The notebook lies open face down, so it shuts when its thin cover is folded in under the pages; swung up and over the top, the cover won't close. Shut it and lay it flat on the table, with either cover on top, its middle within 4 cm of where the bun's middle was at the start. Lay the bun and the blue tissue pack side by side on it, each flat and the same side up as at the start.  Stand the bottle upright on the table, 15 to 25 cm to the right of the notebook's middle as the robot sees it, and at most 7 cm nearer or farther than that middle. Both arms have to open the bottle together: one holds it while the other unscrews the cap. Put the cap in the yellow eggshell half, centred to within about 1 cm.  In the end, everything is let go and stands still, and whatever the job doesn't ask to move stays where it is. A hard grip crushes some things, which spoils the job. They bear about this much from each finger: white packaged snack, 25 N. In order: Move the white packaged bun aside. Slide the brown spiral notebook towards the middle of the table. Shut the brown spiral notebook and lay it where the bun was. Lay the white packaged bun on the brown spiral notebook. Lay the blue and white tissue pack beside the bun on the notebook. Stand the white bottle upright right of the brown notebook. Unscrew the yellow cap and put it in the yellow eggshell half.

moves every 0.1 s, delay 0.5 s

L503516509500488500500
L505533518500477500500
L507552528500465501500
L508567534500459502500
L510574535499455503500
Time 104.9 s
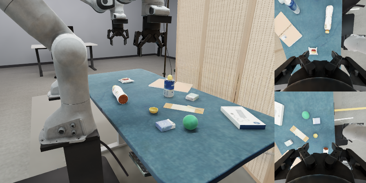C520 R513532438496600500407496463085e407445393 L467530554501600498408500461085e358445509

L512576535498454503500
L513576534497454503500
L514575534497453503500
L514575533497453502500
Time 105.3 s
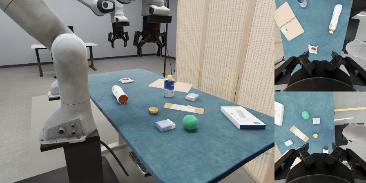C520 R513532438496600500407496463085e407445393 L469539560504600500422503437085e364443510

L515574533497453502500
L516573533497454502500
L516572533497455502500
L515568530498459502500
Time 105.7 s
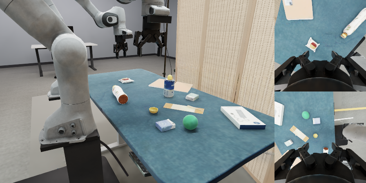C520 R513532438496600500407496463085e407445393 L471559572503600502460503409085e381439516

L513565527499463502500
L510547519499476502500
L507529513499487502500
L504514509500494501500
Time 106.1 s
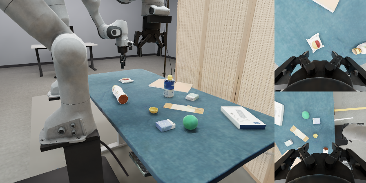C520 R513532438496600500407496463085e407445393 L473578581502600501507501400085e401439529

L503505506501497500500
L501503505
L500503504
L499503503
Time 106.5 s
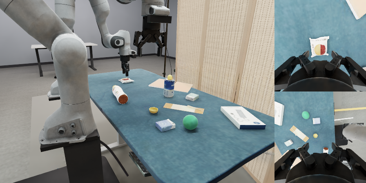C520 R513532438496600500407496463085e407445393 L476593586500600499535499406085e414443541

L499504502
L500504501
L500504500
L500503500
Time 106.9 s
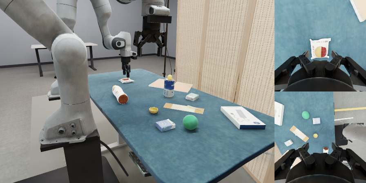C520 R513532438496600500407496463085e407445393 L477593587500600500537499407085e416444543

L500502500
hold
hold
hold
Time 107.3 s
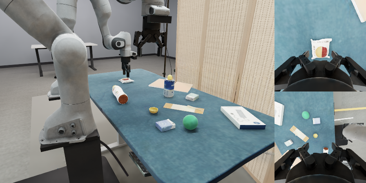C520 R513532438496600500407496463085e407445393 L477594587500600500538500407085e416445543

hold
hold
hold
hold
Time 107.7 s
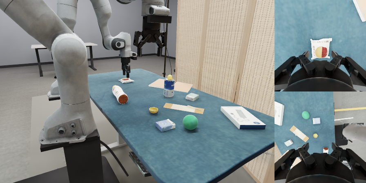C520 R513532438496600500407496463085e407445393 L477594587500600500538500407085e417445544

hold
L500508500
L500515499
L500518499
L501520499
L501518499
L502515500
L503509500
L503508500
L503507500
L502506500
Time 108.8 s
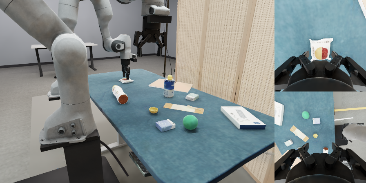C520 R513532438496600500407496463085e407445393 L476599587500600500538500407085e420447546

L502507500
L502507499
L502505499
L502504499
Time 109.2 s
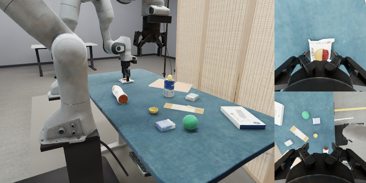C520 R513532438496600500407496463085e407445393 L476602587500600500538500407085e422449548

L502503499
L502502499
L502502499
L502501499
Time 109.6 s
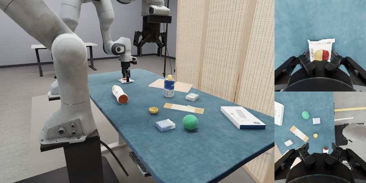C520 R513532438496600500407496463085e407445393 L476604587500600500538500407085e423449549

L502501499
hold
hold
hold
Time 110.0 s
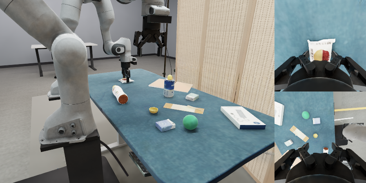C520 R513532438496600500407496463085e407445393 L476604587500600500538500407085e424450549

hold
hold
L500499500500500500495
L500499500500500500495
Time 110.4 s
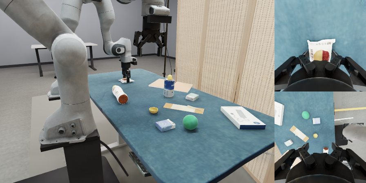C520 R513532438496600500407496463085e407445393 L477605587500600500538500407085e424450549

hold
hold
hold
hold
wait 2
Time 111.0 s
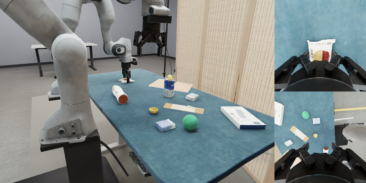C520 R513532438496600500407496463085e407445393 L477604587500600500538500407080e424450549

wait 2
L499497499
L499495499
L499482501500501500500
L499470503
L501465522500509501500
L502464540500516500500
L503470560500523500500
L503479572499526500500
L504488577499528500500
L507496578498529501500
L511502577498529501500
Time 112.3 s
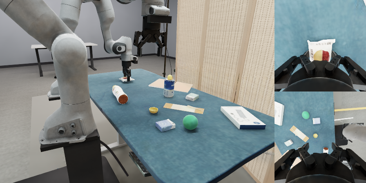C520 R513532438496600500407496463085e407445393 L479599591500600500532500405080e422449549

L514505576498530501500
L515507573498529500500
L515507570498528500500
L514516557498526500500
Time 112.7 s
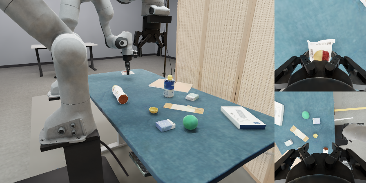C520 R513532438496600500407496463085e407445393 L479592613500600502507502400080e420450554

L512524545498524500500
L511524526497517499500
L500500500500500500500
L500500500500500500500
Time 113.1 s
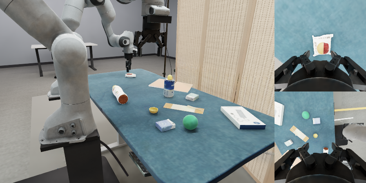C520 R513532438496600500407496463085e407445393 L481593635499600502479502402080e422457564

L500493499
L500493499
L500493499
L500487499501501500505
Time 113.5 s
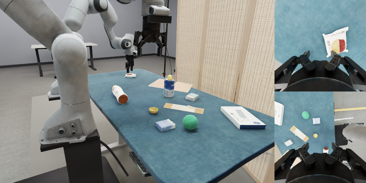C520 R513532438496600500407496463085e407445393 L482601646499600501464501407080e425464572

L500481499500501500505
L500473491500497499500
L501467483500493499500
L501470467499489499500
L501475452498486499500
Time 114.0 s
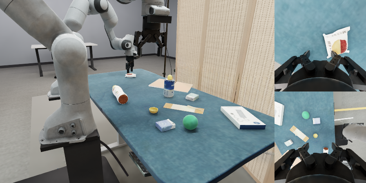C520 R513532438496600500407496463085e407445393 L482600646498600501465501406081e425465573

L500482444497485499500
L500487443497485498500
L498489459498489498500
L496490475499493497500
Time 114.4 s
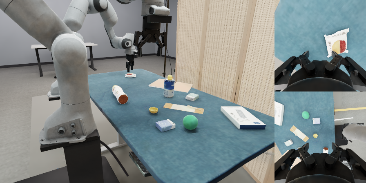C520 R513532438496600500407496463085e407445393 L484596645499600503470503405085e424463570

L495490488499496497500
L496491494499497497500
L497491495499498497500
L499492494499498497500
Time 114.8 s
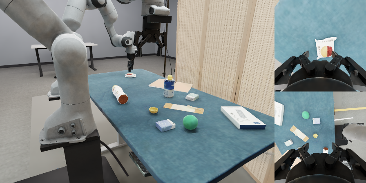C520 R513532438496600500407496463085e407445393 L485594631498600501482501402085e424458564

L499492494
L499494495
L499496497
hold
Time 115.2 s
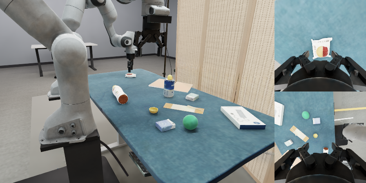C520 R513532438496600500407496463085e407445393 L484593629498600501485501401085e423456562

hold
L501502501
L501502501
L501502501
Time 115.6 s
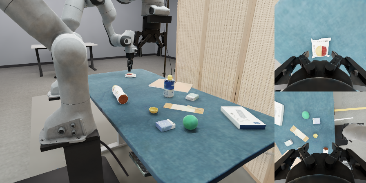C520 R513532438496600500407496463085e407445393 L484591628500600501487501401085e422455561

L501502501
L501502501
L501502501
L501502501
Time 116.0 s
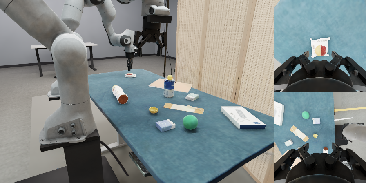C520 R513532438496600500407496463085e407445393 L483591627501600500486500401085e422454560

L501502501
L501502501
L501502501
L501502501
L501502501
L501502501
L501502501
L501502501
L501501501
L502500502
L502500502
L502499502
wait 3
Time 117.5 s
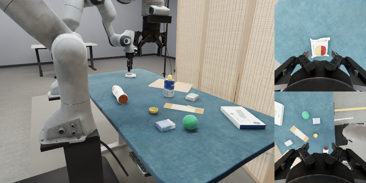C520 R513532438496600500407496463085e407445393 L484591627501600500486500401085e422454561

hold
hold
hold
L500511499
L500520500
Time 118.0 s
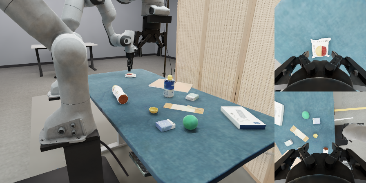C520 R513532438496600500407496463085e407445393 L484591628501600501486501401085e422455561

L501525500
L503526502
L503523503501499500500
L503518504
L503511504
L502508503
L502507503
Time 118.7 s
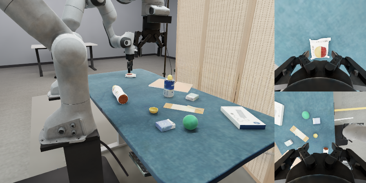C520 R513532438496600500407496463085e407445393 L484597627500600499486499401085e424457563

L501507503
L501506502
L501507502
L500509502
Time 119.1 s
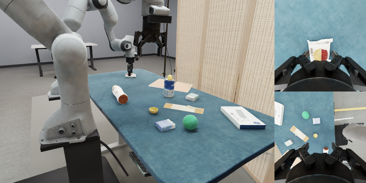C520 R513532438496600500407496463085e407445393 L484602627500600499486499401085e426460566

L500508502
L500506502
L500504501
L500503501
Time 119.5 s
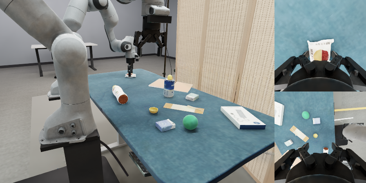C520 R513532438496600500407496463085e407445393 L484603628501600499486499401085e427461567

L500502501
hold
hold
hold
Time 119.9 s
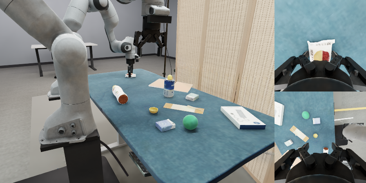C520 R513532438496600500407496463085e407445393 L485605628501600499486499401085e427462567

hold
hold
hold
L499499500500500500494
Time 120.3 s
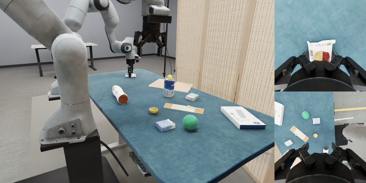C520 R513532438496600500407496463085e407445393 L485605628500600500486500401085e428462567

L499499500500500500494
L498499500500500500495
hold
hold
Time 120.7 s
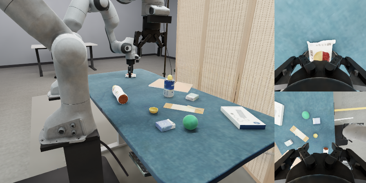C520 R513532438496600500407496463085e407445393 L485605628501600500487500401085e428462567

hold
hold
hold
hold
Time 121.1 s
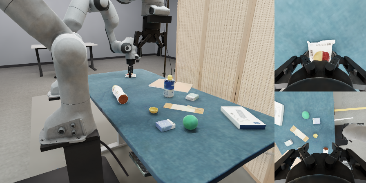C520 R513532438496600500407496463085e407445393 L485605628501600501487501401079e428462567

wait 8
L500498498
L500495498
L501485499
L502475499
L514472504500503501500
L527470508499505501500
L540474513499507501500
L550480518499508500500
L554488520500509500500
L556496522499510500500
L551508521499510501500
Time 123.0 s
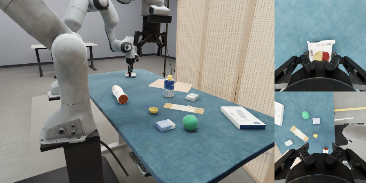C520 R513532438496600500407496463085e407445393 L486602629500600501486501401079e427461566

L546517520499510501500
L534520515499508501500
L524518510499506500500
L517513507499504500500
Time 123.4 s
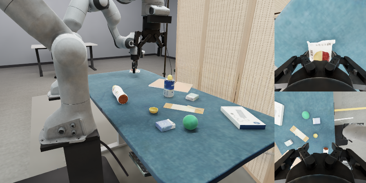C520 R513532438496600500407496463085e407445393 L497595633501600501480501402079e430463567

L513507505499504500500
L513501505500504500500
L512497505500504500500
L512496505500504500506
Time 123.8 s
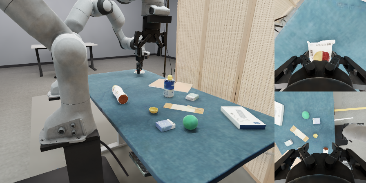C520 R513532438496600500407496463085e407445393 L506601636500600501475501403079e434470570

L512496504500503500506
L512497504500503500505
L510498503
L507500502
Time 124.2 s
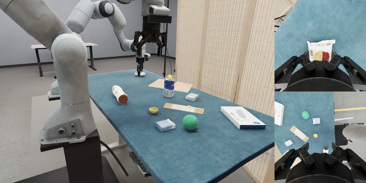C520 R513532438496600500407496463085e407445393 L506603636499600500475500403079e436472571

L503501501
hold
hold
hold
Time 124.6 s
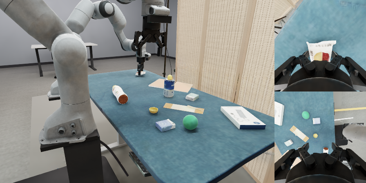C520 R513532438496600500407496463085e407445393 L508602637500600500473500404085e436473571

hold
L500499498
L501499498
L500499498
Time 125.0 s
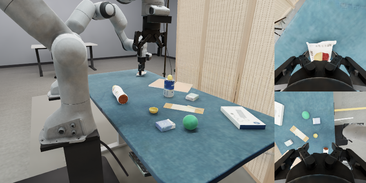C520 R513532438496600500407496463085e407445393 L509603638499600501471500404085e437474571

hold
hold
hold
hold
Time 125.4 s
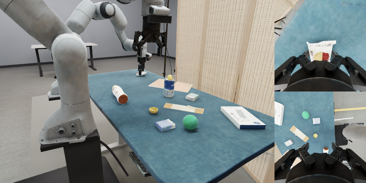C520 R513532438496600500407496463085e407445393 L509603638499600500472500404085e437474571

hold
hold
hold
hold
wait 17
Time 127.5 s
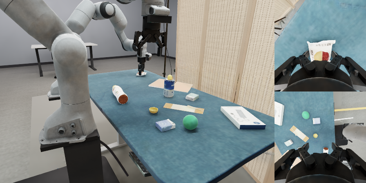C520 R513532438496600500407496463085e407445393 L509602637499600500472500404085e437474571

L501498501
L501496501
L501495501
L500494500
L500496500
L499497499
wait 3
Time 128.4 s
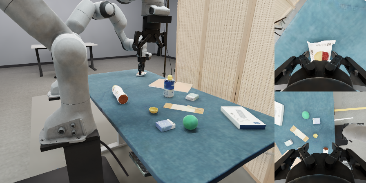C520 R513532438496600500407496463085e407445393 L509601638500600500472500404085e437473571

hold
hold
L499494499
L500488500
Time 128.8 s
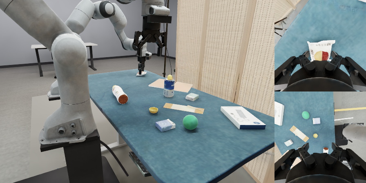C520 R513532438496600500407496463085e407445393 L509601638500600501472501404085e437473571

L501473498500502500500
L503460496500503500500
L515461477499516499500
L527467457499529498500
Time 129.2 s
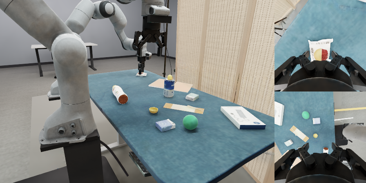C520 R513532438496600500407496463085e407445393 L509600637500600500472500404085e436472570

L537481441498538497460
L541492434498543498460
L540499434499544498460
L539501439499545499460
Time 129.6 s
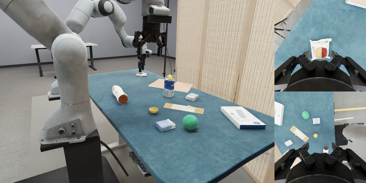C520 R513532438496600500407496463085e407445393 L510592637500600500467500405085e435469568

L539501443500545499460
L539500446500546499461
L541501447500546499476
L543502448500546499491
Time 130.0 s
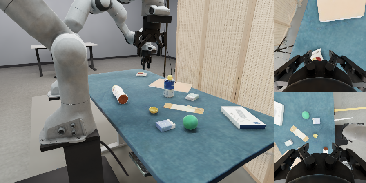C520 R513532438496600500407496463085e407445393 L523586617503600496431499427051e435464563

L546505450500545500500
L549509452499545500500
L547520460499542500500
L544530468499539500499
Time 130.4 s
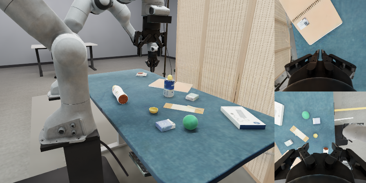C520 R513532438496600500407496463085e407445393 L533585595502600491405499467001e438464559

L537540479499533500499
L533545486499530500499
L525540498500519499499
L520532505500510499499
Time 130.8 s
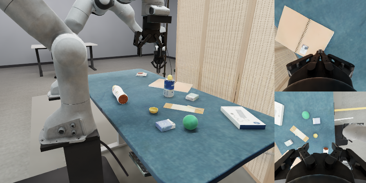C520 R513532438496600500407496463085e407445393 L544584576498599489401499515002e442467557

L516522511501504499499
L514515513
L513510512
L512508511
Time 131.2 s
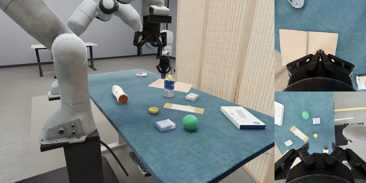C520 R513532438496600500407496463085e407445393 L550593566493599488411499546002e449474557

L511507511
L511508511
L510507508
L509506505
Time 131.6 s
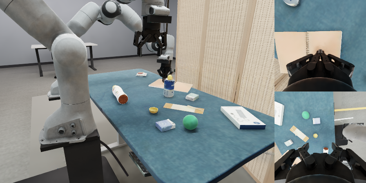C520 R513532438496600500407496463085e407445393 L551597566493599487413500549002e452479558

L506503502
L503500501
L500497500
L499498500
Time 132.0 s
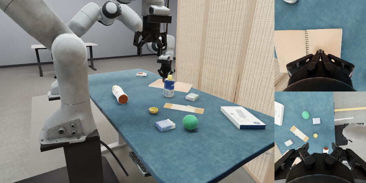C520 R513532438496600500407496463085e407445393 L552599568493599489414499551002e452480558

L498498499
L497499499
L497499499
L497499499
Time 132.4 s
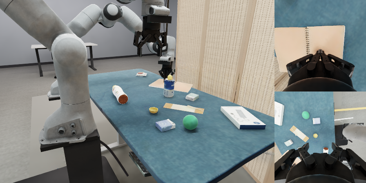C520 R513532438496600500407496463085e407445393 L554600569494599489413500550002e453483559

L497499500
L497499500
L498499500
L498499500
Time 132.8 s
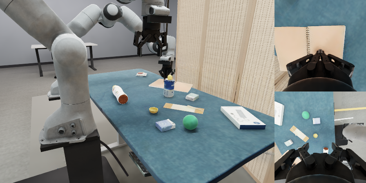C520 R513532438496600500407496463085e407445393 L554600569494599489413500549002e453482559

L498499500
L498499500
L498499500
L498499500
L498498500
L499498500
L499498500
L499498500
L499500500
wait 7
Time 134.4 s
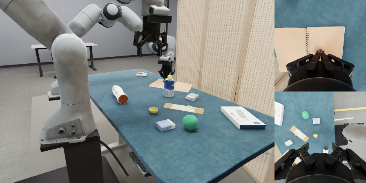C520 R513532438496600500407496463085e407445393 L554600568493599489413500549002e453482559

L500513500
L500515499
L500515499
L501513499
L491513499
L481513498
L471512498
L462511498
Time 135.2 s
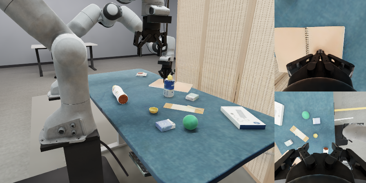C520 R513532438496600500407496463085e407445393 L554600569494599489413500549002e453482559

L455511497
L452511497499500503499
L452512496499500503499
L453511495499500503499
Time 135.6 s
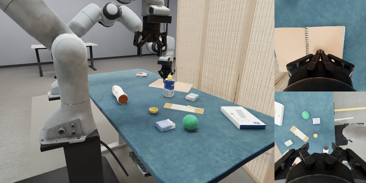C520 R513532438496600500407496463085e407445393 L553600569496599490413502549002e451480559

L449515493498500503499e482481502
L447514493
L449511494498500504499
L462511493498501504499
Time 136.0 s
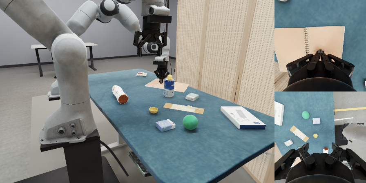C520 R513532438496600500407496463085e407445393 L545600569496600491413501549002e447474560

L472509493497501503499
L479508493497501502499
L481508493497501502499
L482509493497501501499
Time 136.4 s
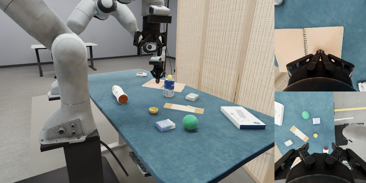C520 R513532438496600500407496463085e407445393 L535600569496600492413501549002e443470559

L482509493497501501499
L482509494497501501499
L484510494497501502499
L487509494497501502499
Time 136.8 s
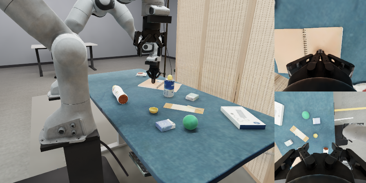C520 R513532438496600500407496463085e407445393 L530600569495600492412500548002e440466559

L490510494497501502499
L492509494497501502499
L493509494497501502499
L500500500500500500499
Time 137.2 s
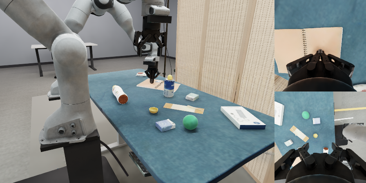C520 R513532438496600500407496463085e407445393 L527600569496600492412500548002e439465559

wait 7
R500510521499488499460 L500494500
R500520543499475499460 L500488500
R501531565498464498460 L505481508
R502540578498458499460 L509475515
R503545582498455499460 L519479532498499501499
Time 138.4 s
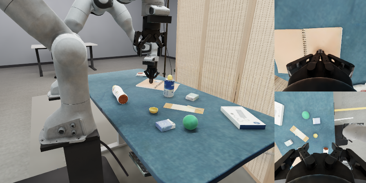C520 R513532438496600500407496463085e407445393 L526600569495600492412500548002e438464558

R505547583498454500460 L529486546497499501499
R507544583498454500473 L538495557495500501499
R510542583498454499489 L545506562494500501499
R511541584498453498500 L547515557492500501499
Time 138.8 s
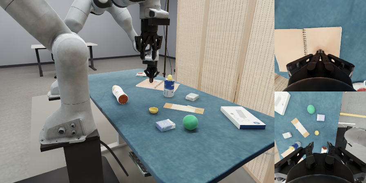C520 R512536452500600498422499438042e413443394 L527597571496600494412499548002e438463558

R511541585498453498500 L546521550492500500499
R510542586499453498500 L537520530492501500499
R510542587499453498499 L527517514493501499499
R510543586500454498499 L519511503494502499499
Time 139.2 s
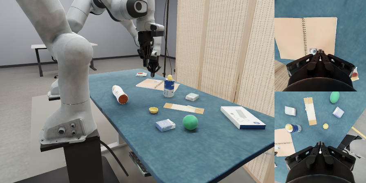C520 R511549476503600498459499409001e429439403 L532590586494600496411497546002e439466561

R510543585500455498499 L514506497495502500499
R510544579501457498499 L511502495496502500499
R510544574501460498499 L511502495496502500499
R509544564502463498499 L510502497496501499499
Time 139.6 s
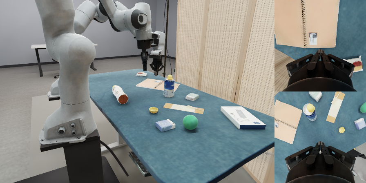C520 R511560499506600499507499400001e445439418 L540594600494600493411498545002e443476567

R509544557502466499499 L509503500497500499499
R508545548502469499499 L506502502
R508545541502471499499 L503501502
R507546537502473499499
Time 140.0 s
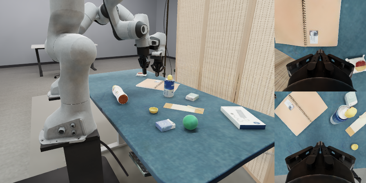C520 R512571521508600503550499413001e458445433 L541595599493599492411498546002e445479568

R506546534503473499499 L499498500
R506534526502481500499 L498497499
R507521519502489500499 L498498500
R508510513502495500499 L498498500
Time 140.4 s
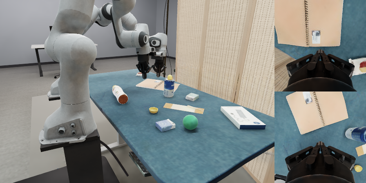C520 R512584534507600507575499434001e467453444 L544596599494599489412499547002e446481568

R508502510502497499499 L497498500
R507500508502498499499 L497498500
R505501506 L497498500
R504503505 L497498500
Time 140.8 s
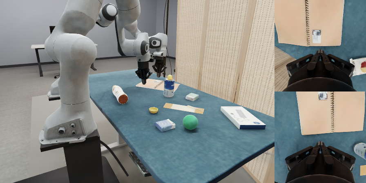C520 R512595540505599509587500451001e473460450 L544596599494599489412500547002e446482568

R503504503 L498498499
R502504502 L498498499
R500503502 L498498499
R500502501 L498499499
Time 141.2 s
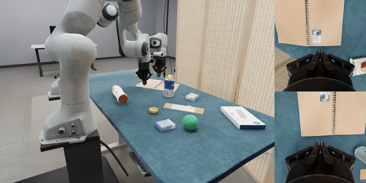C520 R513594542506599510588499453001e475461451 L544596599494599489411500546002e446482568

L498499500
L498499500
L498499500
L498500500
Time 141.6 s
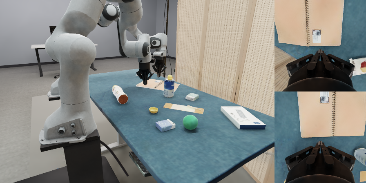C520 R514595542506599511588500453001e476462451 L544596599494599489411500546002e446482568

hold
hold
hold
hold
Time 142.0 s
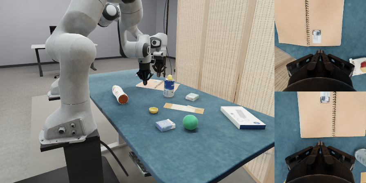C520 R514595543506599511588500453001e476462452 L544596599494599489411500547002e446482568

hold
hold
hold
hold
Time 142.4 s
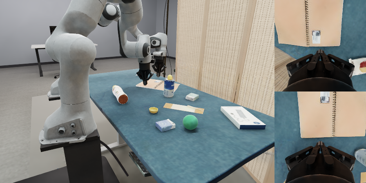C520 R514595543506599511588500453001e476462452 L543596599494599489412500547002e446481568

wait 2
R500504500 L501505500
R501508501 L501509500
R502509502 L501510500
R502512502 L502512500
R503515503 L504513500
R504514504 L505513500
R504514504 L505514500
R503513505 L506515501
R503512505 L506515501
R503511505 L507515501
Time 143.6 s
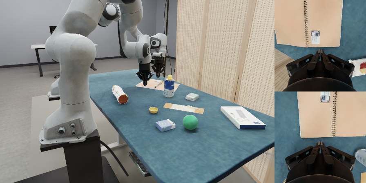C520 R514597542506599510589500454001e476463452 L542597598493599489412499547002e446481568

R503510505 L507514501
R502509505 L507513501
R502508505 L507513501
R502508505 L507512501
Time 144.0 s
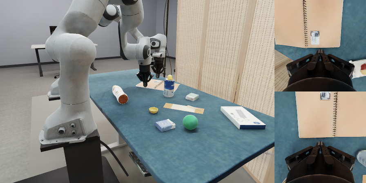C520 R514599542505599510589500454001e477464453 L542598598493599489411499547002e446481568

R502508505 L507512501
R503508504 L507512501
R503507504 L507511502
R503506504 L507511502
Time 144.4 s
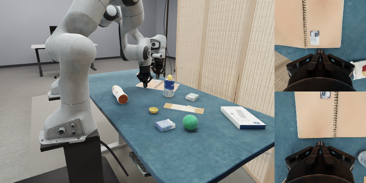C520 R514600542505599511589500454001e478465453 L542599598493599488411499546002e446482569

R502506505 L508510502
R502506505 L507509501
R502506504 L507506502
R501504503 L506503503
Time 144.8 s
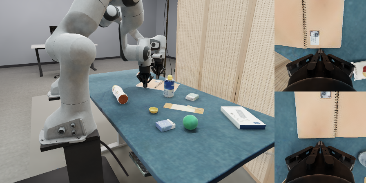C520 R514601542505599511589500454001e478465454 L542600598493599488411500546002e446482569

R501502502 L504502503
L503502503
L501502502
L501502502
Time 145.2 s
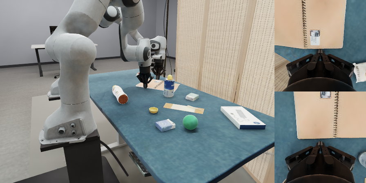C520 R515602543506599511589500454001e478466454 L543602598494599488411500546002e447483569

L501502502
R501500501 L500503501
R503500505 L499503498
R504500508 L497503495
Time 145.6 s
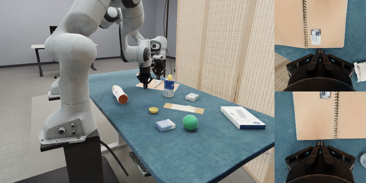C520 R515602544506599511588500453001e478467455 L543602598494599489412500547002e448484569

R505500510 L495503492
R506500511 L493503488
R507501512 L491503483
R508500514 L489503479
R509500517 L486503474
R511500521 L483503469
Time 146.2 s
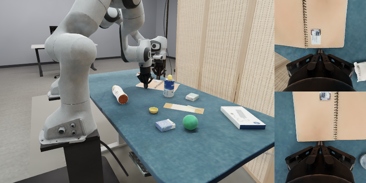C520 R516602545506599511588500453001e479468456 L543602598494599489412500547002e448484569

R513500524 L479503464
R512488523 L477490464497501502499
R511476522504500500499 L475477464496501503499
R499464523505497500499 L458465468496498505499
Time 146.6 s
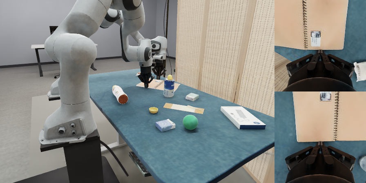C520 R517602547506599509588499453001e479469457 L544602598495599491411500546002e447483568

R487452525505495500499 L442455472495495505499
R487454523505495500499 L443461470495495506499
R482454521506493500499 L435466470494494506499
R480457518506492499499 L432473467493493505499
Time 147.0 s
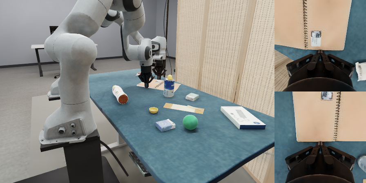C520 R517602547505600506588498453001e479469457 L545602597499600493411502546002e446481568

R485465515506493500499 L442484462492494505499
R482465514505493500499 L439485462492494505499
R486467514505493500499 L445487461492495505499
R482465515506492500499 L440484463492494505499
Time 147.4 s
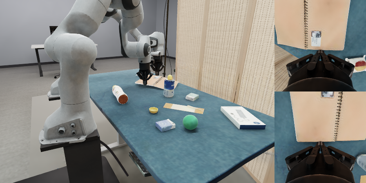C520 R513596550505600506590498456001e477467456 L539591601499600496410501543002e441473567

R478462517506491500499 L435481465492493505499
R473459517506491500499 L429478466492492505499
R480463516506493500499 L440482463493494505499
R484466514506494500499 L447486461493496505499
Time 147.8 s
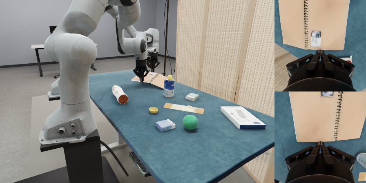C520 R507592551504600506592498461001e474464455 L529587603500600495407502538002e434465565

R483466514505493500499 L446487460493496504499
R478465515505492500499 L441486462493495504499
R472461517506491501499 L433483465493494504499
R473463517506492501499 L437484465493495504499
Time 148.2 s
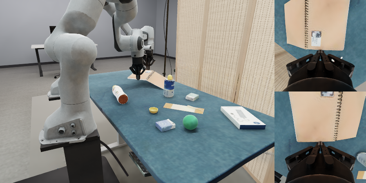C520 R500587552504600507594498467001e472461453 L519582606500600494405502530002e428460563

R471462517506492501499 L435483465493495504499
R471461516505491501499 L435483464493495504499
R468461516505491501499 L432483464493494504499
R472464515505492501499 L438486462493495504499
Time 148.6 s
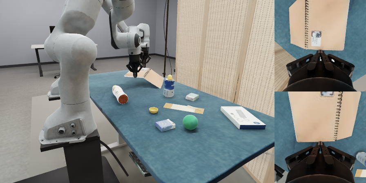C520 R494583553504600506596498472001e469458452 L510577608501600494403502525002e422454560

R471464515505492501499 L437485462493494504499
R469464515505491502499 L435485462493494504499
R467462516505490502499 L432484462493493504499
R471465515505491502499 L438487461493494504499
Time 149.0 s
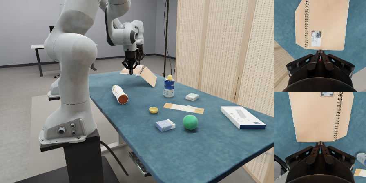C520 R487577555504600507598498479001e466456450 L499572611502600493402503518002e415449554

R469465516505492502499 L438487461493494504499
R468465516505491502499 L437487461493494504499
R465464517505491502499 L435487461492494504499
R470467516505492502499 L442490460492495503499
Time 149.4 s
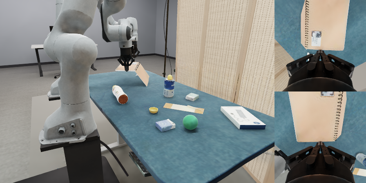C520 R479572556503600507599498486001e463453449 L487566613503600494401503511002e410444548

R466472516505493502499 L441495460492495503499
R462476517505493502499 L439500460493496502499
R460480517504494502499 L440504459492497502499
R457489518504496502499 L440513459492498502499
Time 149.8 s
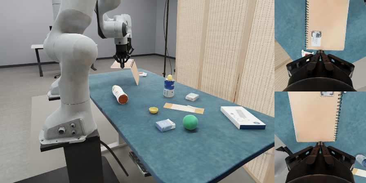C520 R471567558502600508600498493001e460452447 L475561615502600494400503504002e405441540

R457496518504498502499 L442520460492499502499
R483500518504499502499 L470523459492500501499
R510503517505499502499 L498524458493500501499
R534505517505499501499 L522524458493501501499
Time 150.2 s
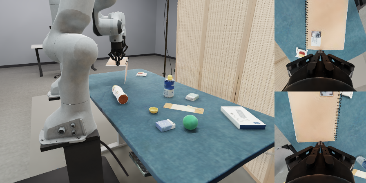C520 R462564560502600508600498499001e457451447 L462558617502600494400502499002e401439535

R547506519506499501499 L536526459493500501499
R539504521506498502499 L530525461492499501499
R536505523507498502499 L529529464491499502499
R534506526507497502499 L528532466491499503499
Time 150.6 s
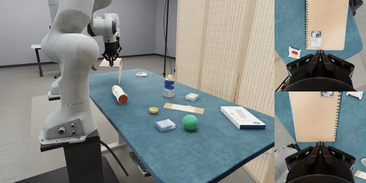C520 R453566560501600507600499500001e456451449 L453561617501600494400501498002e400439533

R531504527507497501499 L525532468491500504499
R532509527507497501499 L526536468492500504499
R532513527507497501499 L527540469492500504499
R529513527508497502499 L523540469493500504499
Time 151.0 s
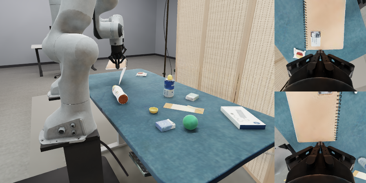C520 R467571558501600506600499499001e460453450 L465564615504600495400504499002e403440538

R527518527508497502499 L521544468493500504499
R524519527508497501499 L518545468493500504499
R521518527507497501499 L514543468493500505499
R515512528507497501499 L509536469493500505499
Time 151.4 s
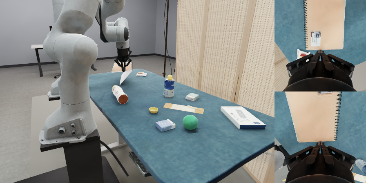C520 R478577558502600505600498499001e465457452 L476570615504600494400504498002e407443546

R511508529508497501499 L504532469494500505499e516509509
R508503530508497501499 L500528470494500504499e513507504
R506501529508497501499 L496525469495500504499
R505498528508497501499 L495522469495500504499
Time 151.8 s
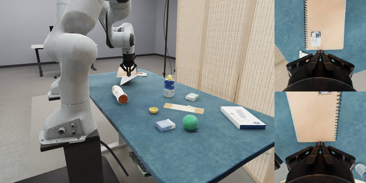C520 R486586558501600505600499499001e470461455 L485580615505600493400504498002e412447555

R505496528508497500499 L494519468494500504499
R505495528508497500499 L493518468494500504499
R504494528508498500499 L493517468494500504499
R504494528508498500499 L493517468495500505499
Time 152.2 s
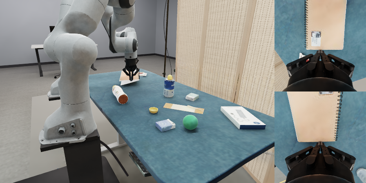C520 R489593558500600505600500499001e473465458 L489587615504600492400504498002e416451560

R504494528508498500499 L492517468495500505499
R503491528508498500499 L491514468495500505499
R502489528508497500499 L490511469495500504499
R501486528508497500499 L489509469495500504499
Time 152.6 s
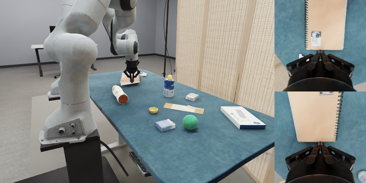C520 R490596558500600505600500499001e474467459 L490590615505600492400505498002e418453562

R500485528508497500499 L489508469495500504499
R500485528508497500499 L489508468495500504499
R500485528508498500499 L489508468495500504499
R500485528508498500499 L488508468495500504499
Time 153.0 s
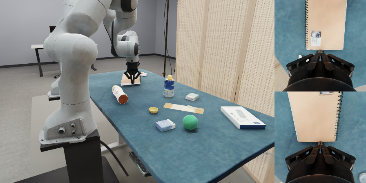C520 R491598558500600505600500499001e475469460 L491593615504600492400504498002e419454563

R500485528508498500499 L488508468495500504499
R500485528508498500499 L488508468495500505499
R500486527508498500499 L488508468495500505499
R500486527508498500499 L488508468495500505499
R500486527508498500499 L488508468494501504499
R494481526508498500499 L483514467494501504499
R489477525508498500499 L477520466494501504499
R478479523508498500499 L466522463494501504499
R468481521508498500499 L457521461494501504499
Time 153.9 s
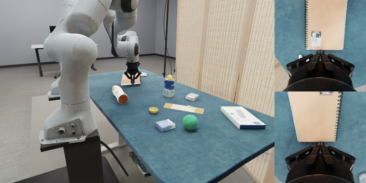C520 R491598558500600505600500499001e475469460 L491593615504600493400504498002e420455563

R465485519508498500499 L455520459494502504499
R467487518508499500499 L457518457494502504499
R477486516508499500499 L467513461495502504499
R487485514508499499499 L476509464495502504499
R495485507508499499499 L483502475495503504499
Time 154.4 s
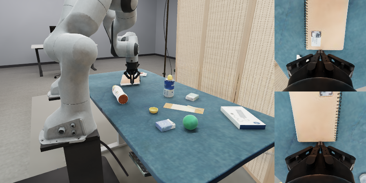C520 R489599558500600505600500500001e474469460 L488596616504600493400504497002e419455564

R498485499507500499499 L488498485495503503499
R499482492507500499499 L488494492494502503499
R499479484505500500499 L488490499495502503499
R499472478503499499499 L488484505495502503499
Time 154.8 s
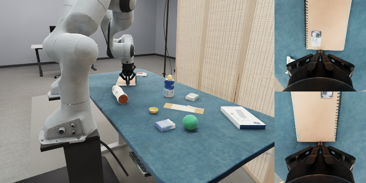C520 R482601558499600506600501501001e472468461 L481600615504600492400503496002e418455565

R498467471 L489479509496501502499
R503461456500503500540 L494472509497492501540
R508459442499508500540 L498467506499483500540
R518457420498514501540 L509466507500470501540
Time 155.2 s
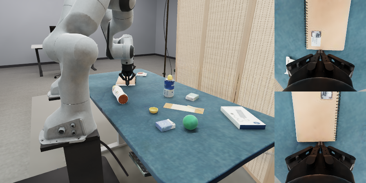C520 R482600558500599511600500500001e472467459 L481599616502600491400502497002e418455565

R526455403497519501540 L518466508500461501540
R532462390496521501540 L527472511500456502540
R535470383496522500534 L534478514500455502540
R535479381496521500521 L537485516500454502532
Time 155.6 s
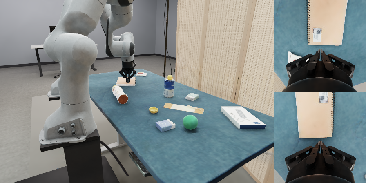C520 R484593553501599512600499498016e470460453 L483594622502600491400501492017e418455565

R534485382496521500508 L539493519499454502519
R532490384496521501500 L536507520499454503507
R531492385496522501500 L532517520498454503500
R528494385497522501500 L523529515498458503500
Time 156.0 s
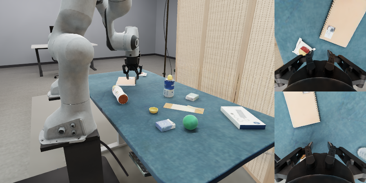C520 R496582529502600509597501476068e464449438 L492586628504600497412502453065e421456564

R525495385497522501500 L515535511498462503500
R521497386497522502500 L505527505497474502500
R518498387497522502500 L500514502497485501500
R515499388498522503500 L497502500497492500500
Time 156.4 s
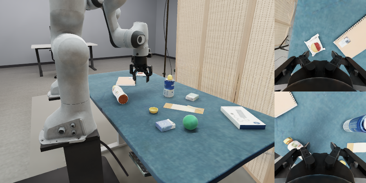C520 R509579498502600505589500454076e455441425 L505584634503600501443503418085e428461564

R513500389498522503500 L495494499497495499500
R512505391498522504500 L494492497497496499500
R512510393498521504500 L494493495497496499500
R510519408498518504500 L493494494497497500500
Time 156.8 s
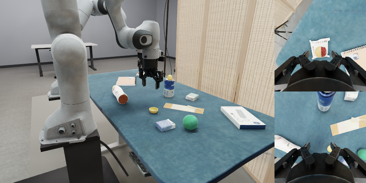C520 R521579466503600501575499434076e449439417 L510595637500600502468502405085e436468567

R508528423498516505500 L494494494
R502526454499510504500 L495494495
R499521479500504503500 L496494496
R497513495 L497497496
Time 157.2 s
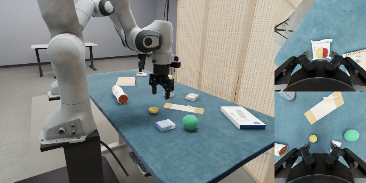C520 R530580433501600500556499417076e449438411 L510595638500600502471502404085e437470568

R496506500 L497499497
R495502500 L497501497
R494501500 L498501498
R494501500 L500501500
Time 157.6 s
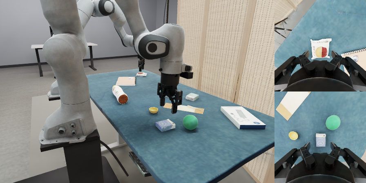C520 R533586414498600498543499410076e454439408 L509593638500600500473500404085e436469567

R494501500
R494501499 L502500502
R494501498 L502500502
R495500498 L502500502
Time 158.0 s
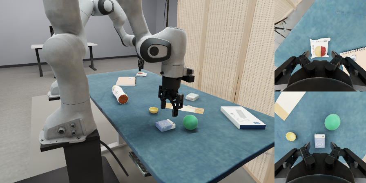C520 R533587414498600498543499410076e457440408 L508593637500600500473499404085e436468567

R497499499 L502500502
R499498500 L501500501
R500498501 L501501501
R500498501
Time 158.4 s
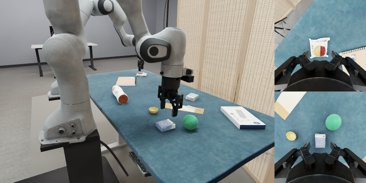C520 R532587414497600498544499410076e457440408 L508593636499600499473499404085e436468567

R500498501
R500498501
R500498501
R500498501
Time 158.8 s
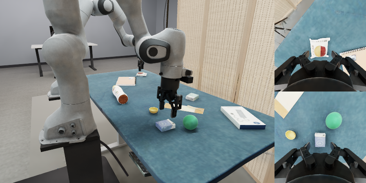C520 R532588414497600498544500410076e457440408 L508593637500600500473500404085e436468567

hold
hold
hold
hold
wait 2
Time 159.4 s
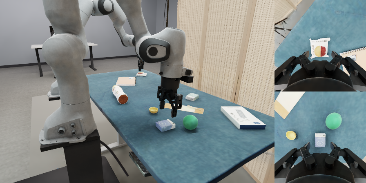C520 R532587414497600498544500410076e456439408 L508593637500600500473500404085e436468567

L501511501
L501518502
L502523503
L502525503
L503523504
L504519505
L505513506
L505511506
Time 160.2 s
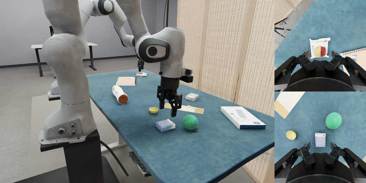C520 R532587414497600498544500410076e456439408 L508595637500600500473500404085e436469567

L505511507
L505511506
L505511506
L505512506
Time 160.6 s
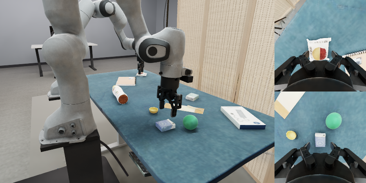C520 R532587414497600498544500410076e456439408 L508601636500600500473500404085e438471569

L504511505
L504510505
L504509505
L504509505
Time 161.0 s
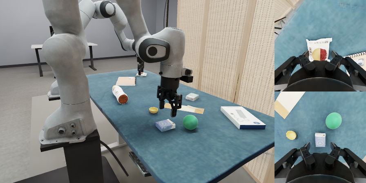C520 R532587414497600498544500410076e456439408 L508602636500600500473500404085e438472569

L504509505
L504508505
L503508504
L502507502
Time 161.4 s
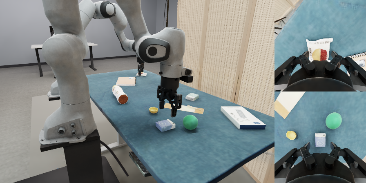C520 R532587414497600498544500410076e456439408 L508603637500600500473500404085e438473569

L501504501
hold
hold
L500498500
L500498500
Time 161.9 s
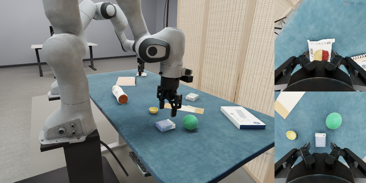C520 R532587414497600498544500410076e456439408 L509605638500600500473500404085e439475570

R499513499 L500498500499500500494
R498527498 L500498500499500500494
R498535498 L500495500
R499540497 L499495498
R500537497 L499482498
R502532497 L499470498
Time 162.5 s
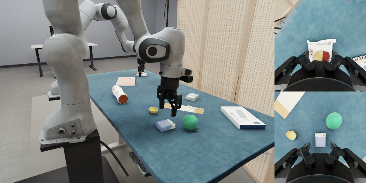C520 R532587414497600498544500410076e457440408 L509606638500600500473500404084e440476571

R504524497 L494459493500499500500
R506519497 L488450485500498500500
R507514497 L474454468500495500500
R508512497 L460462451499492501500
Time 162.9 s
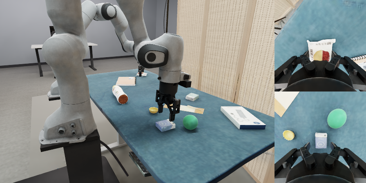C520 R530595414496600499544501410076e463441409 L509605638500600500473500404079e439475570

R508510497499500498460 L448473436499489501500
R508509497499500498460 L443480430500487501500
R508509498499500499460 L440483428501487500500
R507508498499500499460 L439484428501487500500
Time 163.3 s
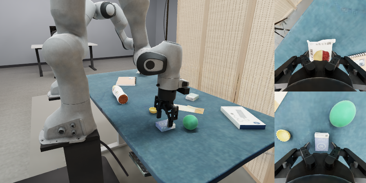C520 R529600414496600499544501410076e468443409 L510597639501600500473501404079e437471568

R507508498499500499460 L442486431502487499500
R506508499499500499460 L445487434502487499500
R504507499499500499460 L454497445502489499500
R503506499 L462507455501490499500
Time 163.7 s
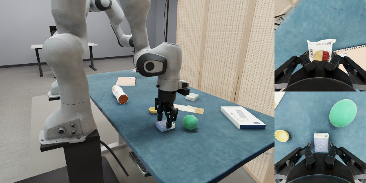C520 R529600414496600499543501410043e470444409 L498593623500600498482498402079e431460560

R503495500 L474509470501492499500
R503484500 L483509481501494499500
R503473500 L490505488502496499500
R502462500 L494503492502497499500
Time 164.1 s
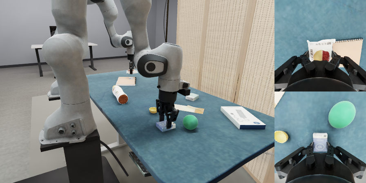C520 R530601413497600498544500410043e470444409 L485593607499600499493498400079e424451552

R499465500 L495502492
R496471500 L495502492
R494480501 L495501492501498500506
R491488501 L495501493501498500506
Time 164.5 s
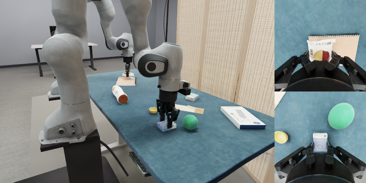C520 R531600414497600498544500410043e469444409 L480597602500600498497498400079e422449550

R490492501 L495501493501498500505
R490492501 L496501493
R491492501 L497499495
R493492501 L498498497
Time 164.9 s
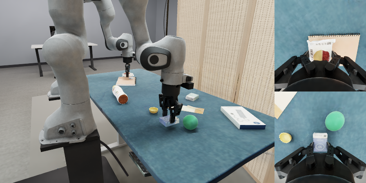C520 R534593413498600498544499410043e464442408 L480597602500600499497499400080e422449550

R495494501 L498496500
R497496501 L499496501
L499496501
L499496500
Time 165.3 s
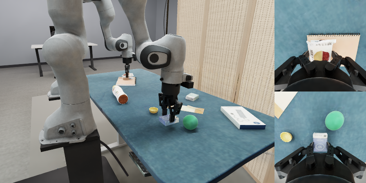C520 R532593413497600497544499410043e462441408 L479598600500600499499499400085e422449550

R502503499 L499496500
R502503499 L499496500
R502503499 L498498499
R502503499 L498499499
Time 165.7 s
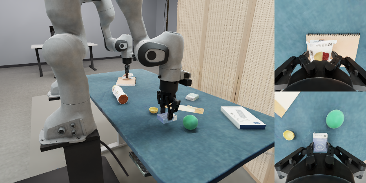C520 R531590414498600498544499410043e459440408 L479598600500600499500499400085e422449550

R502503499 L498500499
R502503499
R502503500
R502503500
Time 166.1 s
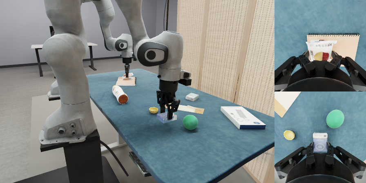C520 R531590414498600498544499410043e459440408 L479597600501600500500500400085e422449549

R502502501
R503502501
R504501501
R504500500
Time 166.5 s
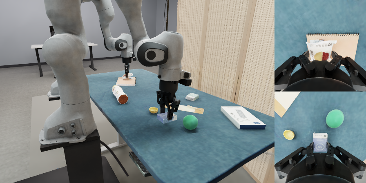C520 R531590413497600498544499410043e459440408 L478597600501600500499500400085e422449549

R503500500
hold
hold
hold
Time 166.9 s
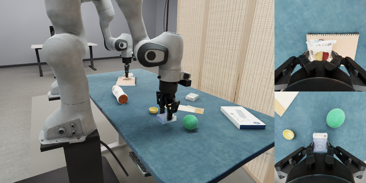C520 R530591413497600498544500410043e459440408 L478597599500600500499500400085e422449549

hold
hold
hold
R495491512500502500490 L501494500
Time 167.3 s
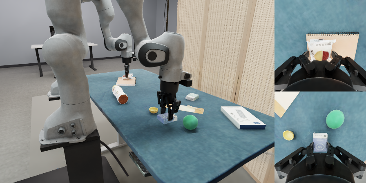C520 R531591414497600498544500410043e460440408 L478597599500600500499500400085e422449549

R491482525 L501488500
R484472547500505500490 L501474501
R477462565500507500490 L501462501
R472464579499508500490 L497446512
R469470584499507500490 L492435523
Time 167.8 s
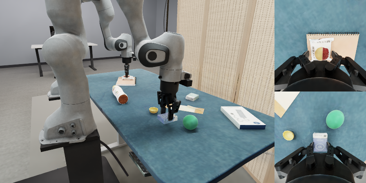C520 R531591414497600498544500410043e459440409 L478597600500600500499500400085e421448548

R468480584499508500490 L486432538
R470489581499508500490 L482434549
R472494580499508501490 L480439555
R475496581499508502490 L481444557
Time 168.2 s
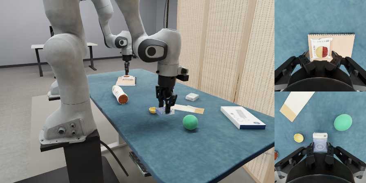C520 R529586430497600499539501408043e454439411 L478589600500600499499499400085e416445545

R475498582499509502490 L485453552499503500500
R476501584499509503490 L490459547499503500500
R475503583498508503490 L497476530499504500500
R475503582497508502490 L503491516499504499500
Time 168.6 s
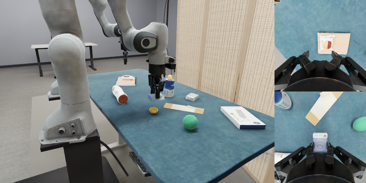C520 R520581457499600500534500406043e449439416 L473567613500600500502500400085e407441540

R474504581497507502490 L507502505499504499500
R473503580497507501490 L508508501499504500500
R471503579497507501490 L507508500499504500500
R470503578496507501490 L508508500499504500500
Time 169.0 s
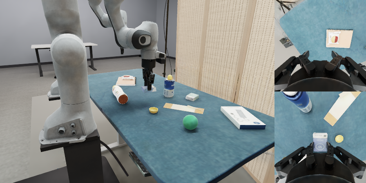C520 R512580483498600501526502403043e452440421 L467551628500600500503500400085e403440539

R468503578496507500490 L508508500499503500500
R468503578496507500490 L507507501
R468506578496507499490 L506505502
R470509578496507499490 L505502503
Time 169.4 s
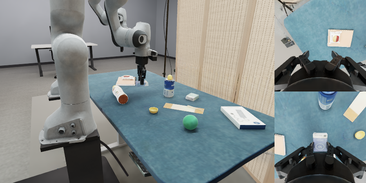C520 R503580509497600502519503402043e459444430 L466550629500600500502500400085e403440540

R474514579496508498490 L504500503
R478519579496508497490 L502498502
R483524575496507497490 L502498501
R486528571496506497490
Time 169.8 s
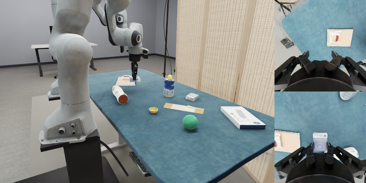C520 R491580533495600503512503401043e465450441 L467552629499600499499499400085e404441540

R493533555496504496490
R499536540496503495490
R504530523497502495490
R507521511497501495490
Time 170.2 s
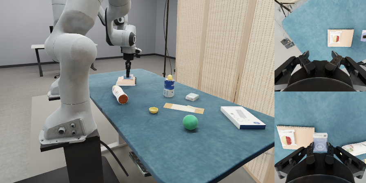C520 R480584557493600503504503400043e468461455 L468552630499600500499500400085e404441541

R509510505497501494490
R509504503498500494490
R507504501498500494490
R506504500498500494490
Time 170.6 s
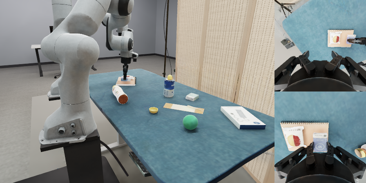C520 R476595571492600502501502400043e470473466 L469552630500600500500500400085e404441541

R506504500498500494490
R506504500498500494490
R506504500498500494490
R506504500498500494490
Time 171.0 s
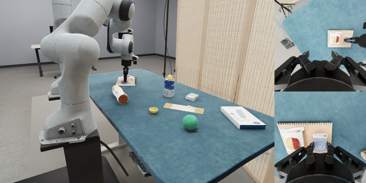C520 R476597572492600501500501400043e470476469 L469552630500600500500500400085e404441541

R505503500498500495490
R505503499498500497490
R505503499
R505503499
R505503498
R504503498
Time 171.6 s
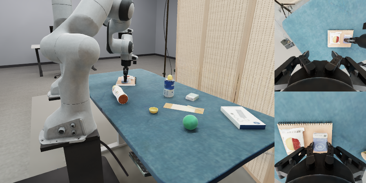C520 R477597573495600501500501400043e469476469 L469552630500600500500500400085e404441541

R504503498
R504503498
R504503498498500498525
R504503498498500498525
R504503498498500498525
R504503498499500498518
R501499500499500499505
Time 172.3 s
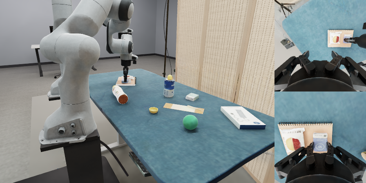C520 R477597573495600501500501400043e469477469 L468552630500600499500499400085e404441541

R500495502
R499493502
R499494501
R499496499
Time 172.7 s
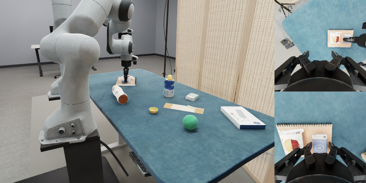C520 R478600572496600499500499400068e469477470 L468552630500600500500500400085e404441541

R500498497
R500498497
R500498497
R500492497
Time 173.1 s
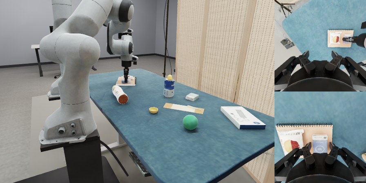C520 R478599573497600499500499400068e469478470 L468552630500600500500499400085e404441541

R500486497
R499469498
R498455498
R495441482500508498512
R492433466500516495512
R489449439499528491511
R486467416498535488500
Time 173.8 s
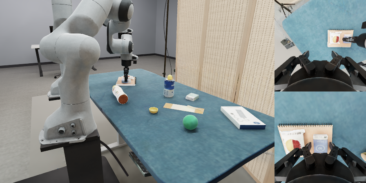C520 R479596573497600499500499400068e468476469 L468552630500600500500500400085e404441541

R486483401496540486500
R487492396495542485500
R488495398494542485500
R489494401493542485500
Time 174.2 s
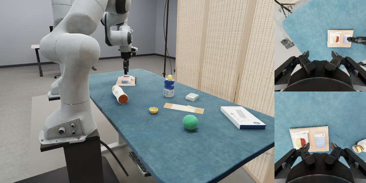C520 R479579570503600499487500401079e463466462 L468552630500600500500500400085e404441541

R490499403490542486500
R491503406489542488500
R492511417489538490500
R491518426490535493500
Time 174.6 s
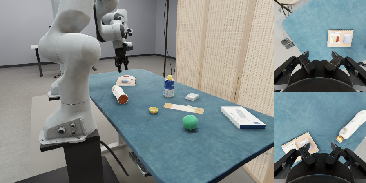C520 R474574542516598487445498416080e454452449 L468552630500600500500500400085e404441541

R491516451494524497500
R491511472497514501500
R492504488500507502500
R492501495501504503500
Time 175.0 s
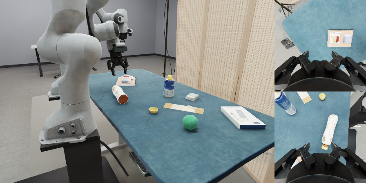C520 R472574515521592467415501448080e448445441 L468552630500600500500500400085e404441541

R492500496501503503500
R492500496501502503500
R494500496
R496500497
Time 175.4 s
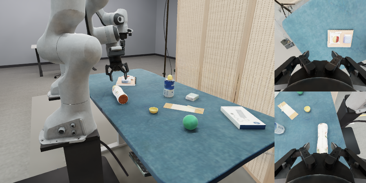C520 R472578504518589459407503464080e447445439 L468552630500600500500500400085e404441541

R497500498
hold
hold
R501502501
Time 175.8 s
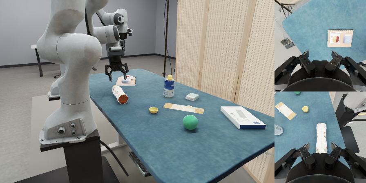C520 R470578503516590458406502467080e447444439 L468552630500600500500500400085e404441541

R501502502
R501502501
hold
hold
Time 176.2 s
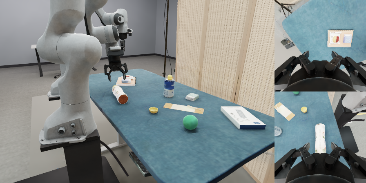C520 R470578502516590458405501467080e447444438 L468552630500600500500500400085e404441541

hold
R502513496
R504526492500500502500
R506537487
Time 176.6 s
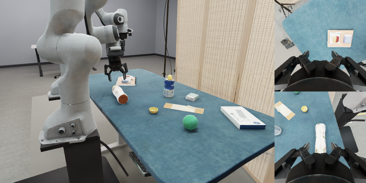C520 R470578503515590459406501467080e447444438 L468552630500600500500500400085e404441541

R507544485500501502500
R508542487
R509537489
R510529493
R509523495
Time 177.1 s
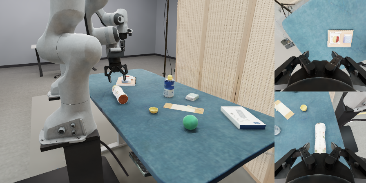C520 R470582501514591460406500467080e448445439 L468552630500600500500500400085e404441541

R508518497
R508515498499500497500
R507511499499500497460
R507509500499500497460
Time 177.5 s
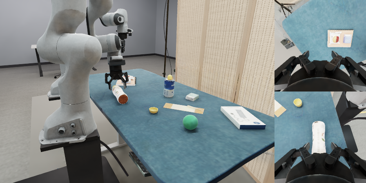C520 R470593496511591460405497468080e450446442 L468552630500600500500500400085e404441541

R506507501500500497460
R506507501500500497460
R505507501499500497460
R505508501499500497460
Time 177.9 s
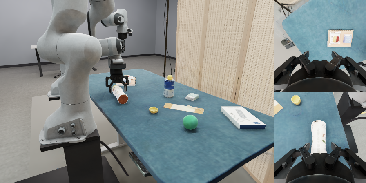C520 R471596495511591460406497467078e451448444 L468552630500600500500500400085e404441541

R505508501499500497460
R505508501499500497460
R505508501
R505508501
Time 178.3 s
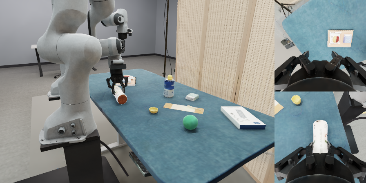C520 R471596495511591460406497467048e451448444 L468552630500600500500500400085e404441541

R505508501
R505508501
R507493504502500498490 L505491487500500500483
R510479508504500499490 L510482474500500500483
R515462516511500502490 L517470456500500500486
R518446522517500504490 L520460442
R522443528526500507490 L520454434
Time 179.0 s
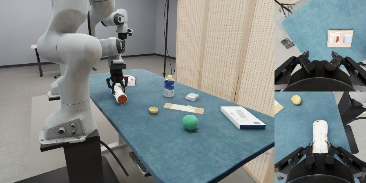C520 R471596495511591460406497467048e451448444 L468552630500600500500500400085e404441540

R523445529532500509490 L518453432
R523455528535500509490 L517458432
R523465526535501509490 L517463432501497500500
R523472526535501509490 L518471431500497500500
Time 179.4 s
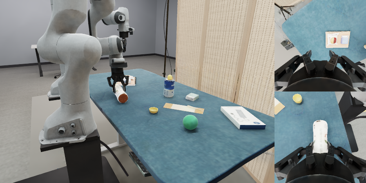C520 R474591500508594467406497467048e450445439 L474546622500600499497499400068e402440536

R521477526531500509490 L519476430500497500500
R517482522523500506490 L511485450500497501500
R516483526523499506490 L512489450500496501500
R511485525518499504490 L505495468499496501500
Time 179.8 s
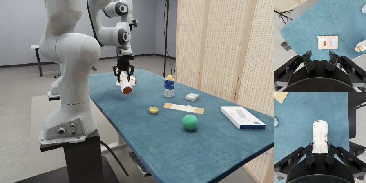C520 R480578510496600503406497467048e447441428 L482532602501600500497500400068e395438526

R513483533522499506490 L509495458499496501500
R511484531517499505490 L505496469499496501500
R517485541523499508490 L511496456500496501500
R521487549528499511490 L515496445500497500500
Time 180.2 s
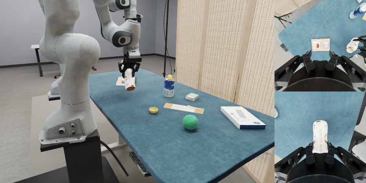C520 R486574515487594532405498468048e446440424 L488526584501600500496500400068e390437519

R529492559534498513490 L519497433500497500500
R538497565537498514490 L521497427500497501500
R541502566535499513490 L519498431501497501500e495501495
R541506565533499512490 L517498438500496501500e498500498
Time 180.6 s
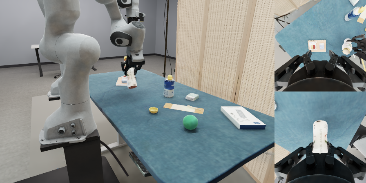C520 R489570519484585550405500468048e448440425 L493525574501600500497500400068e389438517

R529506551523499508490 L510497461500496501500
R517502537514499505490 L504497481500496500500
R508495527508498503490 L501497496500496500500
R501486521506498503490 L500497501500496500500
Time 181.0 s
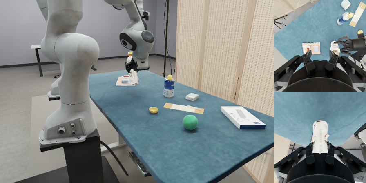C520 R495569532474561575405500468048e456444432 L501525554501600500496500400068e389438515

R500482518506498502490 L500497501500496500500
R499483516506499502490 L500497501500496500500
R499487513504499502490 L500497501
R499492508502500502490 L500497501
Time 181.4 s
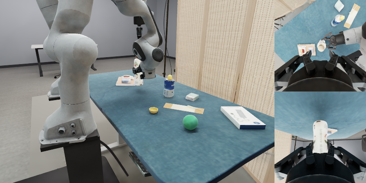C520 R503575540472548583405499468048e467450440 L503525544501600500496500400068e388438514

R500496503 L499498501
hold
R501501498
R501501498
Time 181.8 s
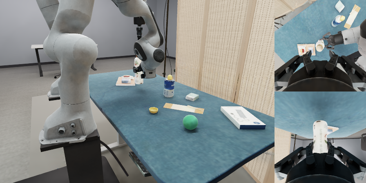C520 R503571544470544585406501467048e468451441 L503525544501600500499500400068e388438514

hold
R499501499
R498501499
R498501499
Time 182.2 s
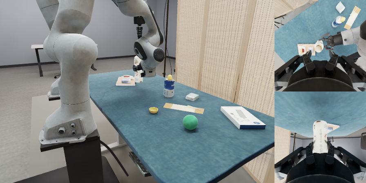C520 R503570545470543585406500467048e468451441 L503524544501600500500500400068e388438514

R498501499
R499501499
R499501499
R499513499 L499514502
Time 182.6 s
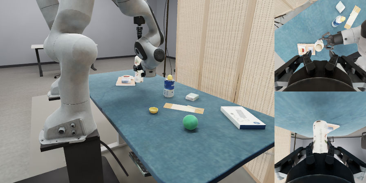C520 R503570545470542585406499467048e468452441 L503524544501600500500500400068e388438514

R499525499 L498528504
R499531499 L498542506
R500533500 L499552508
R502528502 L501554507
R504521504502499498490 L503553506
R506514506502499498490 L505545505
R507510507503500497490 L506539504
R507508507502500497490 L506531503
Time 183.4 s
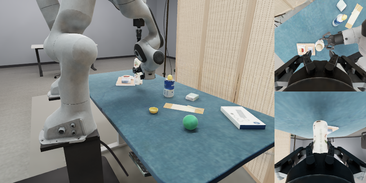C520 R502576543469543585405497467048e470453443 L501531545500600500501500400068e389438515

R506507506502500497490 L506527503
R505505505502500498490 L506522502
R505504505502500498490 L506520502
R505503505502499497490 L506517502
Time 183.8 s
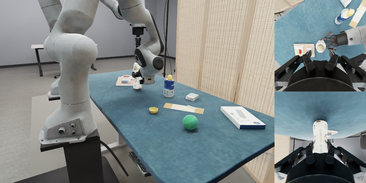C520 R501582543469543585406496467048e472456446 L501543545500600499501499400068e392438516

R505503505502499497490 L505514502
R505503505502499497490 L505512502
R505503504 L505511502
R503503503 L505511502
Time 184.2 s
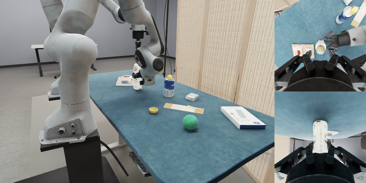C520 R501583543469543585406497467048e473457447 L501547545500600499501499400068e394438518

R502503502 L505511502
R501502500 L504511502
R500502499 L503508503
R499502499 L502504503
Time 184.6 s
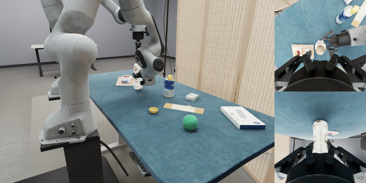C520 R502583544469543585406499467048e474457447 L501548545500600498501498400068e395438518

R499502499 L501501503
R499502499 L501498502
R499502499 L501497501
R499502499 L501497500
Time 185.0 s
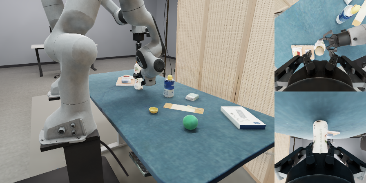C520 R503583545469542586406500466048e474458447 L502551545501600500500500400068e396438519

R499502499 L501497500
R499502499 L501497500
R499502499 L500498500
R499502499
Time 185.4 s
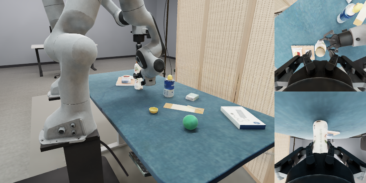C520 R503583545469542586406500466048e474458447 L502552546500600500500500400068e397438519

R499502499
R499502499 L498499500
R499502499 L498499500
R499502499 L498499500
R499502499 L498499499
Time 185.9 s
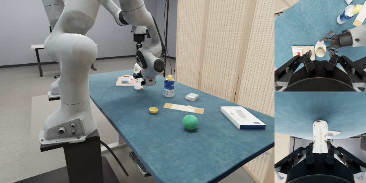C520 R503583545469542586406500466048e474458447 L503551546501600500500500400068e397438519

R499502499 L498499499
R499502499
R499502499
R499502499
R499502499
R499502499 L500499500500500500460
R499502499 L500499500500500500460
R499502499 L500499500500500500460
R499502499 L499499500500500500460
R499502499 L499500500500500500464
R500502498 L500500500500500500464
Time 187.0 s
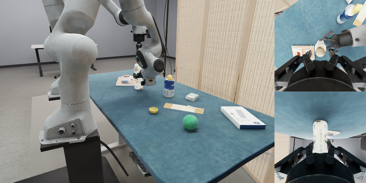C520 R503583545469542586406500466048e474458447 L502551546500600500500500400065e397438519

R500502498 L500500500500500500464
R500502499
R500502499
R500502499
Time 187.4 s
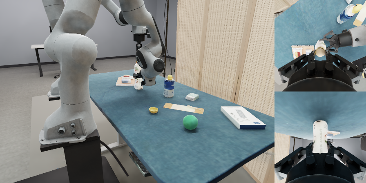C520 R503583545470542586406500466048e474458447 L502551546500600500500500400036e397438519

R500502499
R500502499 L500500500500489500490
R500502499 L500500500500477500490
R500502498 L500500500500459500490
R500502499 L500500500500447500490
R500502499 L499500500499439500490
R500502499 L499500500499435500490
R500502499 L499500500499434499490
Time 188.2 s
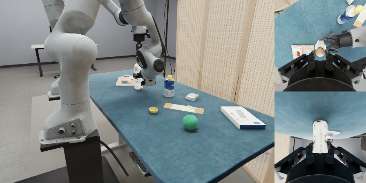C520 R503583545470542586406500466048e474458447 L502551546500600500509500400036e397438519

R500502499 L500500499499433499490
R500502499 L500500499498433499490
R500502499 L500500499498433499490
R500502499 L500500499497454499490
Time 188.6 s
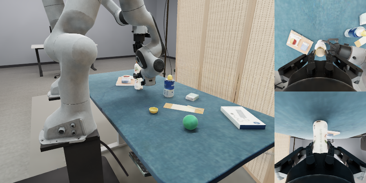C520 R503583545470542586406500466048e474458447 L502551546500600501564501423036e398438518

R500502499 L500500499497474498490
R500502499 L500499499497489498490
R499502499 L500496499497494499490
R500502499 L500490499497497499490
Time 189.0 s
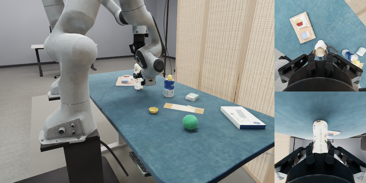C520 R503583545470542586406500467048e474458447 L502551546499600502599501484036e398438517

R500502498 L500483499497498499490
R500502498 L500476499497498498490
R500502498 L500472499497498498490
R500502498 L500478498497499498490
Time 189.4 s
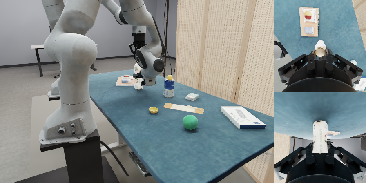C520 R503583545470542586406500467048e474458447 L502550546499600502600501504036e397438516

R500502498 L500487497497500498490
R500502498 L501495496497500498490
R500502498 L501500496496500499490
R500502498 L501501496496500499490
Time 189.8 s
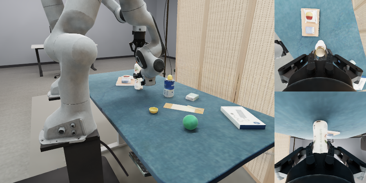C520 R503583545470542586406500467048e474458447 L502545547499600502600501506036e396438515

R500502498 L501501496496500499490
R500502498 L501501497496500499490
R500502498
R499502498
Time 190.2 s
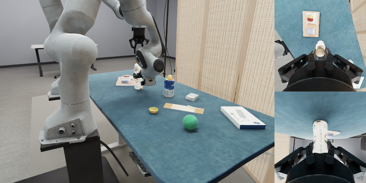C520 R503583545470542586406500467048e474458447 L502542547499600503600500506036e394438514

R500502498
R500502498
R500502498
R499502498
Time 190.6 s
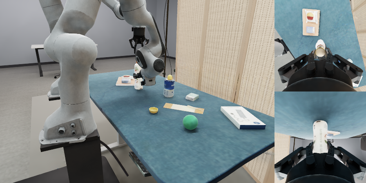C520 R503583545470542586406500467048e474458447 L502542546500600500600500507036e394438514

R500502498499500500537
R500502498499500500537
R500502498499500500537
R499500499500500501528
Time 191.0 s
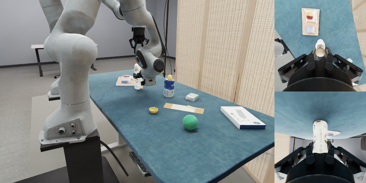C520 R503583545470542586406500467048e474458447 L502542546500600500600500507036e394438514

R499497500501500501515
R500496501
R500495501
R500495501
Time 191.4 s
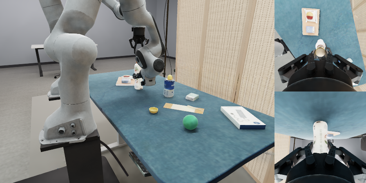C520 R503584544470543585406500467069e474458447 L502542546500600499600500507036e394438514

R500495501
R500495501
R501496500
R501496500
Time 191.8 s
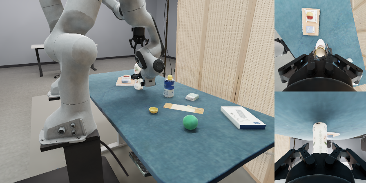C520 R503585544470543585406500467084e474458448 L502542546500600499600500507036e394438514

R502497500
R502497499
R502498499
R506492485
R510486471
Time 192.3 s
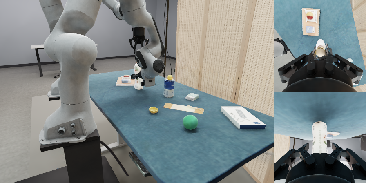C520 R502584544469542585406499466084e474458448 L502542546500600499600500507036e394438514

R514478454
R516472441
R517467431
R518464425
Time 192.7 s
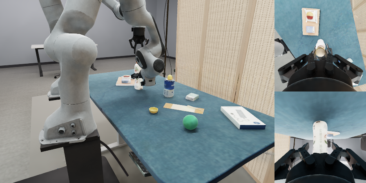C520 R503583544470542586406500467084e474457446 L502542546500600499600500507036e394438514

R519462419
R521461416
R522462414
R523463414
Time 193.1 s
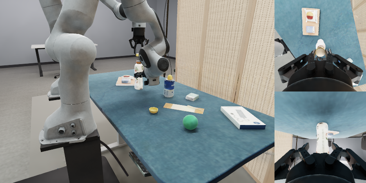C520 R511577531471541586405500468084e473453439 L502542546500600499600500507036e394438514

R523467414 L503499483501503500490
R524471415 L506499466501507499490
R525478415498498501500 L509504442500511499490
R526484414497498501500 L511508426501514499490
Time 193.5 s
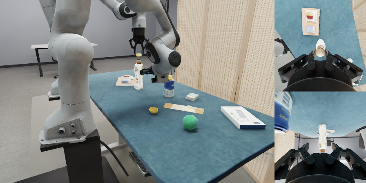C520 R520565506471541586405501468084e469446426 L502542546500600499600500507036e394438514

R530490414497498501500 L511517420501515500490
R533494414497498501500 L510525420501514500490
R535499413497497501500 L511532422500513500490
R537505412497496501500 L512536425500513500490
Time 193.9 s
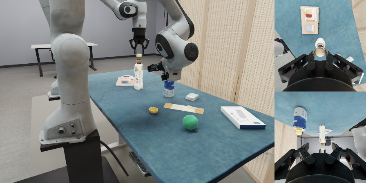C520 R529555480472540587405501468084e465442414 L504542538500600499600500501036e394438513

R539510411497495501500 L513538427500514500490
R540513411497495501500 L514538428501514500490
R538515416496494502500 L517537427502514500490
R535515422496494502500 L519536425501514501490
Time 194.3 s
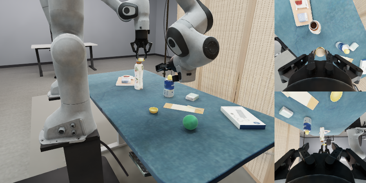C520 R537548453474540588404501471084e467443407 L506547512501600499598499483036e396438512

R524515448496494502500 L521536422500515501490
R514514471497494501500 L522536421500515501490
R506513489497493501500 L523539422499515500490
R501511497497493501500 L523541422499514500490
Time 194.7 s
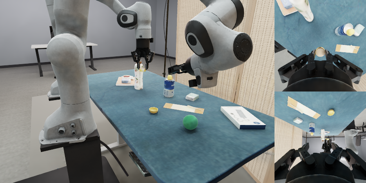C520 R547546426475540588404502472084e475447403 L508558488501600499594499467036e407440515

R500509498497494501500 L522543434500513500490
R499509497497494501500 L521544445501511500490
R500508498497496500500 L519531468501507499490
R501507498498497500500 L517517486501503498490
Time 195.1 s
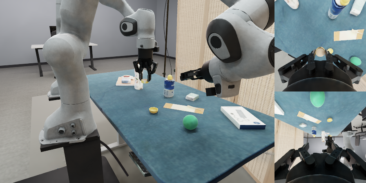C520 R553548413475540588404501472084e484452400 L511568464500600500587500451036e424446518

R501505499 L516504500502500497490e507507495
R501503499 L515496506503499496490e499500496
L513493506503499496490
L510492504503500496490
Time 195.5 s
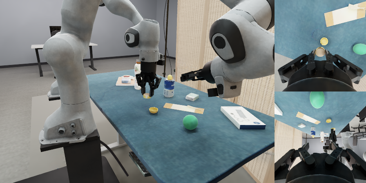C520 R553549413471542586405500468084e486453401 L512581444498600498580501439036e440455516

R499498500 L507493504502500497490
R499497500 L504495504502500498490
R499498500 L501497505
R499498500 L499497504
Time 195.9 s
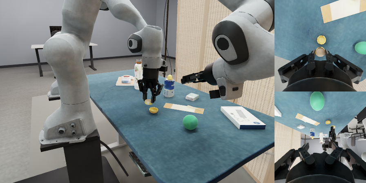C520 R553551413469543585406499466084e487454401 L515584443497600497580501439036e445459515

R499498500 L498498503
R499498500 L497498503
R499498500 L497500503
R499498500 L497500502
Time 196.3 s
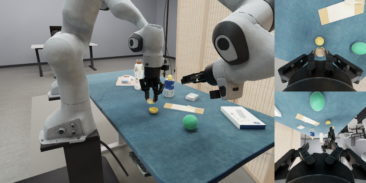C520 R553551413469543585406499466084e487454401 L517583443500600498579499439036e444459514

R499498500 L497501502
R499498500 L498501501
R499498500 L498501501
hold
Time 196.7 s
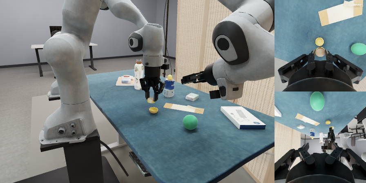C520 R553551413469543585406499466084e487454401 L517582443500600499579499439036e444458514

hold
hold
hold
hold
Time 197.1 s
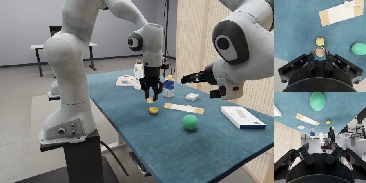C520 R554550413469543585406500466084e487454401 L516582444500600500579500439036e444458514

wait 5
L504506505
L508512510
L511518514
L512521515
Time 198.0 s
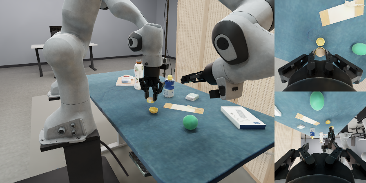C520 R553550413470542585406500467084e487454401 L516583444500600500579500439036e444458514

L511521510
L508522503
L506523497498502501490e514514496
L505523494498502501490e514514495
L504520492498503501490
L503519491498503501490
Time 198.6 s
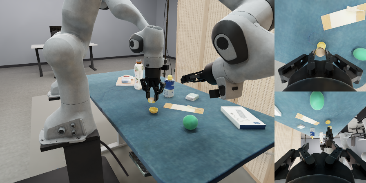C520 R553550413470542585406500467084e487454401 L519585450501600501581500441036e444458515

L503518491498503501490
L504517492498503501490
L504517493499503501490
L504518493499503501490
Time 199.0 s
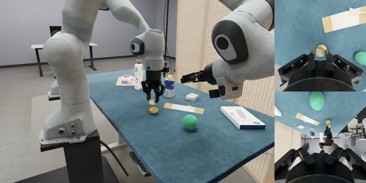C520 R553550413470542585406500467084e487454401 L519589452501600501581500441036e446459515

L504516492499503501490
L505514492
L505512492
L506511492
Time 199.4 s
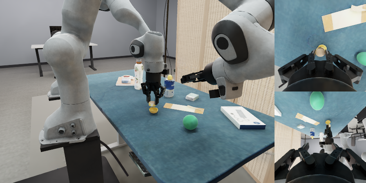C520 R553550413470542585406500467084e487454401 L519591451501600501581500441036e446460514

L506511492
L506511492
L506510492
L506507494
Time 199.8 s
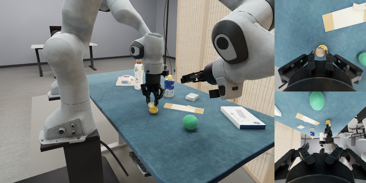C520 R553550413470542585406500467084e487454401 L519592451500600501581500441036e447461514

L505504496
L503501499
L501498501
L499497502
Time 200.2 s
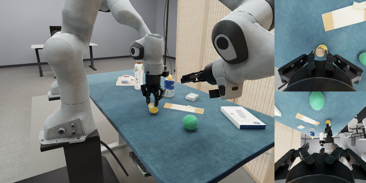C520 R553550413470542585406499467084e487454401 L519594450500600501580500440036e448462514

L498497502
L498497502
L498497502
L498497502
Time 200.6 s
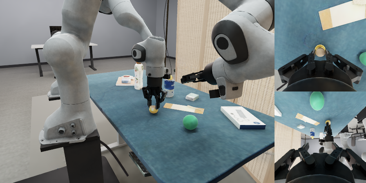C520 R553550413470543585406500467084e487454401 L521596449500600499579500439036e450464513

L498497502
L498497502
L498497502
L498497502
L498497502
L498497502
L497498502
L497499501
L497500501
L498501500
hold
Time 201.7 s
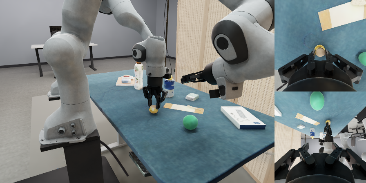C520 R553550413470543585406500467084e487454401 L521595449500600499579500439036e450464513

hold
hold
hold
L500500499499499500520
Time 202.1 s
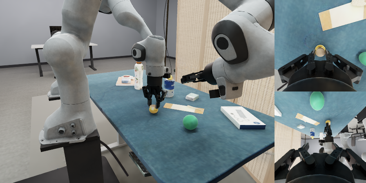C520 R553550413470543585406500467084e487454401 L520595450500600500579500439036e449464513

L500500499499499500520
L500500499499499500520
L500500499499499500512
hold
hold
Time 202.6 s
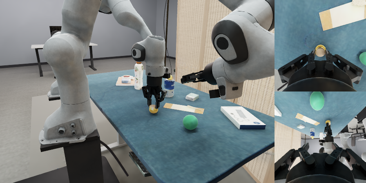C520 R553550413470543585406500467084e487454401 L520595450500600500579500439036e449464513

hold
hold
hold
hold
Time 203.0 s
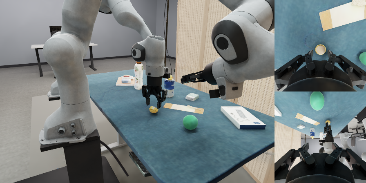C520 R553550413470543585406500467084e487454401 L520595450500600500579500439056e449464513

hold
L499493500
L499485500
L499468500
L499454502
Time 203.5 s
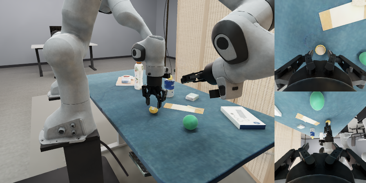C520 R553550413470543585406500467084e487454401 L520595450500600500579500439056e449464514

L498440504
L497433506503503500500
L496440507503503500500
L496451506502503501500
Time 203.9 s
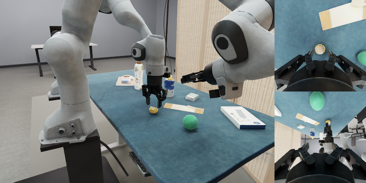C520 R553550413470543585406500467084e487454401 L521592448500600498580498440056e448462514

L496471505502503501500
L496488505501503502500e490493495
L496498503501503502500e496498496
L497502503501503502500
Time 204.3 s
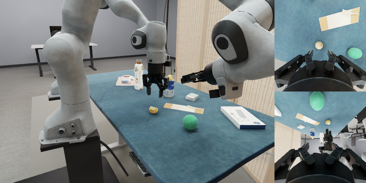C520 R553550413470543585406500467084e487454401 L521575448501600498581498442056e441456515

L498501502501503502500
L500500501500503501500
hold
hold
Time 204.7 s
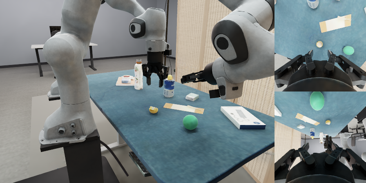C520 R553550413470543585406500467084e487454401 L521567449502600499581498441056e436452515

L501498500
L501497499
L501497499
L501498500
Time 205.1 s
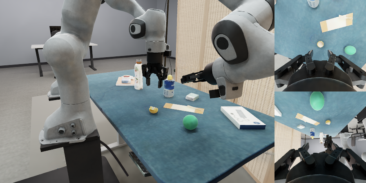C520 R553550413470543585406500467084e487454401 L520568450500600499580499440056e435452515

hold
hold
hold
hold
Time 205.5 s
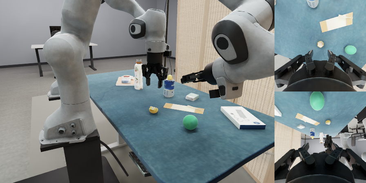C520 R553550413470543585406500467084e487454401 L520568449501600499579499439056e435451515

hold
hold
hold
hold
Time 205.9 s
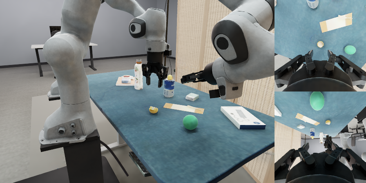C520 R553550413470543585406500467084e487454401 L520567450501600499579499439056e435451515

hold
hold
hold
hold
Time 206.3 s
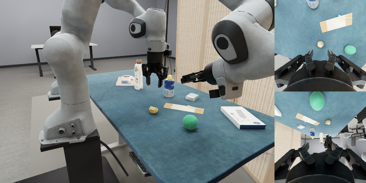C520 R553550413470543585406500467084e487454401 L520567450501600499579499439056e435451515

hold
hold
hold
hold
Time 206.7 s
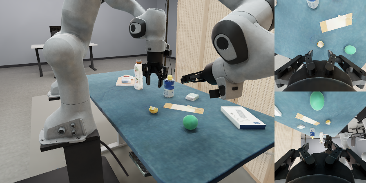C520 R553550413470543585406500467084e487454401 L520567450501600499579499439056e435451515

done
